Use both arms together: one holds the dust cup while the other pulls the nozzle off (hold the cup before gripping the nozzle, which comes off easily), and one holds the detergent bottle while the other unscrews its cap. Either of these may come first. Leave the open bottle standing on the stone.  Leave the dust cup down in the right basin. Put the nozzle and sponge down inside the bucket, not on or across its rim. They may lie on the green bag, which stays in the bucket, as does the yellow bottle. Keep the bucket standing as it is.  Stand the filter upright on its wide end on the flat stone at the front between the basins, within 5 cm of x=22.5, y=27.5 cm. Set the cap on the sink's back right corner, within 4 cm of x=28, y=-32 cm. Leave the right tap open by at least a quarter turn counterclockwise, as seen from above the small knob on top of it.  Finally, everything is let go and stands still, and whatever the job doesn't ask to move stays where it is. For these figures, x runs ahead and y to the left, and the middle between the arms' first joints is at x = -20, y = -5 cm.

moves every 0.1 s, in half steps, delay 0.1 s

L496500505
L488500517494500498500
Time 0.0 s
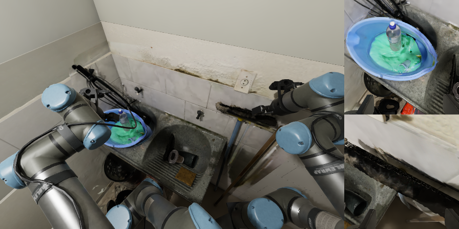C549 R608635367498589546600500503088 L422636358496588547600501506088

L473500537490502497500
L461504561485502495500
L452514581480504496500
L449528603476504496500
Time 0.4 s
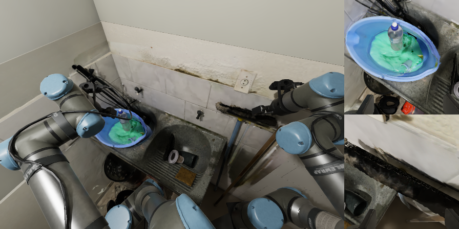C549 R608635367498589546600500503088 L417636365498591541600499505088

L450544620473506498500
L454562634473506500500
L464578642473506500500
L476592644474506502500
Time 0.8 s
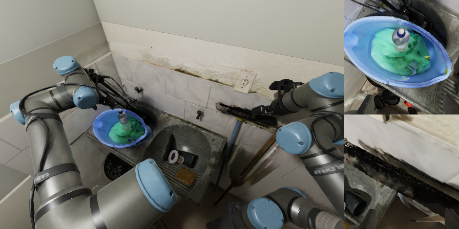C549 R608635367498589546600500503088 L408645388501597525600499502088

L488602639476506503500
L497604625477506505500
L504596604482506505500
L508576578486504504500
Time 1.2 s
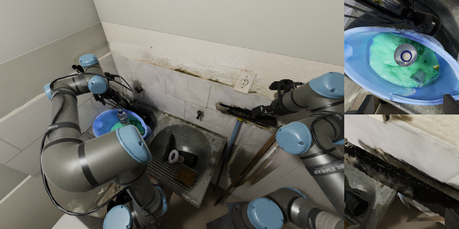C549 R608635367498589546600500503088 L406663412500600510600501498088

L507550549491504503500
L503522522
L501506504
hold
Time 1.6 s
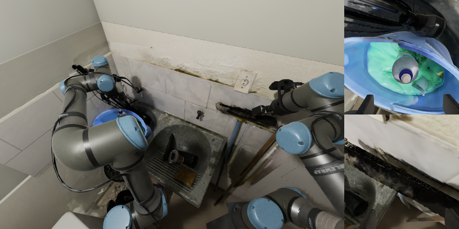C549 R608635367498589546600500503088 L407671420498600504600502496088

hold
hold
L499510502500500500460
L499522504500500500460
L501532504498500499460
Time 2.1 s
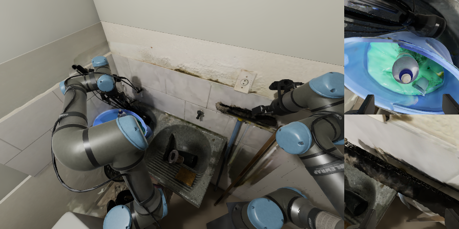C549 R608635367498589546600500503088 L407672421498600504600502496078

L501532504498500499477
L501532504498498499493
L499532504
L499532502496500499500
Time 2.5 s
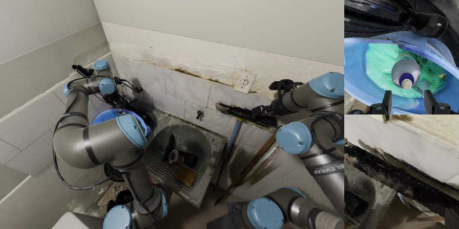C549 R608635367498589546600500503088 L407678421498600504600502496046

L501532503
L501532504
L501530504
L499532504497500501500
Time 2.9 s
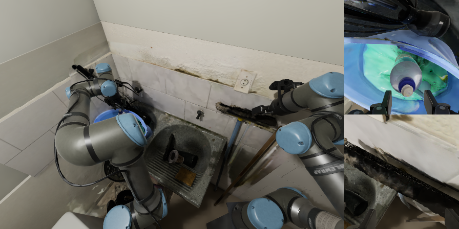C549 R608635367498589546600500503088 L407683422499600502600502496046

L501532503
L501528503
L502522501
L500518500
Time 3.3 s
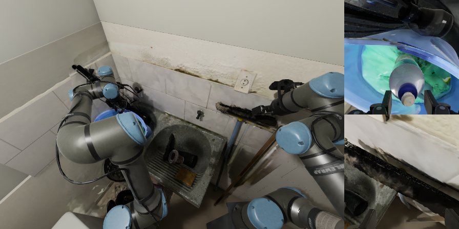C549 R608635367498589546600500503088 L407688422498600501600502496046

L500516500
L500512500
L500510500
L500506500498498499460
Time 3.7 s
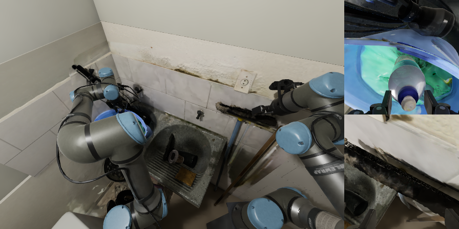C549 R608635367498589546600500503088 L407690422498600501600502496046

L500504500498498499460
L500500500498500499460
L500500500500500500473
L500488500500500500473
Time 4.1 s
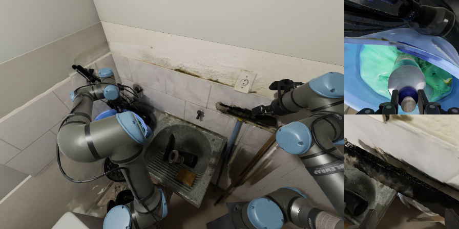C549 R608635367498589546600500503088 L407690422498600500600502496028

L499478502500500500473
L501468498
L499466496
L501468490502498501490
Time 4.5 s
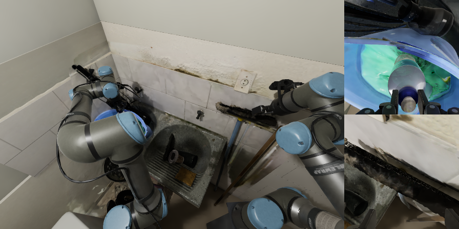C549 R608635367498589546600500503088 L407687422498600500600501496028

L499468489
L500470487501496498490
L499470485
L499468485501496498490
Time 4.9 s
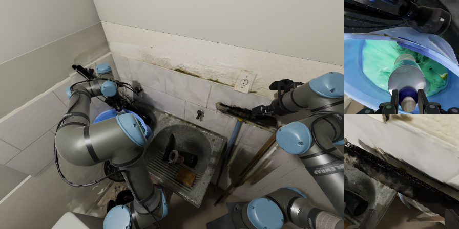C549 R608635367498589546600500503088 L407682420499600500600501497028

L499470483
L501470485500496500490
L501472484
L499470485501496498490
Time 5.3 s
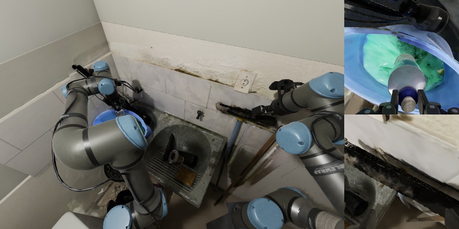C549 R608635367498589546600500503088 L407678417499600500600501499028

L499470483
L499480489
L499488496
hold
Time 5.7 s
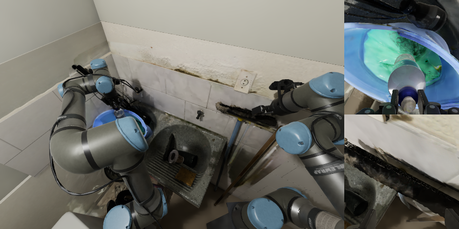C549 R608635367498589546600500503088 L407674415500600500600500501028

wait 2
L508486501500496500490
L534454500500488500490
L568410497500476500490
L599370488500468500490
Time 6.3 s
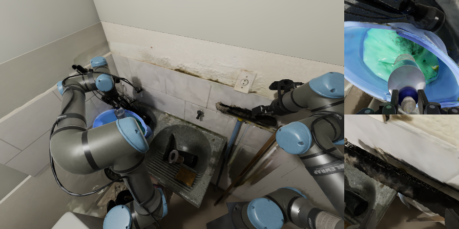C549 R608635367498589546600500503088 L410668415500600500600500506028

L621348472500460500490
L630338456500458500490
L629342441500458500490
L614358434500462500490
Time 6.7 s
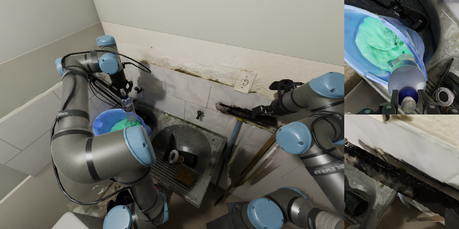C549 R608635367498589546600500503088 L432641409500600500595500530028

L592388438500470500490
L559428456500480500490
L528468480500492500490
L508492496
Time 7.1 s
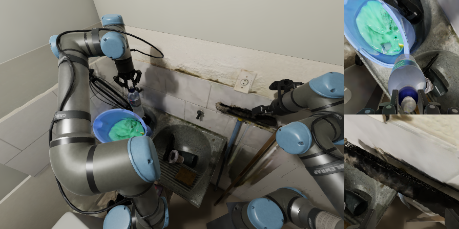C549 R608635367498589546600500503088 L447622399500600500589500546028

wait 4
L504510508500498500490
L512530527500492500490
L524560554500482500490
L538592578500474500490
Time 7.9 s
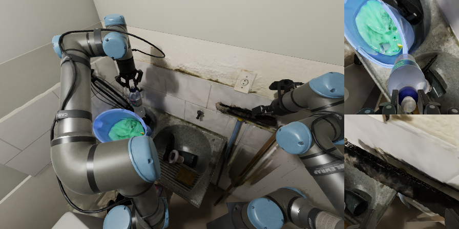C549 R608635367498589546600500503088 L448625402500600500587500549028

L552616591500466500490
L564636595500462500490
L573646591500460500490
L576648582498460499490
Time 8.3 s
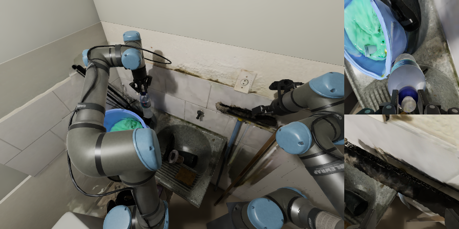C549 R608635367498589546600500503088 L458646418500600501574500567028

L577640567498464499490
L569626552498468499490
L556600535500476500490
L536566520500484500490
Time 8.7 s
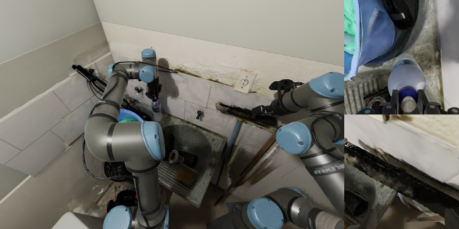C549 R608635367498589546600500503088 L472670430500600500558500582028

L516530508500492500490
L504510501
hold
hold
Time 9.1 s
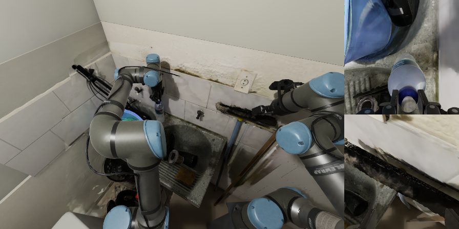C549 R608635367498589546600500503088 L475676432500600500553500585028

hold
L501512498
L501524498
L503532499497500501490
L502532501
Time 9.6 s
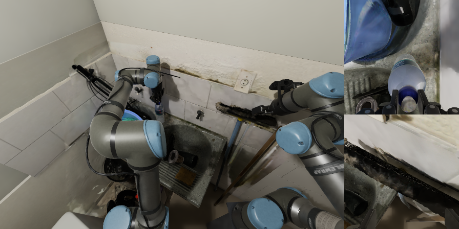C549 R608635367498589546600500503088 L475679432500600500553500585028

L502532501
L500532500
L501526498
L501520498
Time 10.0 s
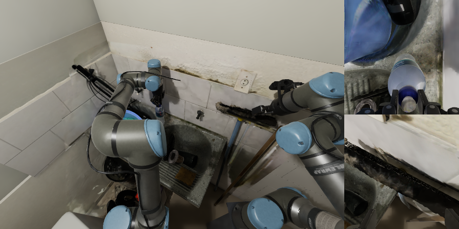C549 R608635367498589546600500503088 L475685432500600499553501585028

L500514500
L500512500
L500510500
L500508500
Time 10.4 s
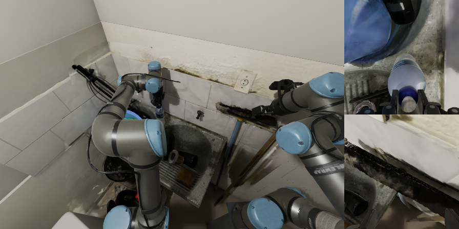C549 R608635367498589546600500503088 L475687432500600499553501585028

L500504500498500499518
L500502500498500499518
L500500500498500499518
L498500499500500500510
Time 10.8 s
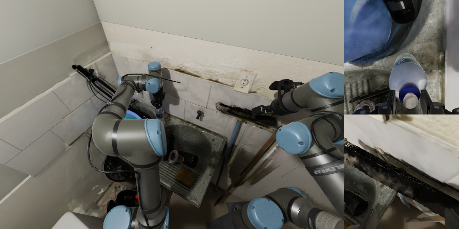C549 R608635367498589546600500503088 L475688432500600498553501585041

L498490499
L498480499
L500470500
L500468500
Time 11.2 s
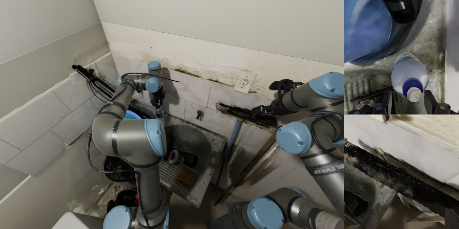C549 R608635367498589546600500503088 L475686432500600498553502585046

L501468498502500501532
L503468497502498501532
L504470493502496501530
L508472490500494500516
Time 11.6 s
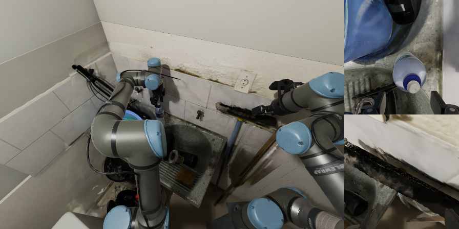C549 R608635367498589546600500503088 L475681431500600499553501585068

L511472487500492500500
L513474485502492501500
L513474485502492501500
L511476485502492501500
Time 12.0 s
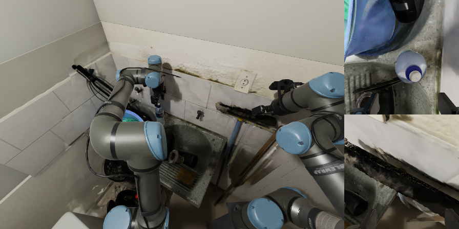C549 R608635367498589546600500503088 L477677429500600499549501587078

L508484490
L504490495
hold
hold
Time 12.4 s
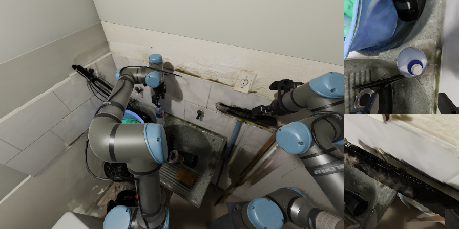C549 R608635367498589546600500503088 L478674428500600500546500589078

L505508491499498502500
L520532471496494507500
L539566439491490514500
L554596406488484523500
L558616374488480530500
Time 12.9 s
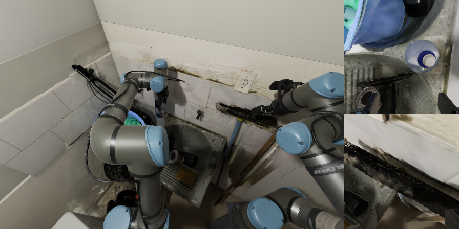C549 R608635367498589546600500503088 L483683421494600496542506591078

L557628350492478537500
L547628332495480541500
L532622325500482544500
L515608326505484544500
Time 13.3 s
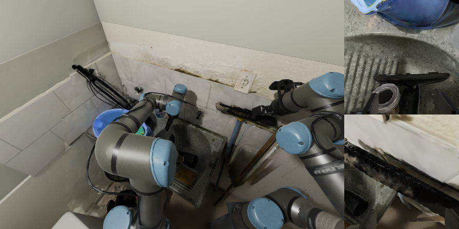C549 R608635367498589546600500503088 L492706393472595488526519595078

L502592339510486541500
L493570361512490533500
L487550393511494525500
L488528433508498515500
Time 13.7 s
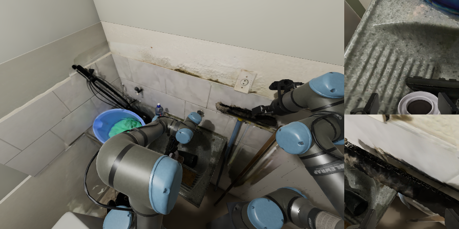C549 R608635367498589546600500503088 L493722364450586490514519597078

L494512473504498508500
L500502494
hold
hold
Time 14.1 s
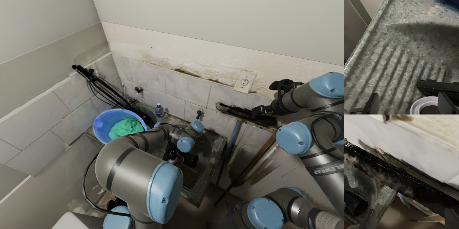C549 R608635367498589546600500503088 L492725358446584492511517598078

hold
L508504507
L529516520498496506500
L556536535498492512500
L580558545498488520500
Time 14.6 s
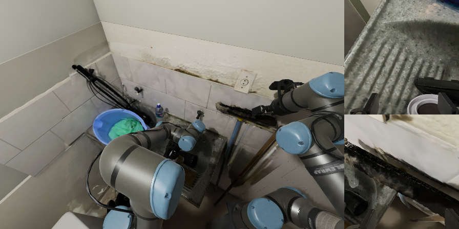C549 R608635367498589546600500503088 L495727361444583491510518598078

L595578544499486523500
L599590537500486525500
L592592526501490523500
L575580516501492521500
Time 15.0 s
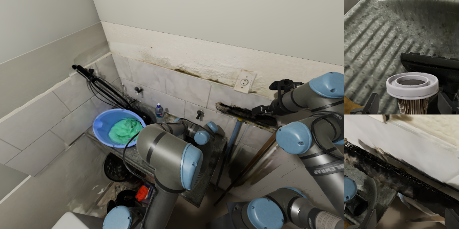C549 R608635367498589546600500503088 L512740368434574485499519598078

L548556507501496515500
L521526501502498507500
L504508499
hold
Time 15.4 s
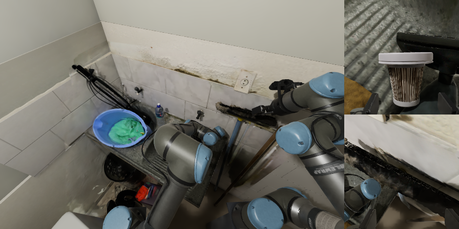C549 R608635367498589546600500503088 L520749370429568484495518598078

hold
hold
R492498491500498500460 L492506498
R485498482499496497460 L484514497
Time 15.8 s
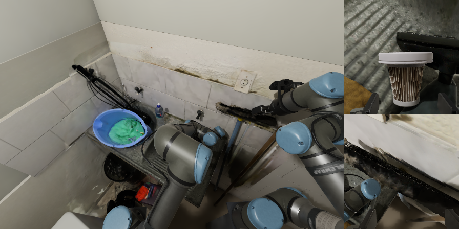C549 R607635367498589546600500503087 L520750370429568484495518598078

R478498478499496497460 L477520494
R478498478499496497476 L478520497
R473500485499492496491 L478520495
R472502489498488493500 L478520495499498502500
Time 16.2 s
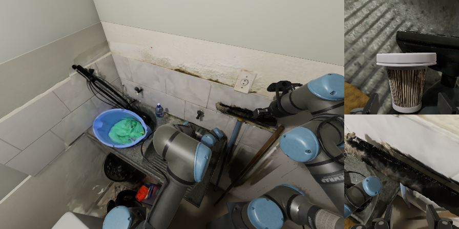C549 R604634363498589546600499506046 L517753369429568484495518598078

R468504496497486491500 L477522494
R469504498497486491500 L476524496
R468502502499484491500 L474524496
R470504503498484493500 L477522494
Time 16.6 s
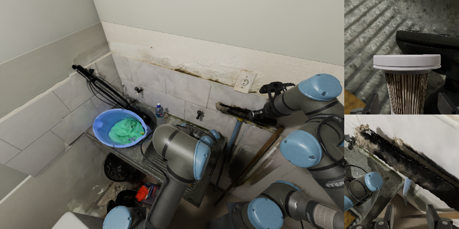C549 R598635362499590544599494515046 L513757368428568484494518598078

R470504503496484492500 L477522493
R470504503497484491500 L478522495
R469504505497484491500 L480520496
R471506505499484491500 L482516496
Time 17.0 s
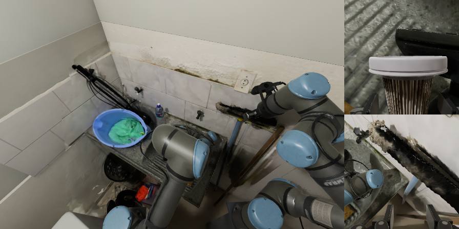C549 R592636363500591542596489525046 L509761367428568484494518598078

R470506507499486491500 L487512496
R470508509499486491500 L489510496
R470510509497486491500 L492506498
R472508510496484492500 L492506499
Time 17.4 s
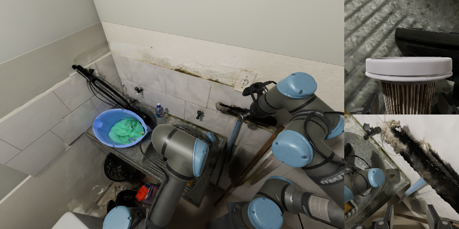C549 R587637364501591541593484534046 L507762366428568484494518598078

R473506510496484492500 L496504501500498500460
R473508512498484493500 L498502499500498500460
R470508513499486491500 L499500497500500500460
R470508513499486491500 L498500499499500502460
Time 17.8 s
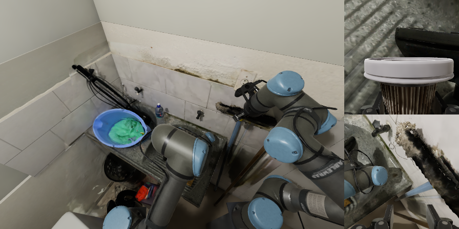C549 R582639366501592540588480543046 L506763366429568483493518598062

R472510514497486491500 L500492500499500502460
R474508515498486493500 L502484501500500500460
R472508516498486493500 L504478501
R472508514498486493500 L506476500
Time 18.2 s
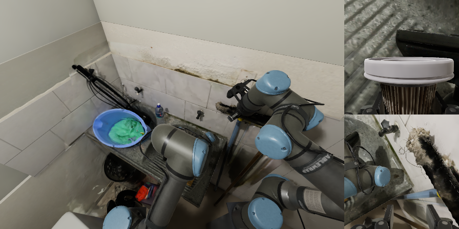C549 R577641368503592538583476551046 L506761366428568483494518598062

R472508514499486491500 L504476499
R474508515499486491500 L506476500503498499490
R472508516498486493500 L504476501503498497490
R474508515498486493500 L504476501
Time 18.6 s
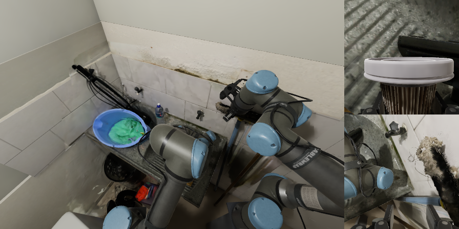C549 R572643371504593538577473558046 L507757366429568483494517598062

R472508514498486493500 L502478501504498495490
R472508516499486491500 L502478501504496493490
R472508516498486493500 L502478501506496489490
R474508515498486493500 L500476500506496489490
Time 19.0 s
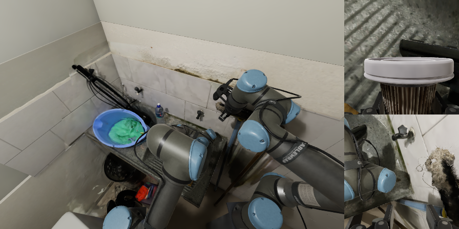C549 R567644373506593536570470565046 L508754367431571484493515599062

R474508515498484493500 L500476500506496489490
R472510514496486492500 L500478500508496490490
R474510517498486493500 L500478500508496490490
R474508517498486493500 L500478500508496490490
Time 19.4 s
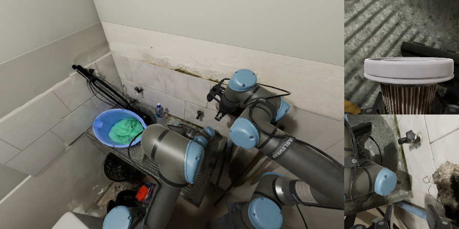C549 R563646376507593535562468572046 L508750366437576486492512599062

R475508517499484491500 L497476501506496489490
R474510517497486491500 L496478501506496487490
R475512517499486491500 L494478500508496488490
R475512517498486493500 L492480498508494488490
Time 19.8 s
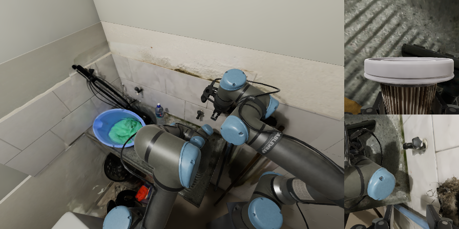C549 R558648379509593535554466577046 L508746367443581488490508599062

R477510520498484493500 L490480497508494488490
R477510520496486492500 L490480499508494488490
R477512520499486491500 L489480501508496488490
R479512520499486491500 L487482500508496488490
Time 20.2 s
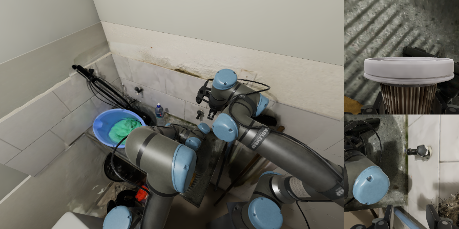C549 R554651382510594534545465583046 L506742366449586490487504599062

R479512520498484493500 L486482498506496487490
R481512521496486492500 L486484498506496487490
R481514521498486493500 L486484498508496488490
R482514522499486491500 L484486499508494488490
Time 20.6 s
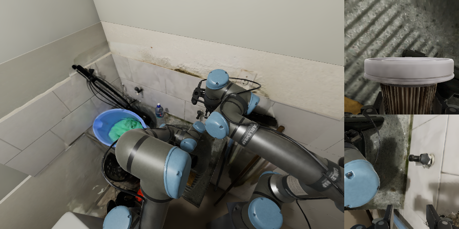C549 R551653386512594533535465587046 L504739366457590493485500599062

R482514522498486493500 L484484499508494488490
R484514524496486492500 L484486499506494487490
R484514524498486493500 L484486497508496488490
R486516525499486491500 L482486496508496488490
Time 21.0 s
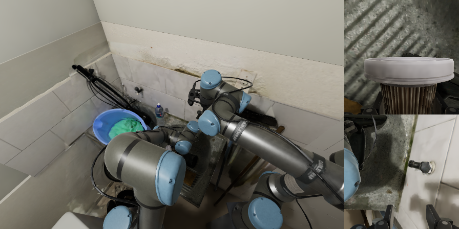C549 R547656390513593533525465590046 L501737366464593496482497598062

R487516525499486491500 L482486498508496488490
R487516525498486493500 L484486499506496487490
R489514526498486493500 L484486499506496487490
R491516527498488493500 L484486497508496488490
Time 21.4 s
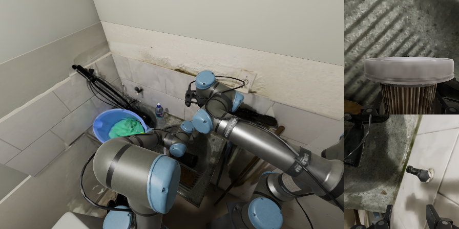C549 R545659394515593533515465592046 L498734365471596500479494598062

R491516527498488493500 L482486498508496490490
R492516525498488493500 L484488499508496490490
R493514523498488493500 L484488499506496489490
R493512523498490493500 L486490498506496489490
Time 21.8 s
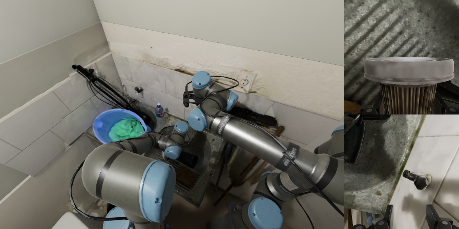C549 R544662398517593533506466594046 L495732365478597504476491597062

R496510520499492496500 L488490498505496491490
R496508518499492497500 L490492499504496493490
R497508516499492497500 L492492499504498495490
R496510513499492496500 L492492499504498495490
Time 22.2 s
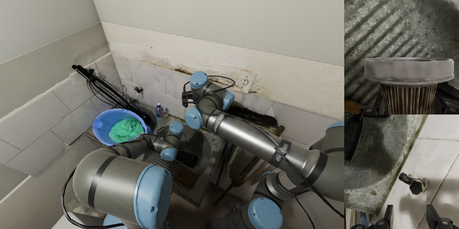C549 R543664402518593533500466594046 L493730365483598507474489596062

R496508513499494496500 L492492498504498495490
R496508511499494497500 L492494498504498495490
R496508511 L494496498504498495490
R497506510501496498500 L494496500504498495490
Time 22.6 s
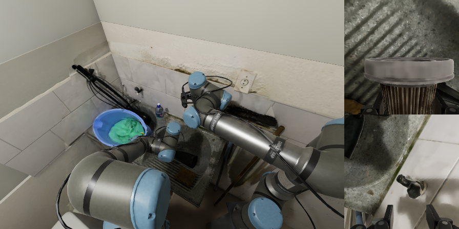C549 R542666404518593533495467594046 L491729364486599509472488595062

R497504510 L494496500
R497504510501496498500 L494494500501498496490
R496506507499496497500 L496496499
R498504508 L496496499501498496490
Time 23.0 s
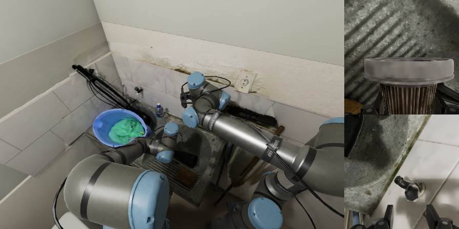C549 R542667405519592533493467594046 L490728365488599510471487595062

R498502506499496497500 L496498499
R498502506 L496496501
R498502506 L496498499501500498490
R500502506 L496498499501498496490
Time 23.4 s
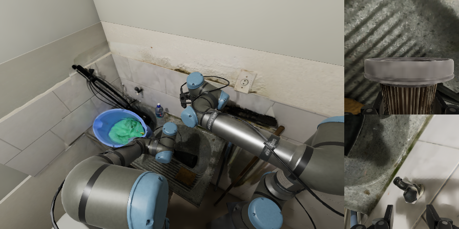C549 R541667406519592533490468594046 L490728365489599511470487595062

R498502506501498498500 L496498499
R498502506 L496496499
R498502506501496498500 L496496499503500499490
R498502506 L496498499
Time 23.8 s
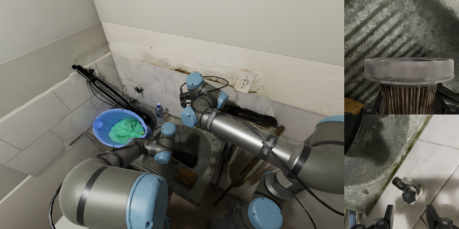C549 R541668407520592533489468594046 L489727364491599511470486594062

R498502506 L498498499503498497490
R498504506499498497500 L498498499
R498504506 L498498499
R499502504
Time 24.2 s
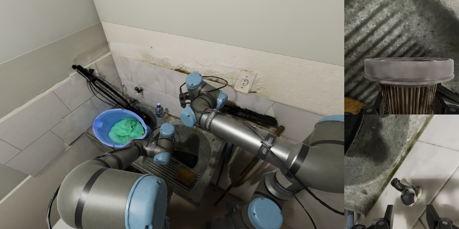C549 R541668408520592534488468594046 L489727364492599513469486594062

hold
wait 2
R504510506 L488494498505498491490
R508520509 L477490499509496486490
R509528511 L471486499510494482490
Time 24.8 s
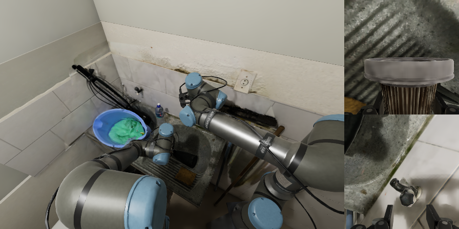C549 R541669409520592534487469594046 L487727364495599514468485593062

R510530509 L473488500510494482490
R510530509 L473488498512494483490
R510530509 L473488498512494483490
R510530509 L473486498512494483490
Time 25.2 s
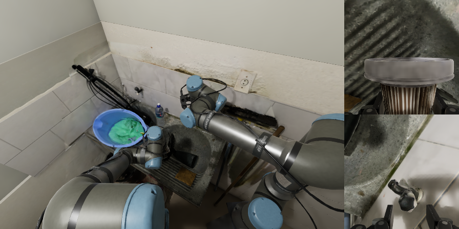C549 R543674411520592534487468594046 L482724364505598521462482591062

R510530509 L472486497510494482490
R510532509 L472486497512494483490
R508530509 L473488500510494482490
R506524508 L473488500512494483490
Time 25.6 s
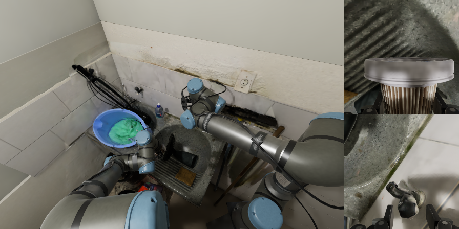C549 R544679413520592534487468594046 L477722363515595528457481588062

R504520506 L473488500510494482490
R505516504 L473488498512494483490
R504514501 L472488497510494482490
R502510501 L472486497512494483490
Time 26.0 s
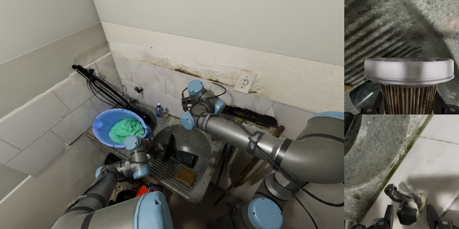C549 R545682414520592534487468594046 L472719363524590536451480585062

R502510501 L472486497510494482490
R502508501499500502460 L473488498512494483490
R502504501499500502460 L473488498510494482490
R501502498500500500460 L473486498512494483490
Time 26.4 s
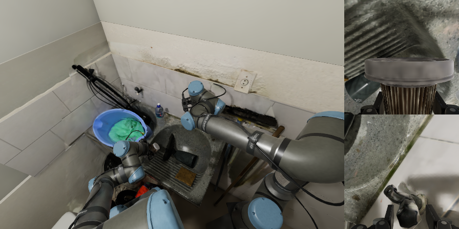C549 R545684414520592533487469594038 L467717363532584543445480581062

R500500500500500500469 L500500500500500500490
R500500500500500500469 L500500500500500500490
R501498498502500501469 L504502501
R502506501 L491494501
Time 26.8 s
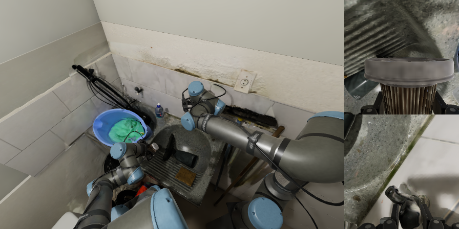C549 R545684414520592533487469594032 L465716363535582545444480580062

R502506501 L503500499
R502506501
R502506501
R502506501
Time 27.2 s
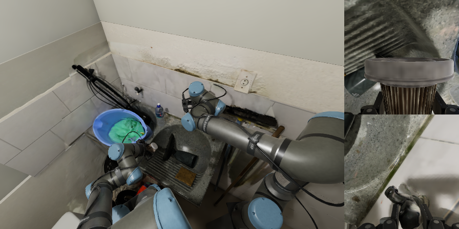C549 R545684414519592534487468594032 L465716363535582546443480580062

R502506501
R502506501498500499514 L490496499505498491490
R502506501498500499509 L480492498509494484490
R503504499499500497509 L471486499513492479490
R501498498 L473486500513492479490
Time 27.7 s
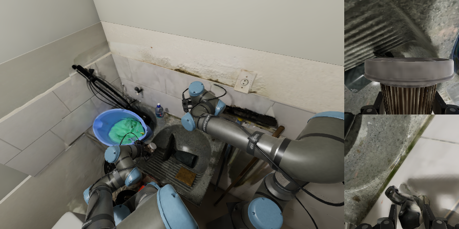C549 R545685414519592533487469594039 L463715362539578549440481578062

R501496498 L471486499515492480490
R498496499 L471486499515492480490
R498498499500500500460 L471488499515492480490
R498498499500500500460 L470490501514492477490
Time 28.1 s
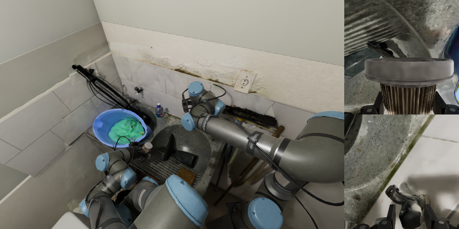C549 R546684414520592533487469594040 L457712362546567558434482573062

R498498499500500500461 L470494501514492477490
R500500500500500500469 L500500500500500500490
R500500500500500500469 L500500500500500500490
R500500500500500500469 L504500499
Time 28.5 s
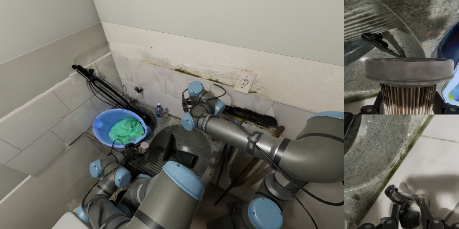C549 R546684414520592534487469594032 L454712362550560562431485570062

L489498501504498493490
hold
hold
hold
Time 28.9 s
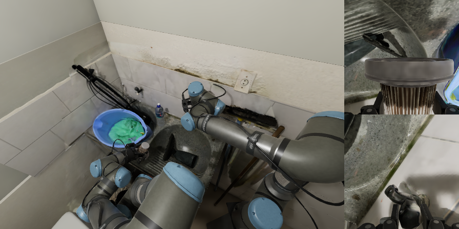C549 R546684414520592534487469594032 L454712362551559563430485570062

hold
R500500500496484494490 L491504503504496493490
R500500500493470489490 L482508505509494484490
R500500500490458484490 L475514505513492479490
R500500500492458485490 L476512503513492479490
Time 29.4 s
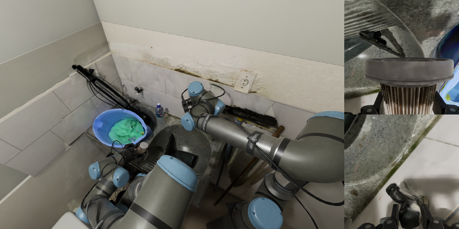C549 R546684414520592533474472593032 L452713363552553566428487568062

R500500500492458485490 L476514503513492479490
R499500502492458485490 L476512503513492479490
R499500502490460484490 L475514505513494479490
R499500502490458484490 L473512504513492479490
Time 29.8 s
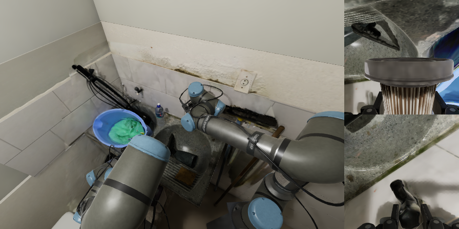C549 R546684414520592534448481583032 L447715363555540573423491563062

R499498502490458484490 L473512504513492479490
R499498502492458485490 L473512504513492479490
R499498502492460485490 L475514506513494481490
R499498502492460485490 L477516507512494483490
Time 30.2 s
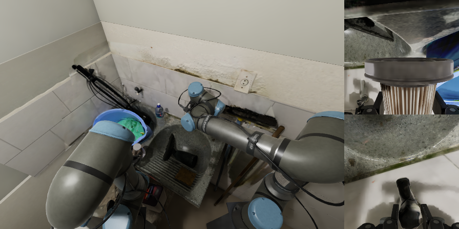C549 R546684414520592533427492567031 L442717364556526578419497559062

R499498502492458485490 L480518508511494487490
R499498502492458485490 L484520510508496490490
R499498502492458485490 L490524511504498493490
R499498502492458485490 L494526511
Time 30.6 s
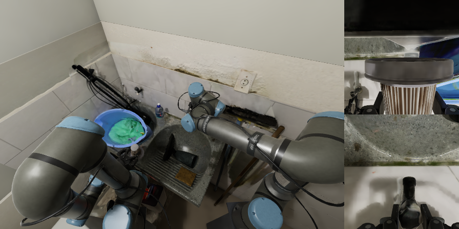C549 R546684414520592534411503546031 L439721366555517582417500556062

R499498502492458485490 L499522510
R499498502492458485490 L500518506
R499498502492460485490 L503514505
R499498502492458485490 L501512504
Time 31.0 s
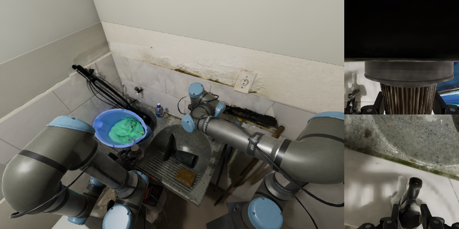C549 R546684414520592534403514520031 L438725367555516582417500556062

R497498501492458487490 L501508504
R497498501492458487490 L501506503
R497500501492460487490 L502504501
R497498501492458485490
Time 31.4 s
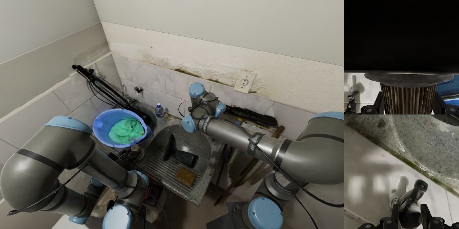C549 R546684414520592534403523493031 L438726368555516582417500556062

R497498501492458485490 L502500501500500500514
R497500501492458485490 L502498501500500500510
R497500501495474490490 L503498499500500500510
R497498501497490497490
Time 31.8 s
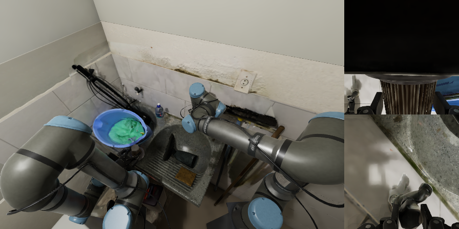C549 R546684414520592534411531467031 L438726368555516582417500556070

R497498501500500500515 L503488499
R497500501500500500515 L500476500
R497498501502500501515 L500472500
R497490495500500500509 L500476500
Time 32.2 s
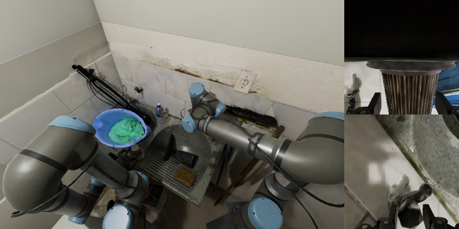C549 R545684415520592534412532465042 L439723368555516582417500556072

R495478490 L497480501
R496470488 L497478501
R493468489 L497480501
R494472487 L500478500
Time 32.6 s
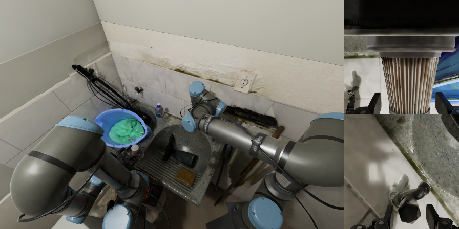C549 R545681413520592533412532465046 L438720368555516582417500556072

R490472484 L500480500
R490478480 L500478500
R487482477 L497480501
R485486474 L497478501
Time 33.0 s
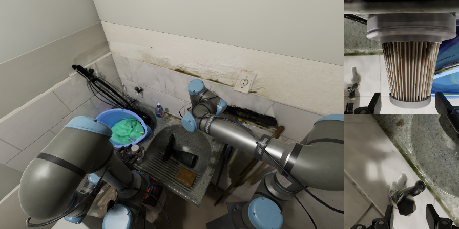C549 R543676410520592534412532465046 L439716368555516582417501556072

R485490474 L500478500
R485488476500500500540 L500478500
R484486478500500500540 L500480500
R483482480500500500540 L497480501
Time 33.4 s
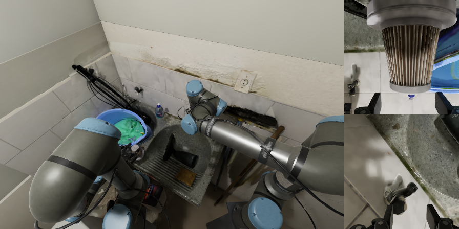C549 R540674406520592534412532465053 L439712368555516582417501556072

R483478482500500500528 L500478500
R482476484500500500516 L498478499
R482476484 L500478500
R482476484 L497478501
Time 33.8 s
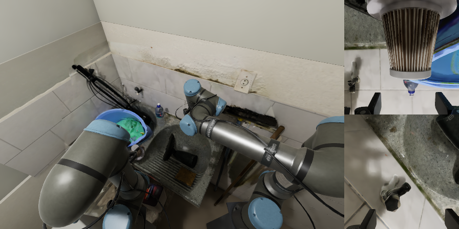C549 R537671402520592533412532465088 L439708368555516582417501556072

R482476484 L497478501
R482476484 L498478499
R482476484 L500480500
R482476484 L500478500
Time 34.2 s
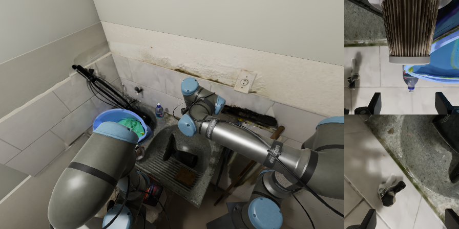C549 R534667399520592533412532465088 L439704368555516582417501556072

R482476484 L499478502
R489486490 L499486502
R495492496 L498494499
L498500499
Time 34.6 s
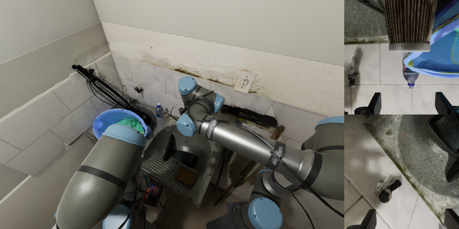C549 R531664397520592533412532465088 L439701368555516582417500556072

hold
hold
hold
hold
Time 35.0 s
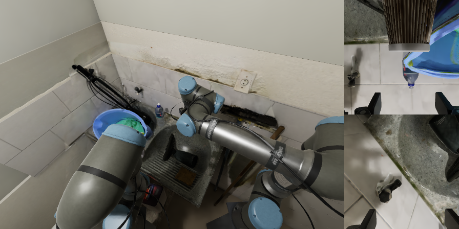C549 R531664397520592533412532465088 L438701368555516582417500556072

R494514500498498499500
R476554503492490499500
R450614505483480501500
R434670502476472503500
R428708493469466505500
R432732482467460506500
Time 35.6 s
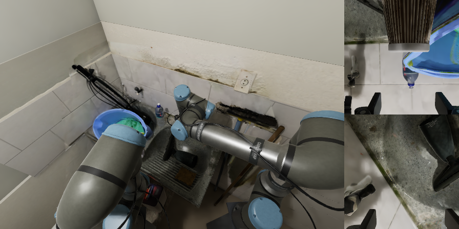C549 R522685397515596526417526451088 L438701368555516582417500556072

R443740469466458508500
R459734457469458511500
R474712450471462512500
R487678449475466511500
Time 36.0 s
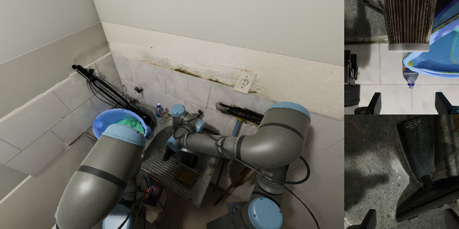C549 R512727392504600508432509427088 L438701368555516582417500556072

R496634454482474509500
R502584469489482507500
R503538484494492504500
R501512496
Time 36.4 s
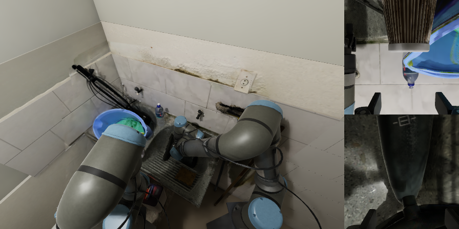C549 R510750385498600498444497417088 L438701368555516582417500556072

hold
hold
hold
hold
R502512501498500499500 L513498498494500500475
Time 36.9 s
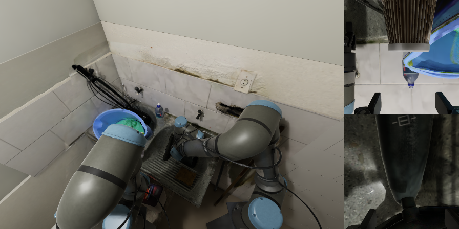C549 R510750384498600497444496417088 L438701368555516582417500556072

R503524503496500499500 L524498497489498501475
R503532503494502498500 L533498496485498501477
R503532505494502498500 L531498495485498501494
R503532505494502500500 L533496496483498501500
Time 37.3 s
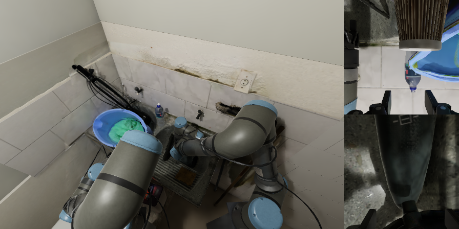C549 R511755385499600494444495417088 L442701368554522581417504555047

R503532505494500500500 L533498496483498501500
R501530503494500500500 L533498496484498499500
R501530503494502498500 L532498494485500499500
R503532503492502499500 L533498494485498501500
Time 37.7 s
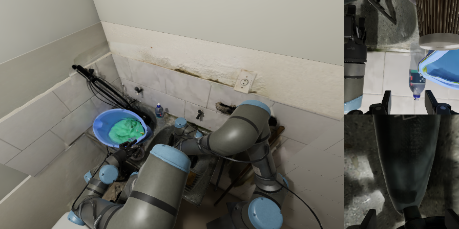C549 R511760385499600491444492418088 L448700367553530579416509553047

R503532503492502499500 L533500496483498501500
R502532501489502501500 L534502499483498501500
R500532500489502501500 L532504498481498500500
R500532500488502504500 L534508499481498500500
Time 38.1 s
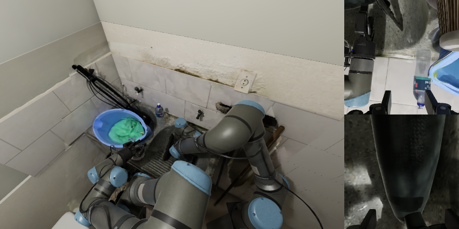C549 R511766386499599485442487419088 L454700367552539576415514551047

R503532499488502504500 L532508498481498500500
R503532499485504506500 L532512500481498500500
R501532498484504505500 L531512502479498501500
R499532496480504508500 L530516504479498499500
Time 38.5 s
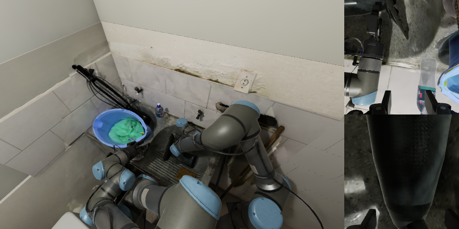C549 R512772386495597477441478422088 L459701367551548571414519548047

R500532494480504510500 L528518503479498499500
R500532494477506512500 L525520506479498499500
R500530494477506512500 L525522506479496501500
R499526491480504510500 L523522507479496501500
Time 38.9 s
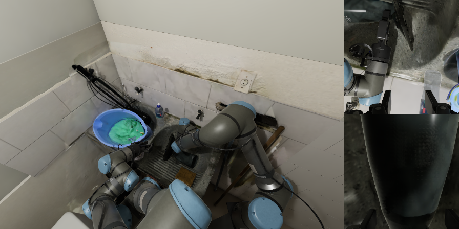C549 R511778384488593464441464428088 L465704367550557565414525544047

R499520491483504507500 L521522507479498501500
R497516491487502506500 L520524509479498501500
R498514493490502505500 L520524511481498500500
R498510493492500504500 L520526511481498500500
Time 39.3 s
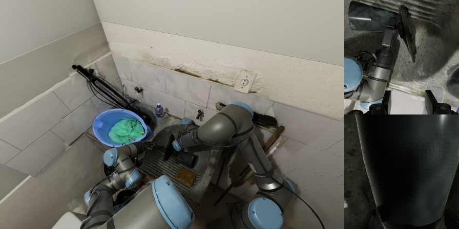C549 R511781383482588455441454433088 L469708369548566558413530538047

R499508497493502502500 L518524510481498500500
R499504497 L518524508480498502500
L518524508480496502500
R500498500500500500460 L518526510480498502500
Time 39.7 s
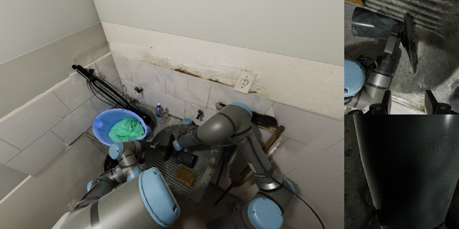C549 R511783382481586452442451435088 L472712371547573550412534533047

R502498501500500500460 L518524510481498500500
R502498501500500500460 L511516506487498500500
R502498501500500500460 L511514504487498500500
R500498500500500500460 L511516506487498500500
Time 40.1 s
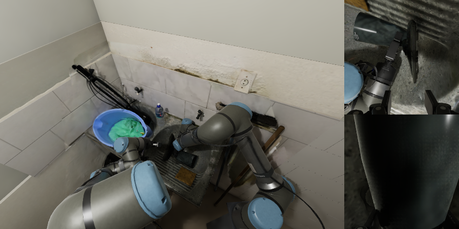C549 R511783382481586452442451435080 L475716372546578543412537528047

R500498500500500500460 L513518506487500500500
L511516506489498501500
L510514503489498501500
L509514505489498501500
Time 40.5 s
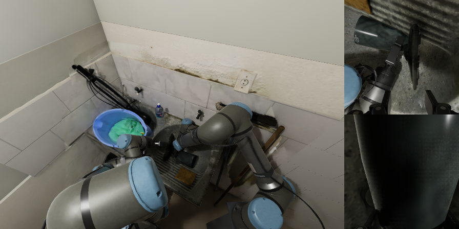C549 R511783382481586452441451435080 L477719373546581537411539525047

L508512502491500501500
L507512504491500501500
L508510502491500501500
L507510504492498499500
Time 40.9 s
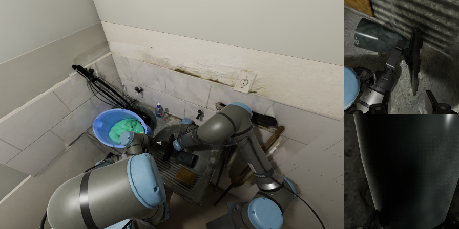C549 R511783382481586452442451435080 L479721374545583533411540522047

L506508502494498500500
L506508502
L504508501496500501500
L504506501
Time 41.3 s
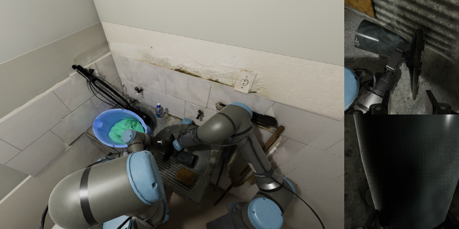C549 R511783382481586452442451435080 L480722375545584530411540520047

L502506501496500501500
L504506501496500501500
L503506503
L504506501496500501500
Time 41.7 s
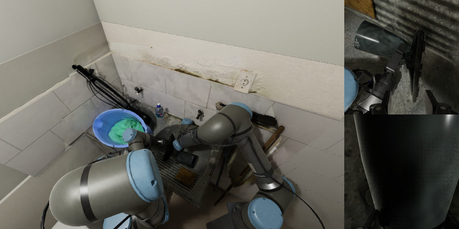C549 R511783382481586452442451435080 L481723375545585528411541519047

L502506501
L502506501496498501500
L502506501
L504504501496500501500
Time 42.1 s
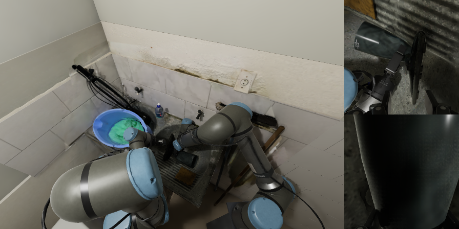C549 R511783382481586452442451435080 L481724375544586526410541518047

L504506501
L503506503496500501500
L502506501
L502504501496500499500
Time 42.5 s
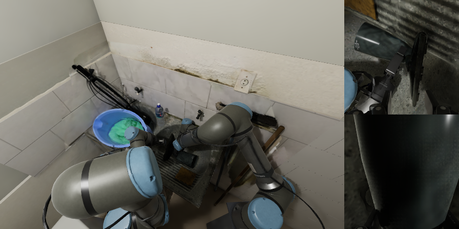C549 R511783382481586452442451435080 L482724376544586524410541517047

hold
hold
hold
hold
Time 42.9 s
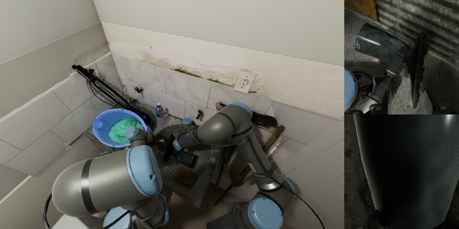C549 R511783382481586452442451435080 L482725376545586523411542516047

L499512504498500499494
L501524509498500499494
L503532511499500497494
L505530510
L504526508
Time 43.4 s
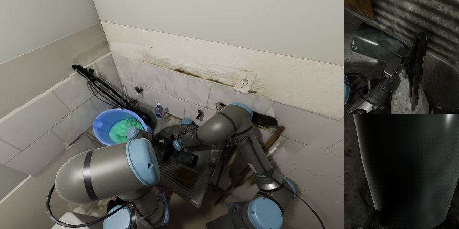C549 R511783382481586452442451435080 L482729377545586523411543516041

L502528507499500497500
L503528509
L503530509499502496500
L503530511
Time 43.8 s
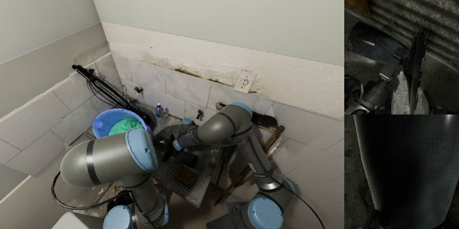C549 R511783382481586452442451435080 L483734379547586522412544516040

L503532509
L503526509499500497500
L503526509
L505526510
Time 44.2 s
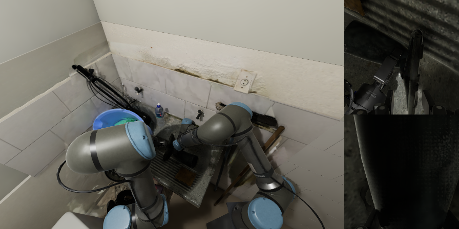C549 R511783382481586452442451435080 L483739380548585522412545516040

L503530511499500497500
L505530510
L503526509499502496500
L503526509
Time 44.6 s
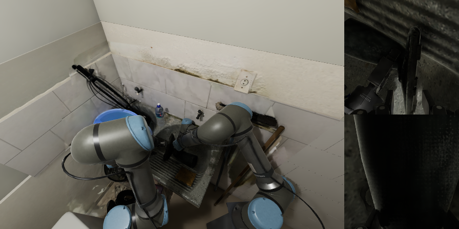C549 R511783382481586452442451435080 L484744382549584521413547516040

L506526508
L506528508
L508528509499500497500
L508528509
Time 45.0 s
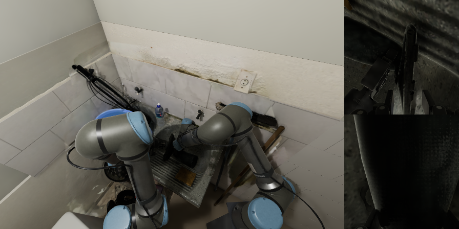C549 R511783382481586452442451435080 L485749384551584521414548517040

L512528508
L513528504
L515528505
L511522504
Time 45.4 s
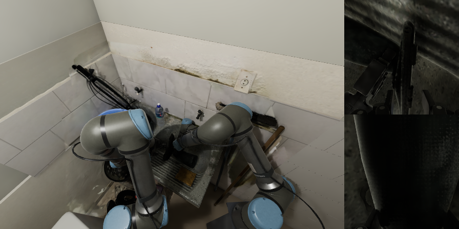C549 R511783382481586452442451435080 L487754385551583521414549517040

L511518504
L508512502
L508512502
L506508502
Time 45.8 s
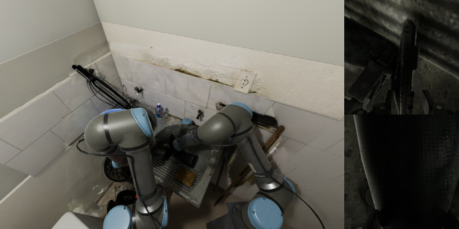C549 R511783382481586452442451435080 L488757386551583520414549517040

L504506501
L502502501500500500460
L500500500500500500460
L500500500500500500463
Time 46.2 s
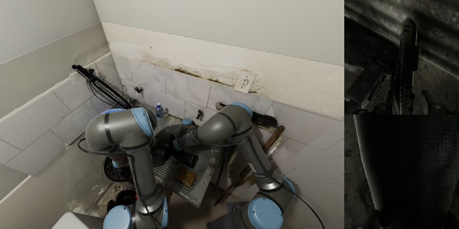C549 R511783382481586452442451435080 L489758386551583521414549517030

L500500500500500500480
L500500500500500500482
L500500500500500500482
L495490503500500500482
L488480504
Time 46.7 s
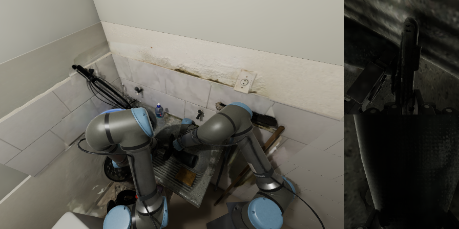C549 R511782382481586452442451435080 L489758386551583520414549517018

L487474506
R504504501 L487474506
L490476505
L489474501
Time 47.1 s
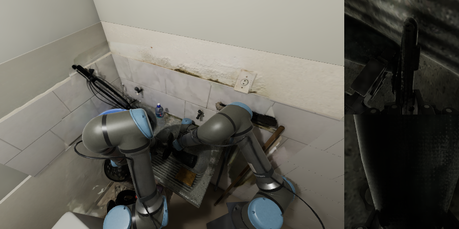C549 R511782382481586452442451435080 L487754387551583520414549516018

L493472496
R500500500500500500514 L494470492
R500500500500500500508 L495470490
R503492505508498494508 L493470489
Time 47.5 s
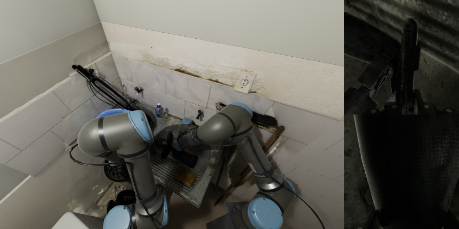C549 R511782382481586452442451435082 L485749386551583520414549517018

R505482510518496491505 L494470487
R503472511523494488500 L494470487
R501468511522494490500 L496470488
R499468508522494490500 L496470488
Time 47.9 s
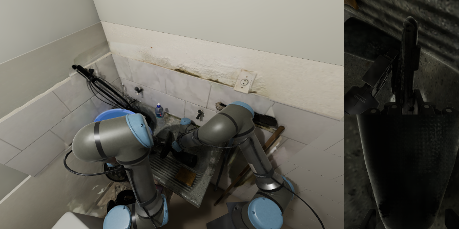C549 R512780384487591461441461430088 L484744384551583520414549517018

R498468508522494490500 L496470488
R496468505520496492500 L496470488
R497466503519496494500 L496468488
R497466501517496493500 L496468486
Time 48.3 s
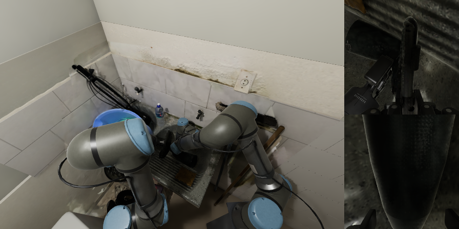C549 R512774385494596473441474424088 L483739381551583520414549517018

R497468501517496493500 L496470486
R496468501514496496500 L496472486
R496468501511496497500 L496472486
R496466501511498499500 L496470486
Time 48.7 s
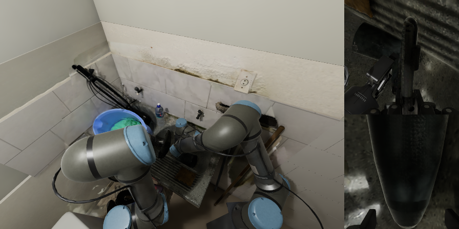C549 R512769386498598482442484420088 L482734379551583520414549517018

R498468499509498497500 L496472486
R498468499509498499500 L497472489
R496468499509498499500 L498472487
R499468497508498501500 L498470487
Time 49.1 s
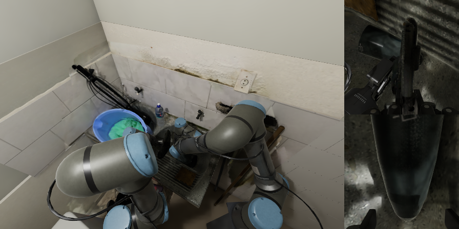C549 R512763386500599488443490419088 L482729376551583520414549517018

R497466497506498500500 L496470486
R497466497506498502500 L496470486
R497466495506498500500 L496470486
R499468496506500500500 L496470486
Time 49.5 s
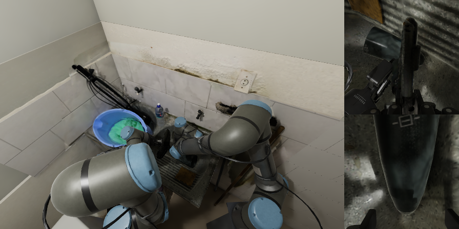C549 R512758385500600492444493418088 L481723374551583520414549517018

R499466497506498500500 L496470486
R499468497506498502500 L496470486
R499470497 L496472486
R499482497 L498484493
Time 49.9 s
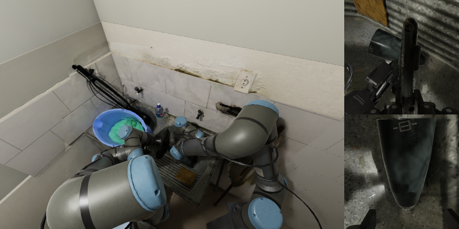C549 R512752385500600495444496417088 L480718371551583520414549517018

R499490497 L501492498
hold
hold
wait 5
L496494501500498500490
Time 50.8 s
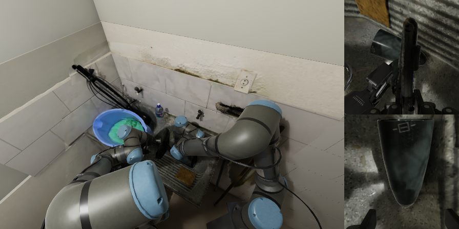C549 R511751385499600496444496417088 L480717371551583521414549517018

L488480504498488499490
L476458509499476497490
L464438513499462496490
L456420513500454494490
L451410507499446491490
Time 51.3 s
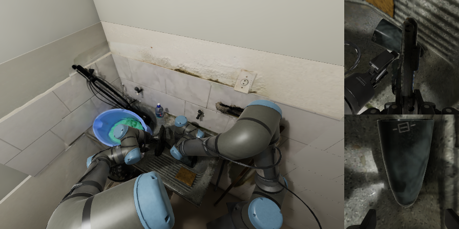C549 R511751385499600496444496417088 L476708373549582529414550502018

L449402502497442489490
L448398498500438487490
L452398493501438485490
L456404488503442484490
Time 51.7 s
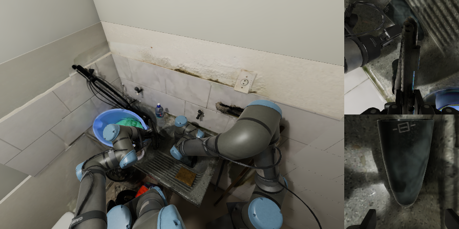C549 R511751385499600496444496417088 L466690373541579545423556471018

L463414484504446482490
L468424483505452485490
L476438484504458487490
L483456486504470489490
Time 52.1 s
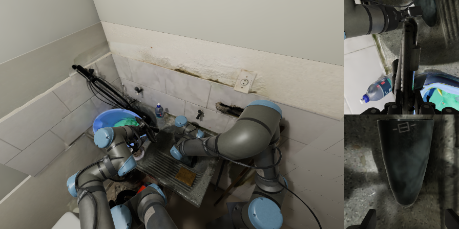C549 R511751385499600496444496417088 L460674370531574559443564449018

L490474491502480492490
L496490494501492496490
hold
hold
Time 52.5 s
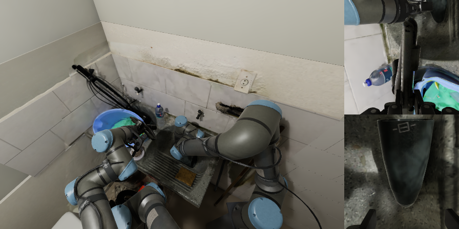C549 R511751385499600496444496417088 L458669368527572564452568444018

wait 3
L495504503
L485504514500498500490
L467506529500494500490
L450508543501492503490
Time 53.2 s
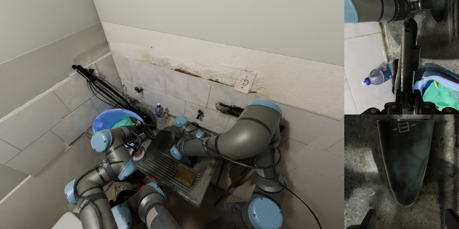C549 R511751385499600496444496417088 L457670370527572564452568444018

L432514553503490503490
L418520564503488505490
L405528570503484503490
L398534574503484505490
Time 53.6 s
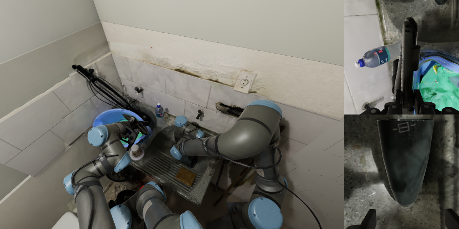C549 R511751385499600496444496417088 L444673380521572567455567442018

L392544574505482504490
L389552575504482506490
L387562570505480504490
L388568564504482506490
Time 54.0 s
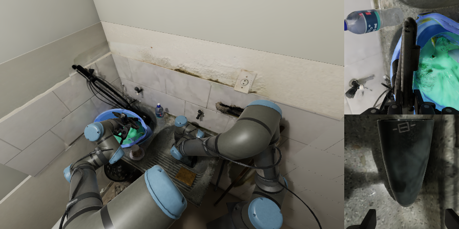C549 R511751385499600496444496417088 L424681393511570571459568439018

L392574555505482504490
L400576547505482504490
L407578539505482504490
L418576532505484504490
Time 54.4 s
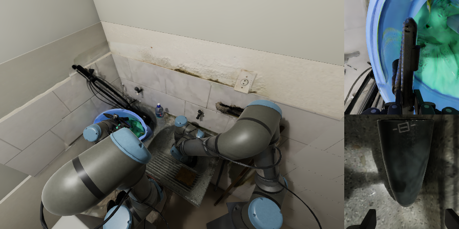C549 R511751385499600496444496417088 L405695403500568573465569437018

L427572523505486504490
L442562517506486502490
L452552512504488501490
L466540508504492501490
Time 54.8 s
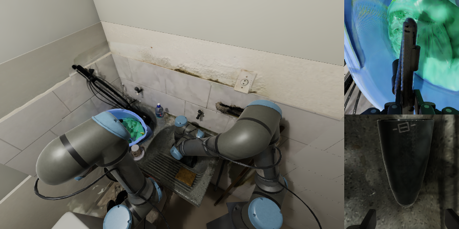C549 R511751385499600496444496417088 L393708407492565575470570436018

L478524503
L491510501
hold
hold
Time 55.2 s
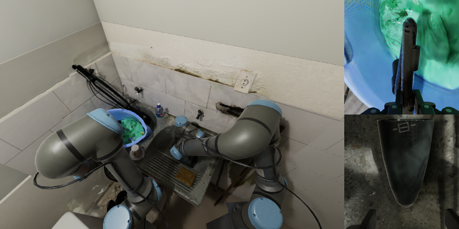C549 R511750385499600496444496417088 L389712408490564576471571436018

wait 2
R497500503502500501500
R492500510505502504500
R484500518510502508500
R476498528515502511500
R467496536518502514500
R462490544521504519500
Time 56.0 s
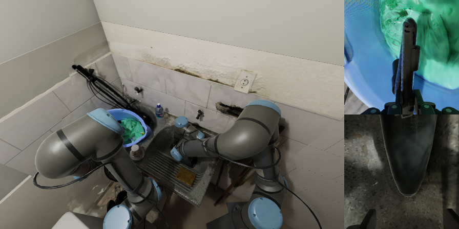C549 R508750389493600504444499417088 L389712408490564576471571436018

R457486547524504523500
R456478551527506526500
R455470553531506527500
R455460553532506530500
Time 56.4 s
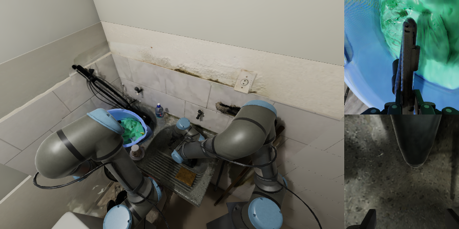C549 R499746398479596520441504419088 L389712408490564576471571436018

R458452551534506532500
R463442549533508534500
R469434544532510536500
R475428538532508536500
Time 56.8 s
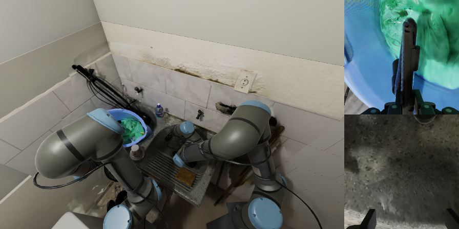C549 R492735407461582541436508423088 L389712408490564576471571436018

R482424530532508538500
R490422524531508535500
R496422518529510535500
R503422511527508534500
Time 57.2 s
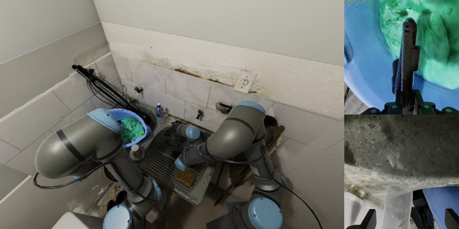C549 R488720413446560559430507429088 L389712408490564576471571436018

R509426505525506533500
R514432502522506530500
R517440499519506525500
R518448497516506522500
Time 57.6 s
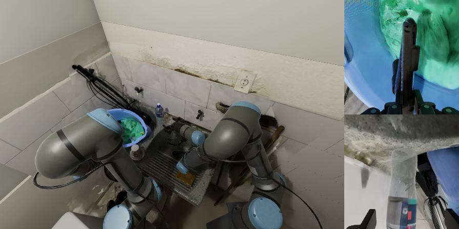C549 R490706414439538569426504433088 L389712408490564576471571436018

R516458495513504519500
R514472496508504513500
R508486496506502508500
R503496499
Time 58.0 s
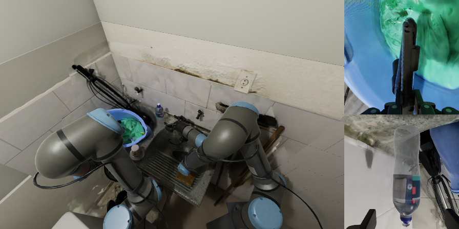C549 R492698413437525573424500435088 L389712408490564576471571436018

hold
hold
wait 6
R493506508 L501512504
R486512517 L502524507
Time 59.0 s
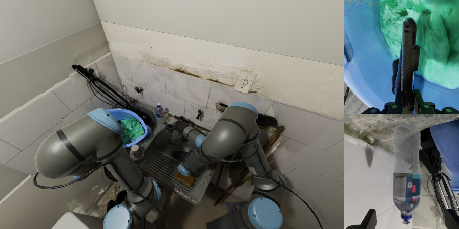C549 R492698413437524574424500435088 L389712408490564576471571436018

R482516523 L503532509
R482516522 L501530509
R482516522 L501530509
R482516522 L501532509
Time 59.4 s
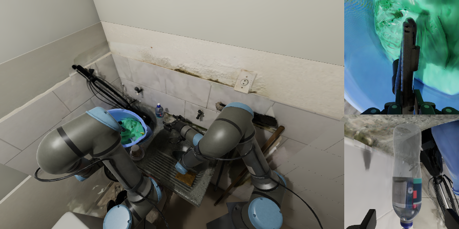C549 R489701417437524574424500435088 L389717410490564576471571436018

R482516522 L504532508
R486514518 L504528508
R486512518 L503520505
R485512520 L503516505
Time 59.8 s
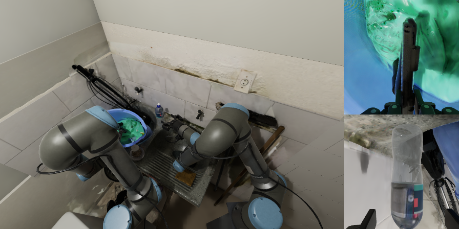C549 R486704421437524574424500435088 L390723411490564576471571436018

R482512523 L501514504
R482512522 L501512504
R482512522 L501508503
R482512522 L501506503
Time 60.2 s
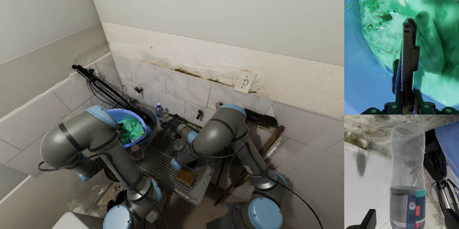C549 R483706425437524574424500435088 L390725412490564576471571436018

R482512523 L496510505495498503528
R482510523 L492514510492498504528
R482508522 L493522502492500504528
R485506520 L494526492493500502517
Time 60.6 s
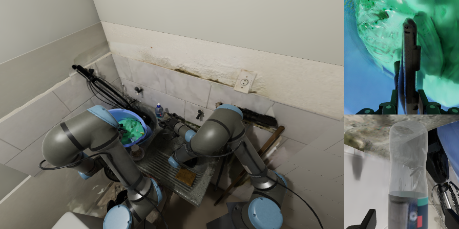C549 R479708429437524574424500435088 L389727413488566574470569434035

R489506515 L494526485495500503500
R489506515 L492526487493500502500
R486506517 L494528487493500502500
R489504515 L494526487493500502500
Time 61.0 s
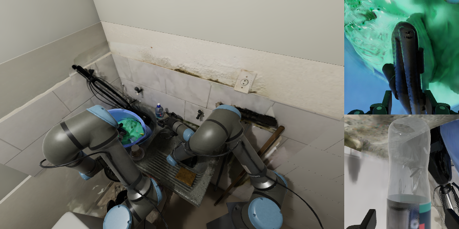C549 R476709432437524574424500435088 L388732411488569572469566432046

R488506517 L499508485
R485508520 L502490482
R483508520 L505478478
R489506515 L503476478
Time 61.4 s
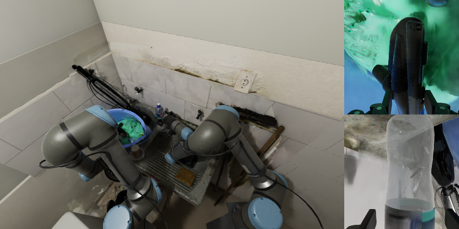C549 R474710435437524574424500435088 L388732408487570570468564430046

R492504510 L504476480499506502500
R492502510 L503474484499510504500
R496502507 L503472490498516506500
R496502505 L502470492498518508500
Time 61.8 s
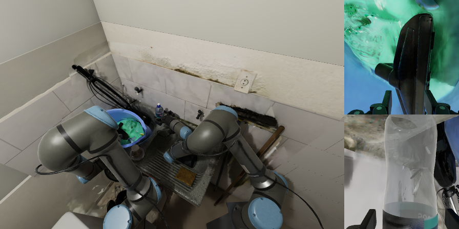C549 R472710437437524574424500435088 L388728405489570570464563431046

R499500504498500499460 L501468496497522510500
R499498502498500499460 L503468499497524510500
R502498501500500500460 L504468501496526511500
R502496501502500501460 L506470502498528512500
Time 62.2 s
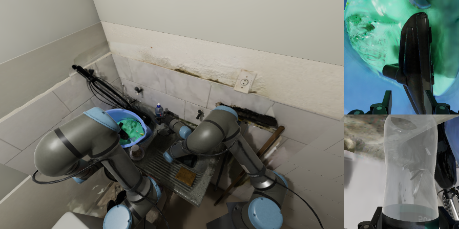C549 R471711438437525573424500435067 L389722405495571570451560436046

R502496501502500501460 L508470502498532514500
R502496501500500500460 L508470502496532513500
R500498500500500500460 L510468503495534515500
L511470504495534515500
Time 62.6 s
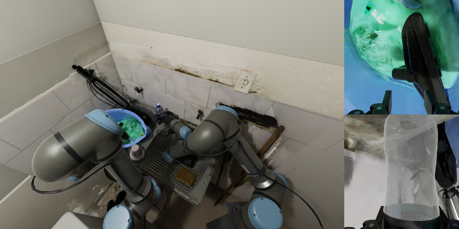C549 R472711438437525573424500435063 L390717405503573569435553446046

L513472504495538515500
L513472504495538515500
L515472505495538515500
L518472504497538516500
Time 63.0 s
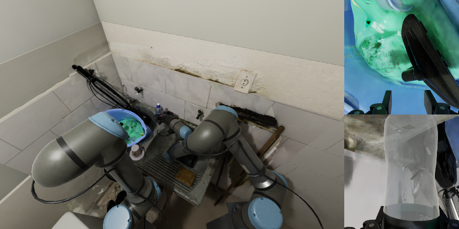C549 R472711438437525573424500435063 L392712406512576564419545462046

L518472504495538515500
L518472504495538515500
L515472505495538515500
L515472505497538516500
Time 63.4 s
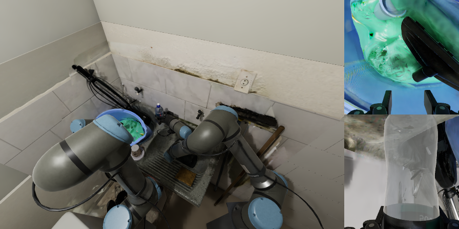C549 R472711438437525573424500435063 L395707407519579558408535482046

L515472505495538515500
L516474503495536515500
L510482501497524510500
L510484501498522508500
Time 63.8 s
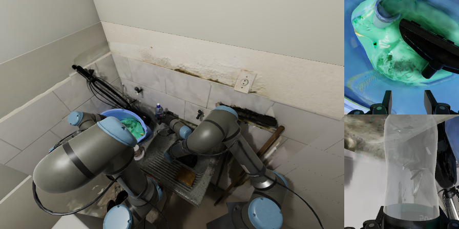C549 R472711438437525573424500435063 L398703408524583551404526503046

L510484503497522510500
L510482503496526511500
L510484501497522510500
L510484501498522508500
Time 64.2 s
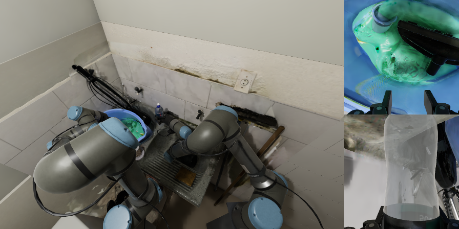C549 R472711438437525573424500435063 L399700408527585546404521517046

L510484503498520508500
L508486502498518508500
L506488502498516506500
L506490500498514506500
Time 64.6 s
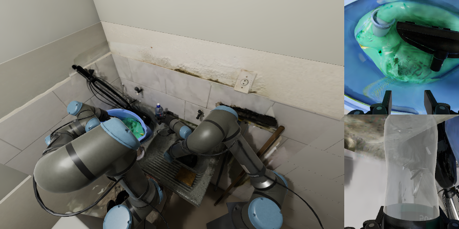C549 R472711438437525573424500435063 L401697408528587541406517528046

L506490500498514506500
L506494500498512506500
L506492502499512504500
L504494501499510504500
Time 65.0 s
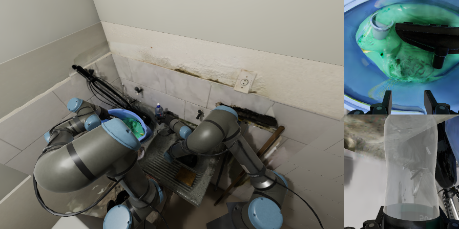C549 R472711438437525573424500435063 L402696409528588538408514536046

L504494501499508504500
L504496499499506504500
L504496499499506504500
L504494499499508502500
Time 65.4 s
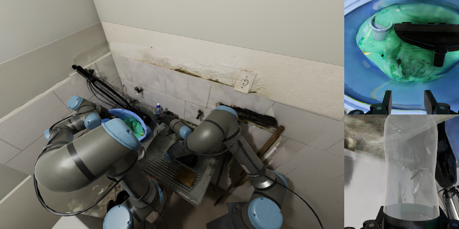C549 R472711438437525573424500435063 L402695409528589536409512540046

L504494501499508502500
L504494501499508502500
L504496501499506504500
L504496499499506504500
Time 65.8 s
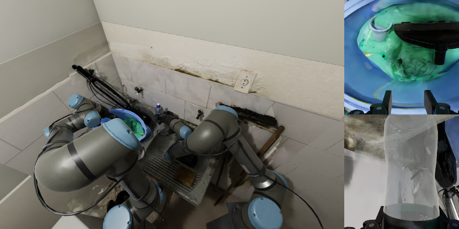C549 R472711438437525573424500435063 L403694409528590534411511545046

L504496499499506504500
L504494499499508502500
L502494501499508502500
L504494501499508504500
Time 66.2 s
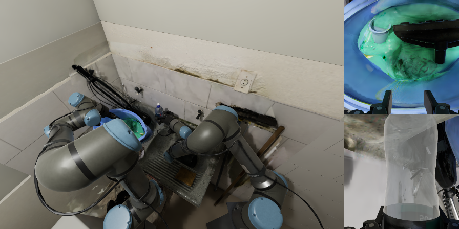C549 R472711438437525573424500435063 L403693409528590533413510548046

hold
hold
hold
hold
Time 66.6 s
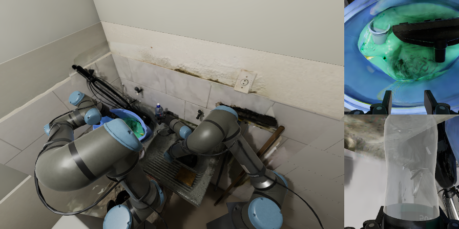C549 R472711438437525573424500435063 L404692409528591532414508551046

hold
L509498505497504501500
L530488525496518507500
L564476550493536515500
L600464573491554520500
L635454584489568526500
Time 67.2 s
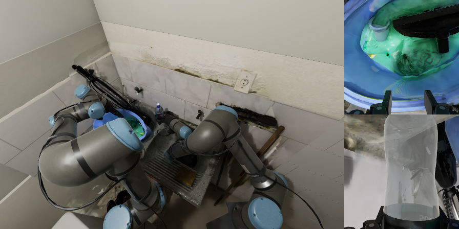C549 R472711438437525573424500435063 L411689415526593525422505563046

L664446585488578530500
L685442577489582532500
L696440564490582530500
L691442546493576529500
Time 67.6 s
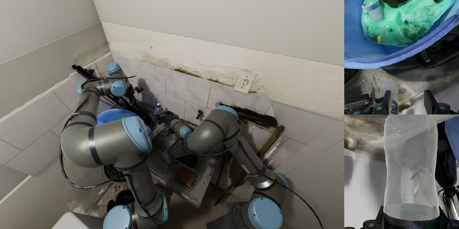C549 R472711438437525573424500435062 L441679430516599507461499592046

L674446528494568525500
L639458512495552522500
L589474504496534513500
L537492502498514506500
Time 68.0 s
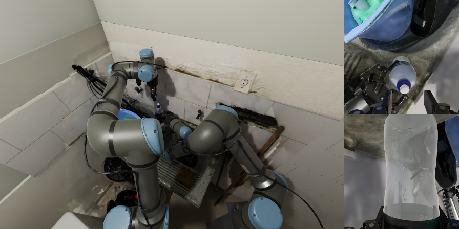C549 R472711438437525573424500435062 L471669435501600500500500600046

L508500501
hold
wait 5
L500514500
L498526499
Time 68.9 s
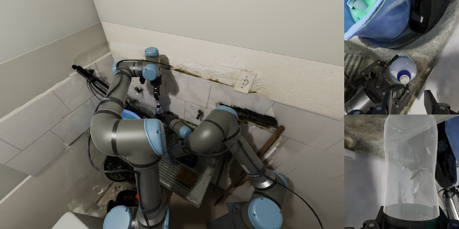C549 R472711438437525573424500435062 L474669435500600500504500600045

L499534497
L499532497
L499530497
L498524499
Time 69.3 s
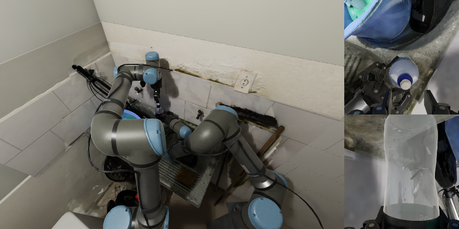C549 R472711438437525573424500435062 L474675435500600499504501600045

L498524499
L498526499
L499530497
L499530497
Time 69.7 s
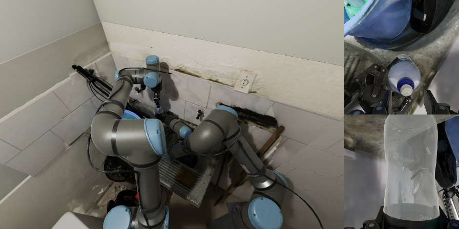C549 R472711438437525573424500435062 L474680435500600500504500600045

L501532498
L500528500
L500522500
L500516500
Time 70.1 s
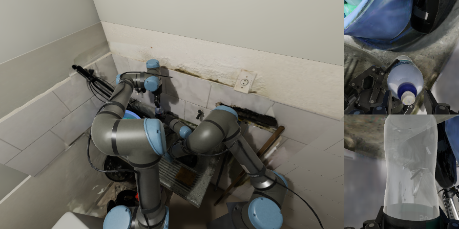C549 R472711438437525573424500435062 L474685434500600500504500600045

L500514500
L500514500
L500510500
L500508500
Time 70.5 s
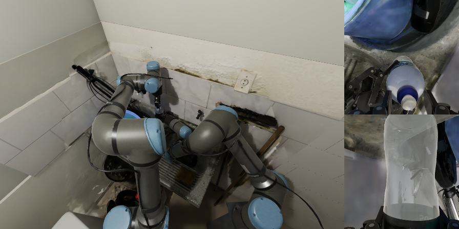C549 R472711438437525573424500435062 L474688434500600500504500600045

L500502500500500500460
L500500500500500500460
L500500500500500500460
L500500500500500500472
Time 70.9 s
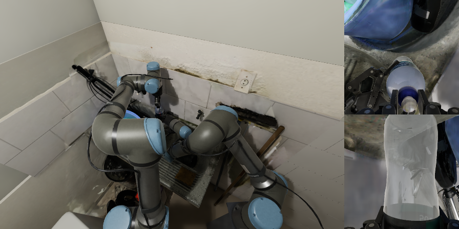C549 R472711438437525573424500435062 L474688434500600500504500600028

L500498500500484500472
L500498500500468500472
L500498500500426500490
L500498500500396500490
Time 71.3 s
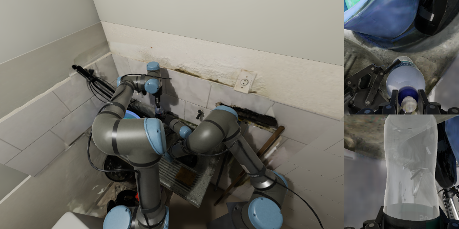C549 R472711438437525573424500435062 L474688434500600500490500599028

L500498500500376500490
L500498500500376500490
L501498498500376500490
L501498498502376501490
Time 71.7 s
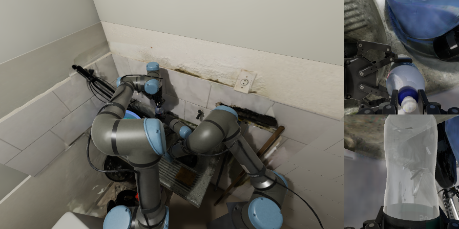C549 R472711438437525573424500435062 L474688434500600499424501565028

L501496498502406501490
L501496498500436500490
L501496498498458499490
L501496498498458499490
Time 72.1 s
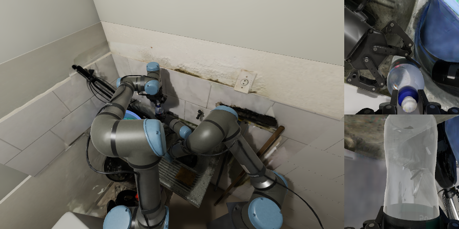C549 R472711438437525573424500435062 L474688434500600500401500514028

L500498500500458500490
L500498500500456500490
L500496500500456500490
L503496499500456500490
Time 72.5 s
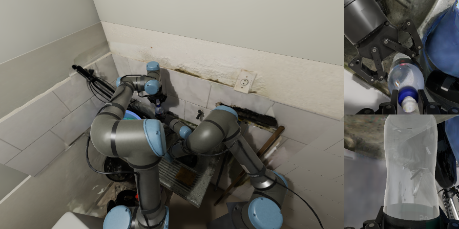C549 R472711438437525573424500435062 L474687434500600500401500486028

L503498499500428500490
L502498501500398500490
L500498500500376500490
L500498500500376500490
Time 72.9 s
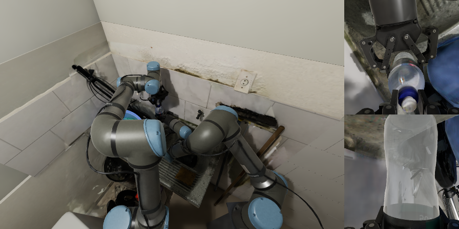C549 R472710438437525573424500435062 L474687434501600500421500439028

L502492501500422500490
L502486501500468500490
R500500500500500500525 L502476501
R500500500500500500526 L500470500
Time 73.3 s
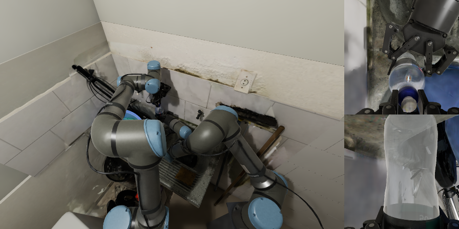C549 R472710438437525573424500435062 L474685434501600500455500411028

R500500500500500500525 L500472500
R506492494500500500519 L500476500500504500490
R513486487500500500507 L502480501500506500490
R517480480 L502476501502514501490
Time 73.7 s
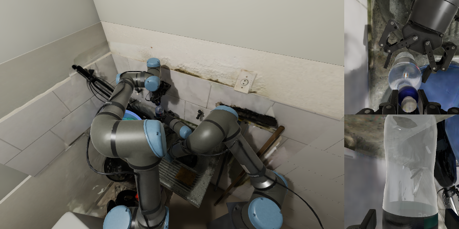C549 R472710437437524573424500435088 L474681434501600500453500412028

R517480480 L500478500502522501490
R517480480 L500476500502526501490
R516482482 L500478500500526500490
R515482480 L502478501500526500490
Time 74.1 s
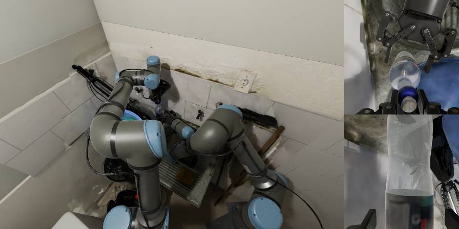C549 R475706434437524573424500435088 L474678434500600500442500418028

R516482482 L500478500500526500490
R517480480 L499478502502526501490
R516482482 L499478502502524501490
R517480480 L499476502500526500490
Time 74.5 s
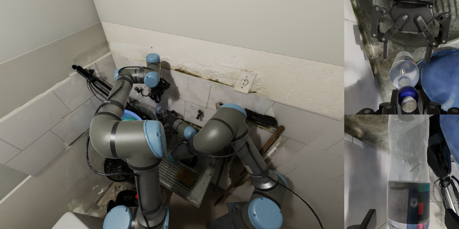C549 R478702430437524573424500435088 L474675434500600500430500429028

R516482482 L500476500500526500490
R510488489 L500484500500516500490
R504496495 L500494500500506500490
L500496500
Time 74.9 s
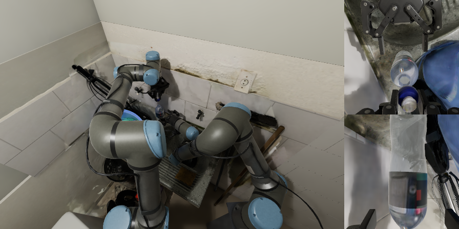C549 R480699428437524573424500435088 L474672434500600500421500439028

hold
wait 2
R496502492498500499500
R484498472493498496500
R469494441488496492500
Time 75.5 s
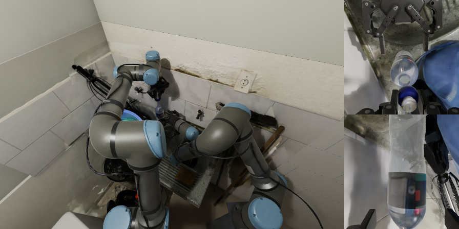C549 R480699427437525573424500435088 L474672434500600500421500439028

R456488410483494488500
R453490379480492483500
R457490353478490478500
R473496331477490474500
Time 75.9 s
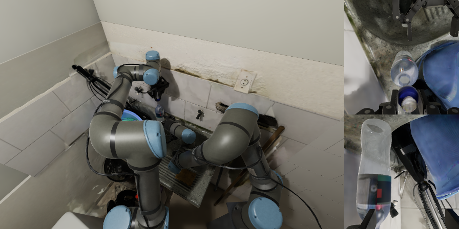C549 R472698409437539567427499432088 L474672434500600500421500439028

R493500317478490470500
R518508310482490465500
R544516314487488462500
R568524324492488461500
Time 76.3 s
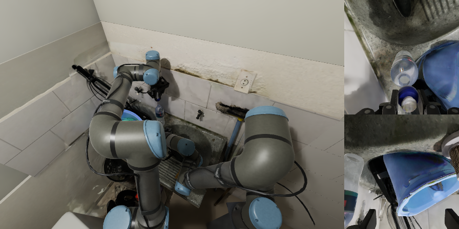C549 R472698375443559557432504427088 L474672434500600500421500439028

R588530341495488463500
R601534365499490464500
R606538389504488468500
R602538413507488471500
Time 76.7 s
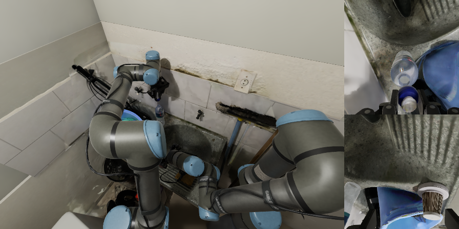C549 R489704347455573551440518422088 L474672434500600500421500439028

R593536436508490475500
R578532456509492480500
R557526473507494485500
R534516486505494491500
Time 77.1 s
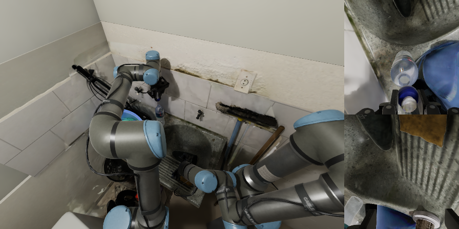C549 R505710336463577552449531420088 L474672434500600500421500439028

R515506494
R504502499
hold
hold
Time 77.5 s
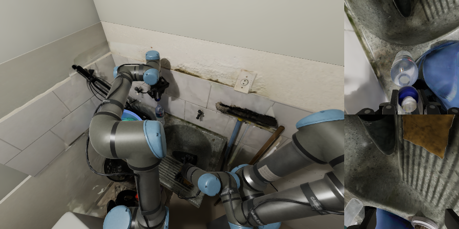C549 R508712334464577553451533419088 L474672434500600500421500439028

hold
R499506496
R495516482500500494500
R490530461500500487500
R488542441500500481500
R488552427502500480500
R494556416506500477500
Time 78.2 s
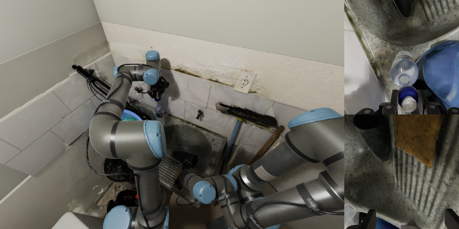C549 R507718327471580553455537419088 L474672434500600500421500439028

R500554410511500474500
R506548410517500474500
R512538411524498478500
R517528417531496483500
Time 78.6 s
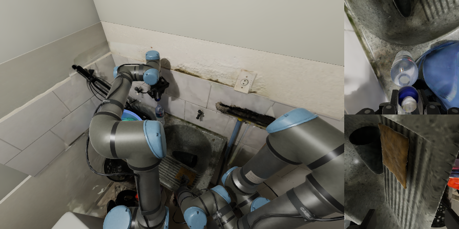C549 R507727311484579559462551423088 L474672434500600500421500439028

R519514424534494486500
R518502432537494491500
R517490440537492497500
R514482446535488501500
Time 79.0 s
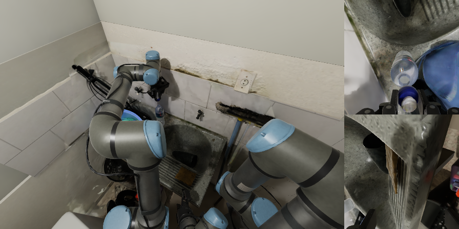C549 R511730297488565575469569435088 L474672434500600500421500439028

R509478453532488504500
R504478461528488505500
R503482472521490507500
R502488482511494504500
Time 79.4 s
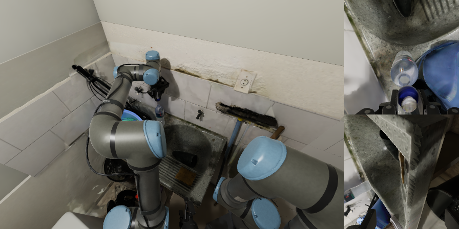C549 R513726289480549585472581448088 L474672434500600500421500439028

R499494489
R499498496
hold
hold
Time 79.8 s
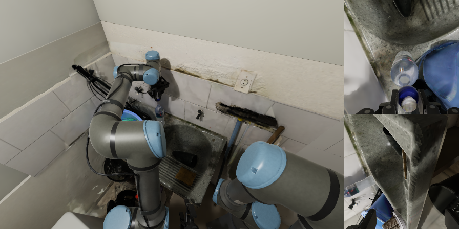C549 R513725288478545586472582450088 L474672434500600500421500439028

hold
L513504492501502503490
L547516467503506509490
L595530428508512520490
L629544389514518528490
L642550357519522532490
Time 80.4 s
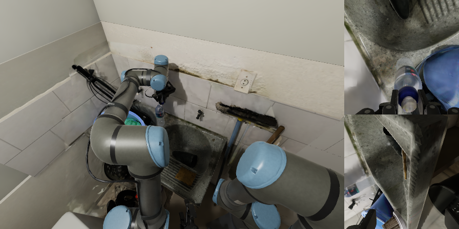C549 R513725288478545586472582450088 L484675426492600503418496443028

L634552335524522531490
L615548329527520528490
L588542340526518523490
L560532368522516518490
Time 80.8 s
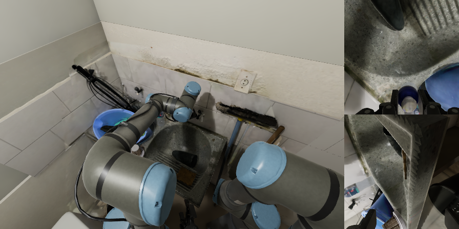C549 R513725288478545586472582450088 L508685396475595520413487453028

L535520413515510511490
L513508460507504504490
L503502490
hold
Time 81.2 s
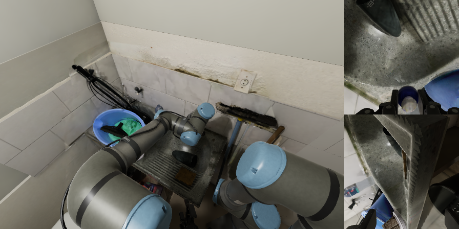C549 R513725288478545586472582450088 L514688382471591530411485457028

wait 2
L529516509499506496490
L601558531496522486490
L696612550492542472490
L763656546491556463490
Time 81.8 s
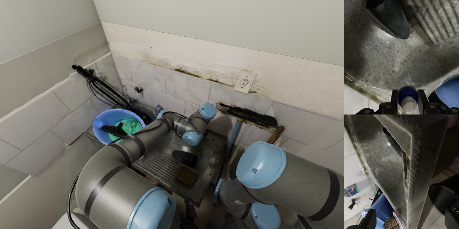C549 R513725288478545586472582450088 L525695385478593530407490464028

L682608524494538473490
L677612505495540475490
L670606495495540475490
L670612488497540476490
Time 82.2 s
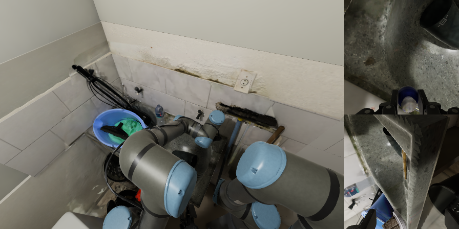C549 R513725288478545586472582450088 L562717390504596529401507492028

L576550491499518489490
L518514497
hold
hold
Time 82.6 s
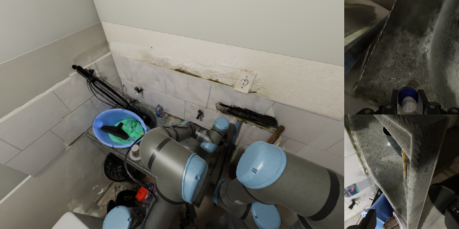C549 R513725288478545586472582450088 L577727389515595527401515504028

hold
L501512498
L501524498
L501534498
L501534498
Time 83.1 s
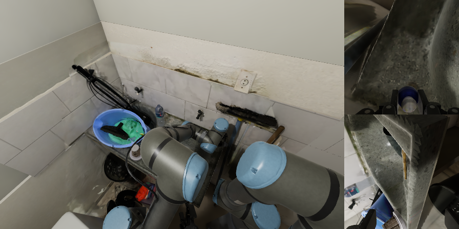C549 R513725288478545586472582450088 L577729389515595527401515504028

L501528498
L501522498
L501516498
L501514498
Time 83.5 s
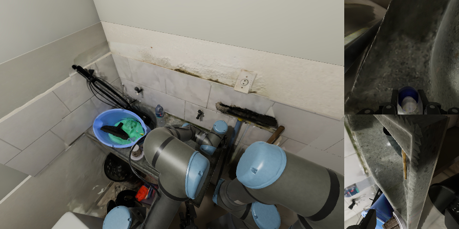C549 R513725288478545586472582450088 L577734389515595527401515504028

L501510498
L500510500
L500504500498500499517
L499502497498500499517
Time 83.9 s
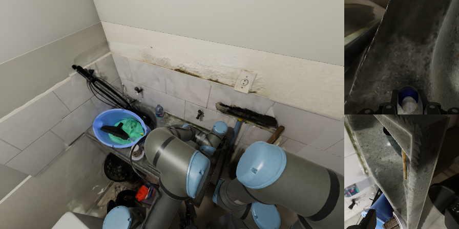C549 R513725288478545586472582450088 L577735389515595527401515504028

L498500499498500499517
L499498502500500500508
L498488499
L497478495
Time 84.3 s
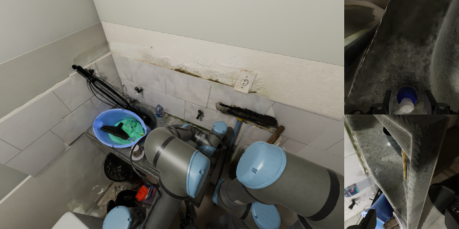C549 R513725288478545586472582450088 L577736388515595526401515504045

L496472492
L496474492
L495474490500500500506
L495474490500500500506
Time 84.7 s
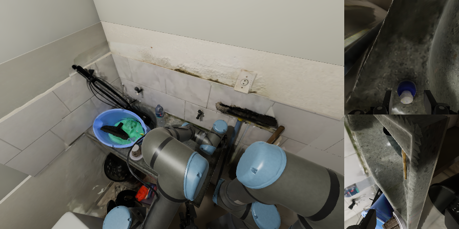C549 R513725288478545586472582450088 L576731387515595526401515504045

L494476485500500500506
L492478485
L491480482
L491480482
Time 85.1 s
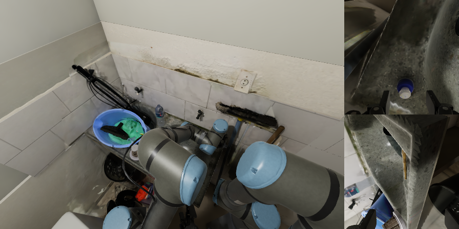C549 R513725288478545586472582450088 L575727385515595526401515504051

L494486487
L497494495
hold
hold
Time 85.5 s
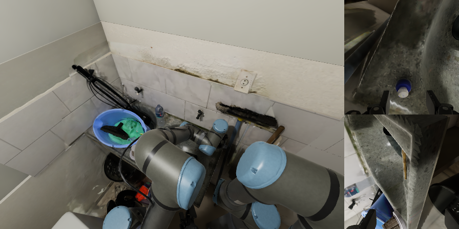C549 R513725288478545586472582450088 L574725383515595526401515504051

L493504496497502501500
L473516485491508510500
L444532467481516519500
L416542449472524527500
L396546432463530530500
L384542418454536531500
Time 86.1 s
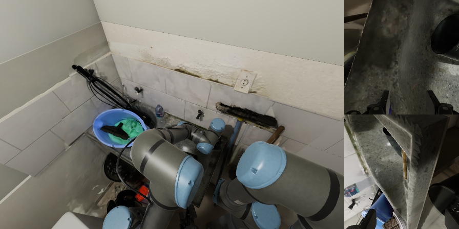C549 R513725288478545586472582450088 L563731376505599512401503514051

L381532406451538528500
L383520401448536523500
L393508402450532517500
L409498411454526512500
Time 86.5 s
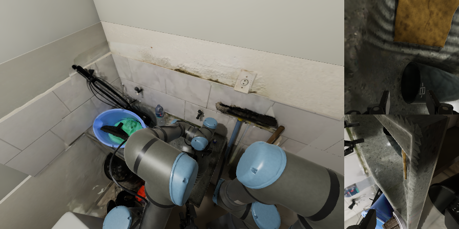C549 R513725288478545586472582450088 L542737359487597482407495537051

L431492429464520507500
L456492454476512503500
L482496479489506501500
L496500494
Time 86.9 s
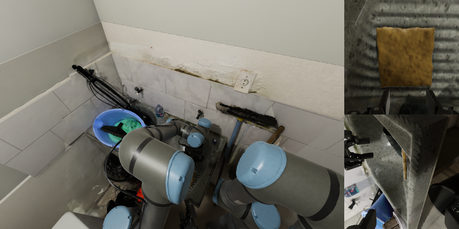C549 R513725288478545586472582450088 L530736348479591463413500549051

hold
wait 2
L500510500
L501522503
L501530503
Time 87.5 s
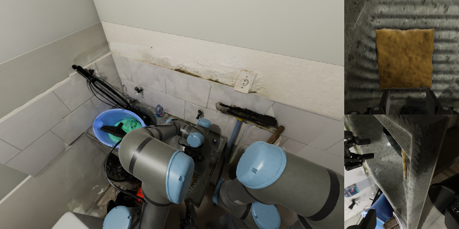C549 R513725288478545586472582450088 L530737347479591463413500549051

L501532503
L500530500
L500532500
L499530502
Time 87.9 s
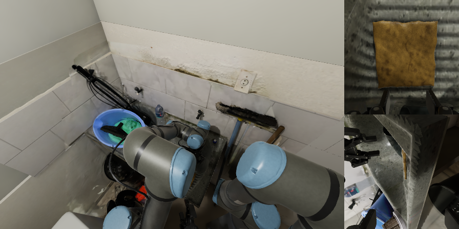C549 R513725288478545586472582450088 L530742348479591463413500549051

L501532503
L501530503
L499532502
L500530500
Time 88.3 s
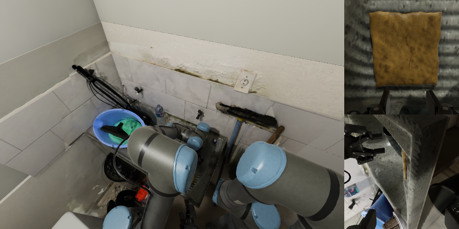C549 R513725288478545586472582450088 L530748349479591463413500549051

L500532500
L499530502
L501532503
L501530503
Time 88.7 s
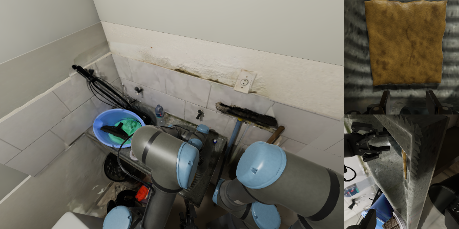C549 R513725288478545586472582450088 L530753349479591463413500549051

L501532503
L501530503
L501530503
L501530503
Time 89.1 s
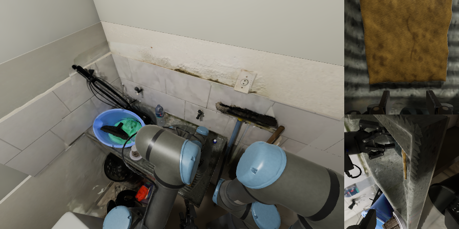C549 R513725288478545586472582450088 L531759349479591463413500549051

L501530503
L500524500
L499518497
L497514497
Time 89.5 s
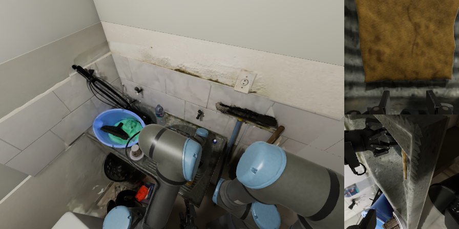C549 R513725288478545586472582450088 L531764349479591463413500549051

L496514494
L492504487
L486498479
L485488476
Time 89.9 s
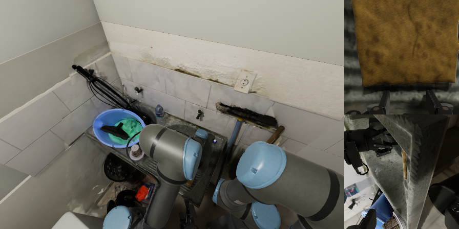C549 R513725288478545586472582450088 L530765348479591463413500549051

L484486478
L484484478
L483484480
L483484480
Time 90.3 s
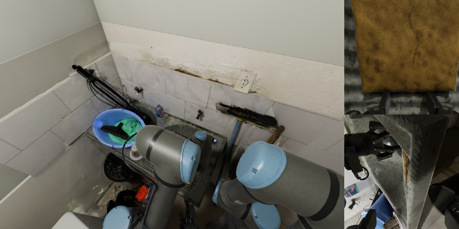C549 R513725288478545586472582450088 L527763343479591463413500549051

L483484480
L483484480
L483484480
L482484479
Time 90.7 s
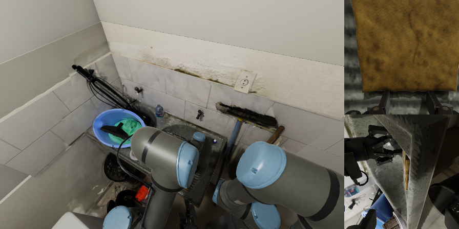C549 R513725288478545586472582450088 L524760339479591463413500549051

L482484477
L484482478
L484484478
L483484480
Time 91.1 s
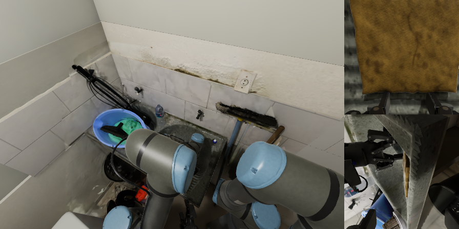C549 R513725288478545586472582450088 L521757335479591463413500549051

L482484479
L484482478
L484482478
L483482480
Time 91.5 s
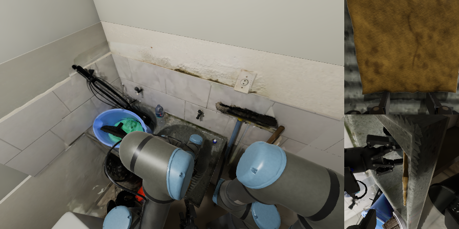C549 R513725288478545586472582450088 L518755332479591463413500549051

L483482480
L483482480
L484482478
L483482480
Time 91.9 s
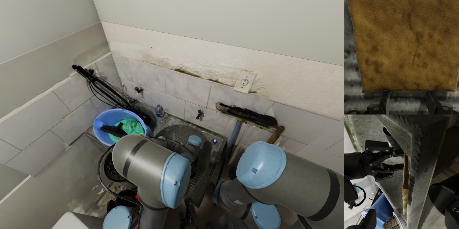C549 R513725288478545586472582450088 L516751328479591463413500549051

L483482480
L489488488
L496496494
hold
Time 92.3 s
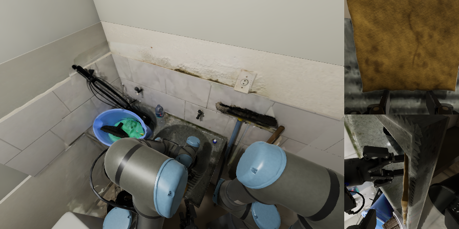C549 R513725288478545586472582450088 L513749325479591463413500549051

hold
R496502511500498500460
R493504523500498500460
R490506530501498498460
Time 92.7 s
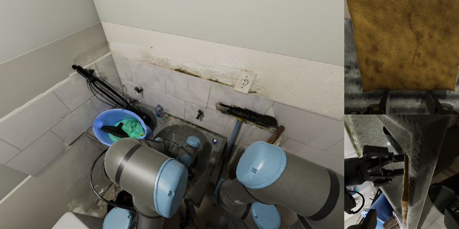C549 R512725289478545586472582450079 L513749325479591463413500549051

R490508530501498498460
R493510529501498498473
R493512529500500500482
R493512529500500500493
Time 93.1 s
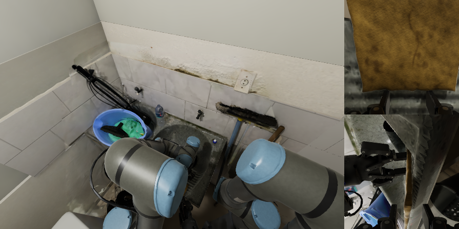C549 R511726294477545586473582450032 L513749325479591463413500549051

R493514529
R496512524
R498510520
R498506514
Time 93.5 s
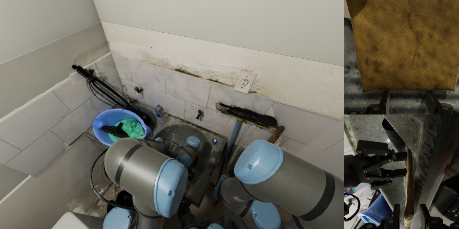C549 R510729298477545586473582450029 L513749325479591463413500549051

R498506512
R499504508
R499504508
R499502504500500500472
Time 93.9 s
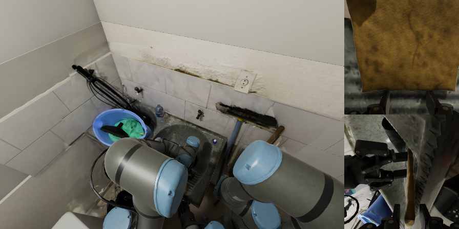C549 R509730300477545586473582450029 L513749325479591463413500549051

R499500502500500500472
R502500501500500500473
R502500501500500500488
L504492506
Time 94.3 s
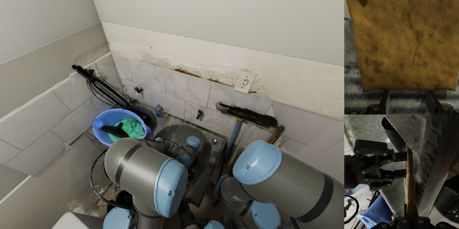C549 R509730300477545586473582450003 L513749325479591463413500549051

L508484513
R500490500 L508474515
R498480499 L506468513
R497472497 L505466510
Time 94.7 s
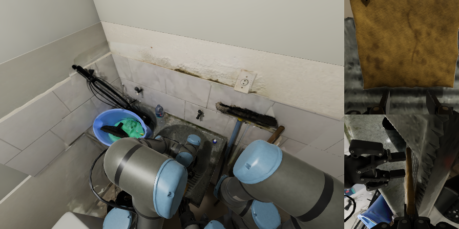C549 R509729301477545586474582450003 L514746326479590463413500549051

R497472497 L507466511
R497472497 L505468510
R497472497 L506468508
R497472497 L506468508
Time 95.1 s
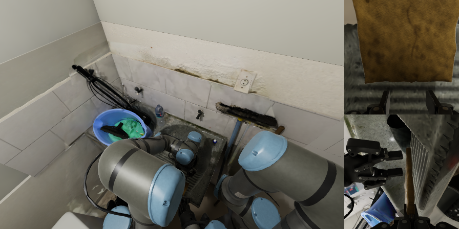C549 R509724300477545586474582450003 L515740328479590463413500549051

R497472497 L506466508
R497472497 L506466508
R497472495 L506466508
R497472495 L505468510
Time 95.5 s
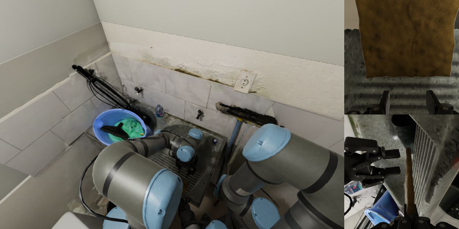C549 R509719300477545586474582450003 L515735329479590463413500549051

R497472495 L506468508
R497482497 L504478506
R499492497 L503488503
L503496503
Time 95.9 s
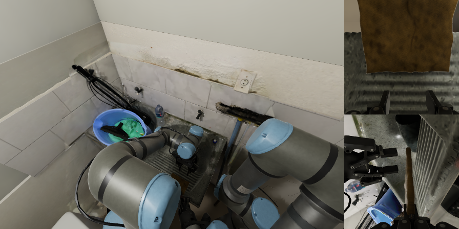C549 R509715299477545586473582450003 L516730330479590463413500549051

L503496503
L501498503
hold
hold
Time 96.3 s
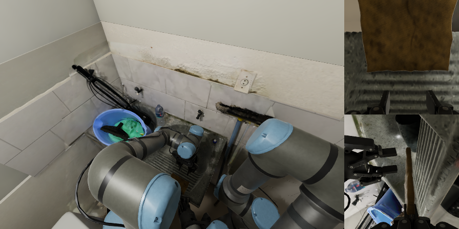C549 R508715299477545586473582450003 L516730330479591463413500549051

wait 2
L500488513504498501500
L498452546513490506500
L494398590525480513500
L485338628538468519500
L472286644548460522500
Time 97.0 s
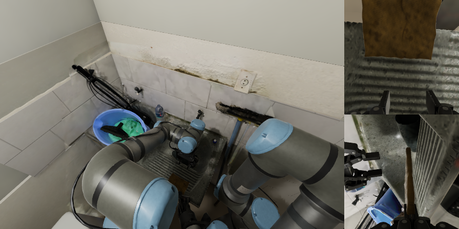C549 R508715299477545586473582450003 L515718340477593471410491542051

L452238640555452524500
L431204621560446522500
L450302568540464513500
L441298544539464511500
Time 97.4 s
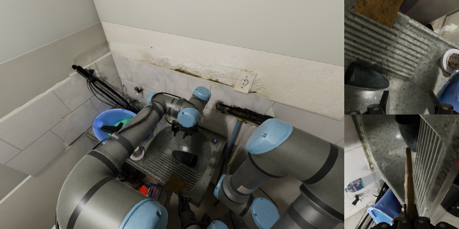C549 R508715299477545586473582450003 L507672364469595495405469507051

L425274524543460510500
L434300521539464509500
L433324499536468506500
L431330486536468506500
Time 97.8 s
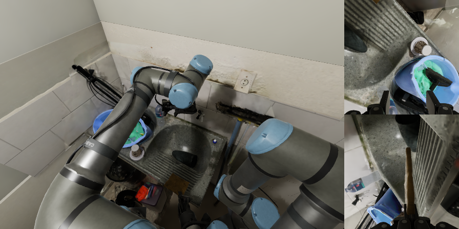C549 R508715299477545586473582450003 L495636368463592510409466478051

L420302476542464505500
L448380479526478504500
L476448490510490501500
L494488498
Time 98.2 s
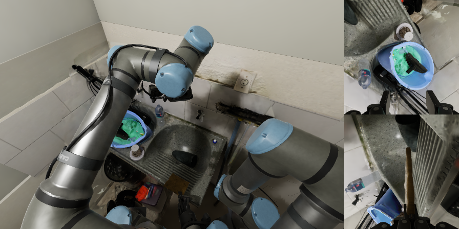C549 R508715299477545586473582450003 L484609365458588522415470456051

hold
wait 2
R499500502498502499497
R499498508497504497497
R499498516494506492497
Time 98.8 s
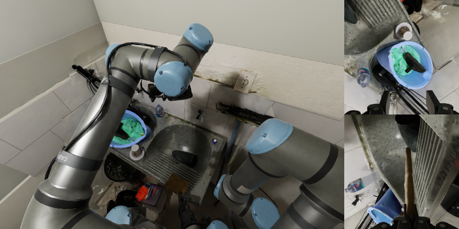C549 R508715299478546586473582449003 L484608365457588521416470455051

R500494527491506489497
R499492535488508486497
R498488544484510484497
R498484550482510484497
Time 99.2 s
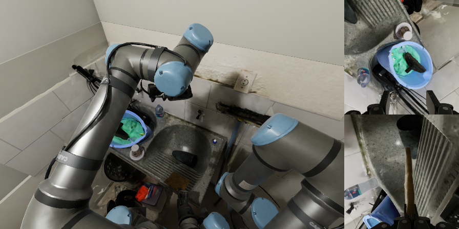C549 R508714304485552584477581445003 L484608365457588521416470455051

R498478558480508483497
R500470565480506485497
R500464571479506487497
R502458577478504489497
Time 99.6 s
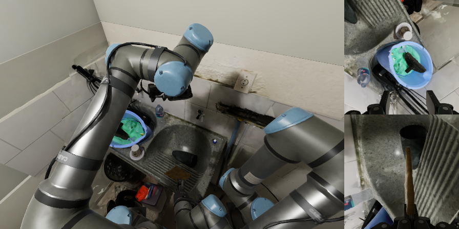C549 R508709315495564577482575437003 L484608365457588521416470455051

R505454582480502491497
R511448583483500494497
R514444585484500497497
R517442583488498498497
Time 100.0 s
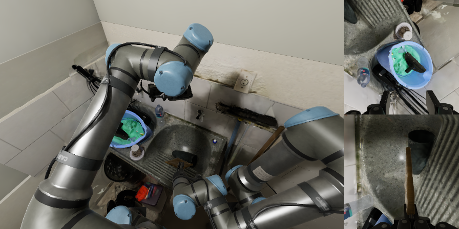C549 R509700330500573569485568428003 L484608365457588521416470455051

R520444580490496499497
R524446573494496500497
R525450565493496502497
R522456556
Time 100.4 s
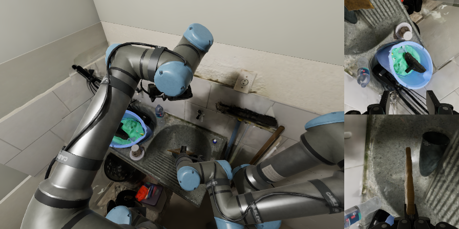C549 R513690344499577564487563424003 L484608365457588521416470455051

R518468542
R511480525
R505492510
R501496503
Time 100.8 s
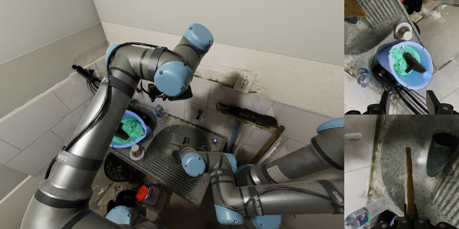C549 R516685351498578563487562423003 L484608365457588521416470455051

R500500500
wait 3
R491498503500498500497
R467490506500494500497
R428478514502490501497
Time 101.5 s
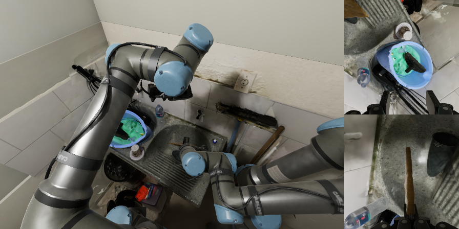C549 R515684351497578563488562423003 L484608365457588521416470455051

R390470521501486503497
R357468533504482501497
R332472544504478501497
R309480555508476501497
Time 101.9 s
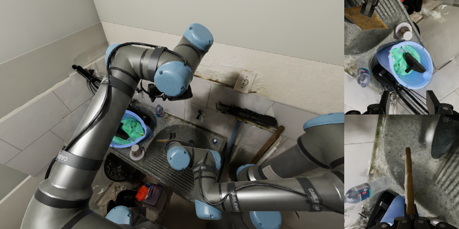C549 R494679356490577563495563423003 L484608365457588521416470455051

R297492568510474501497
R289508580513472500497
R293526592515472501497
R301544599519474500497
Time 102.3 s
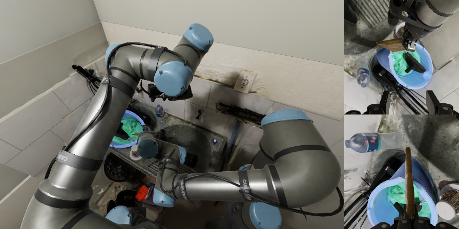C549 R456678369478572566507568427003 L484608365457588521416470455051

R318562605521474501497
R341574606521476499497
R367584604521478499497
R391588595522482497497
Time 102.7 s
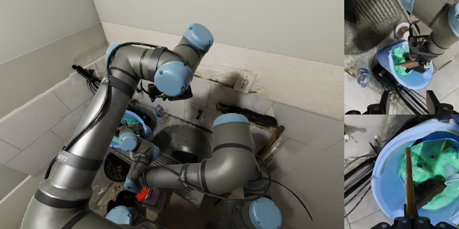C549 R423689387467563570518577439003 L484608365457588521416470455051

R418586585522486497497
R439576571518490497497
R461560555513492498497
R479538533507494498497
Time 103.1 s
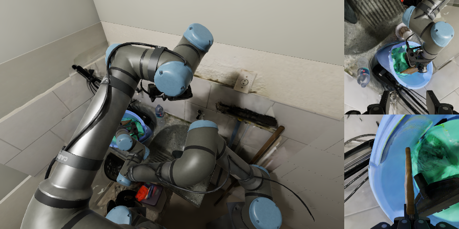C549 R408703402462555574524584451003 L484608365457588521416470455051

R493518515
R499504504
hold
hold
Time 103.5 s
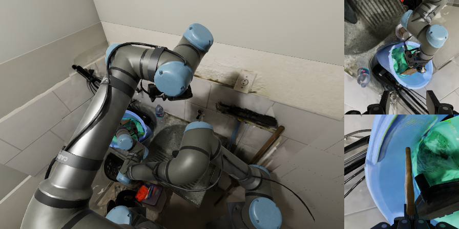C549 R406707405460553575525585453003 L484608365457588521416470455051

hold
R499512504
R498520506
R498528508
R498526508
R498528508
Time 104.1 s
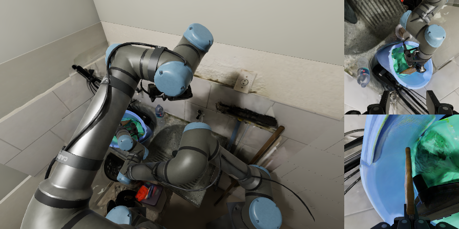C549 R406710406461553575525584453003 L484608365457588521416470455051

R496526507
R496524507
R498518506
R499514504
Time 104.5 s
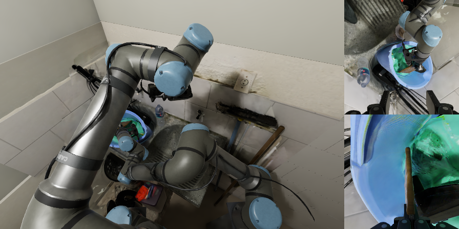C549 R405714407461553575525584453003 L484608365457588521416470455051

R499512504
R499510504
R499508504
R499502504498502499540
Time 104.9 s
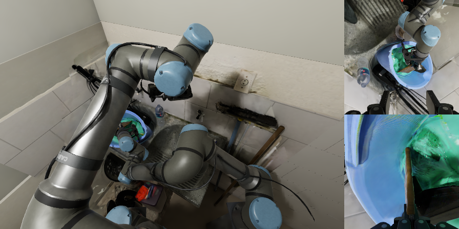C549 R405716408461553575525584453003 L484608365457588521416470455051

R498500508494502498540
R503508499489502494540
R506514489487500494528
R508518482487500494515
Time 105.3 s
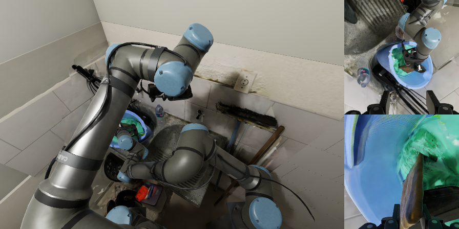C549 R405718408462558573527582449035 L484608365457588521416470455051

R511522480487500494500
R511520480485500493500
R509518484487500494500
R509518484485500493500
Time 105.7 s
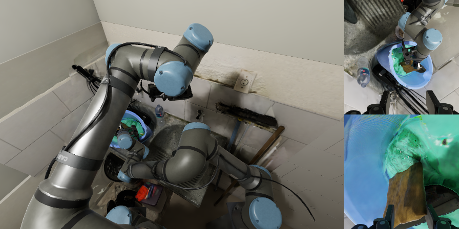C549 R406722405465565567530576442044 L484608365457588521416470455051

R511522485484500492500
R508514488487500494500
R508496488
R507480485
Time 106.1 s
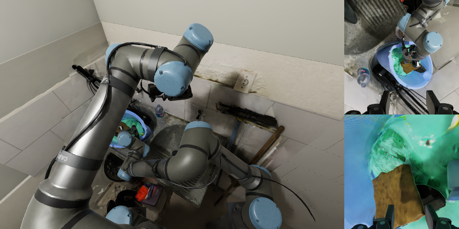C549 R408726402468572562534569436044 L484608365457588521416470455051

R509472480
R509474480
R510472482
R508472484
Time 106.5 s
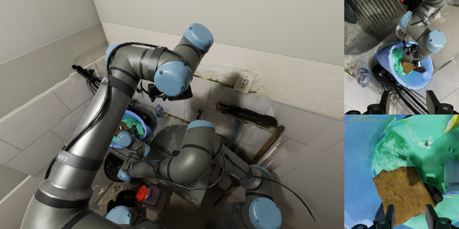C549 R409722399468572562534569436044 L484608365457588521416470455051

R506470489
R503468490
R504468495
R502468494
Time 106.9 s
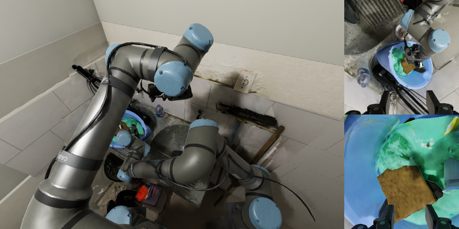C549 R410717398468572562534569436044 L484608365457588521416470455051

R501468496500500500540
R501466496500500500540
R501466496500500500540
R499464497500500500530
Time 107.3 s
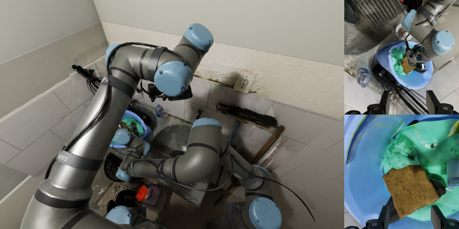C549 R411711397468572561534569436064 L484608365457588521416470455051

R499464497500500500518
R498464499499500502506
R499464497
R499464497
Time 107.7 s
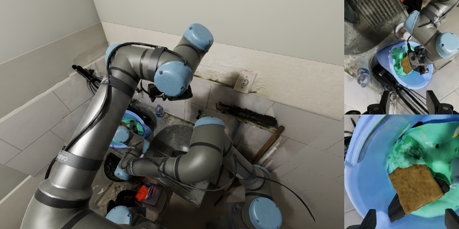C549 R411706397468572561534569436088 L484608365457588521416470455051

R500464500
R500464500
R500476500
R500486500
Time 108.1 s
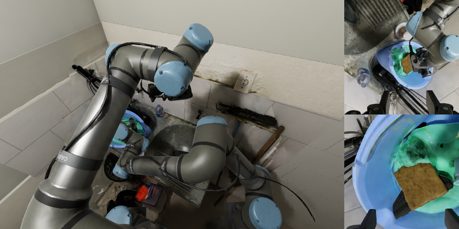C549 R411700397468572561534569436088 L484608365457588521416470455051

R500496500
hold
hold
hold
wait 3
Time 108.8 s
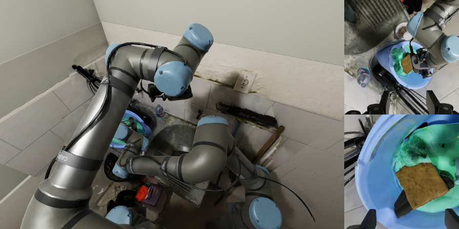C549 R411699397468572561533569436088 L484608365457588521416470455051

hold
hold
hold
hold
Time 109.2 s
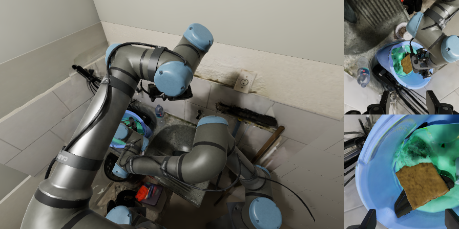C549 R411699397468572561533569436088 L484608365457588521416470455051

hold
hold
hold
hold
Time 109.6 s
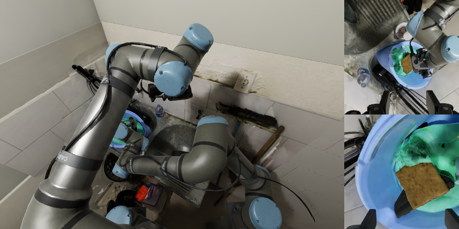C549 R411699397468572561533569436088 L484608365457588521416470455051

done
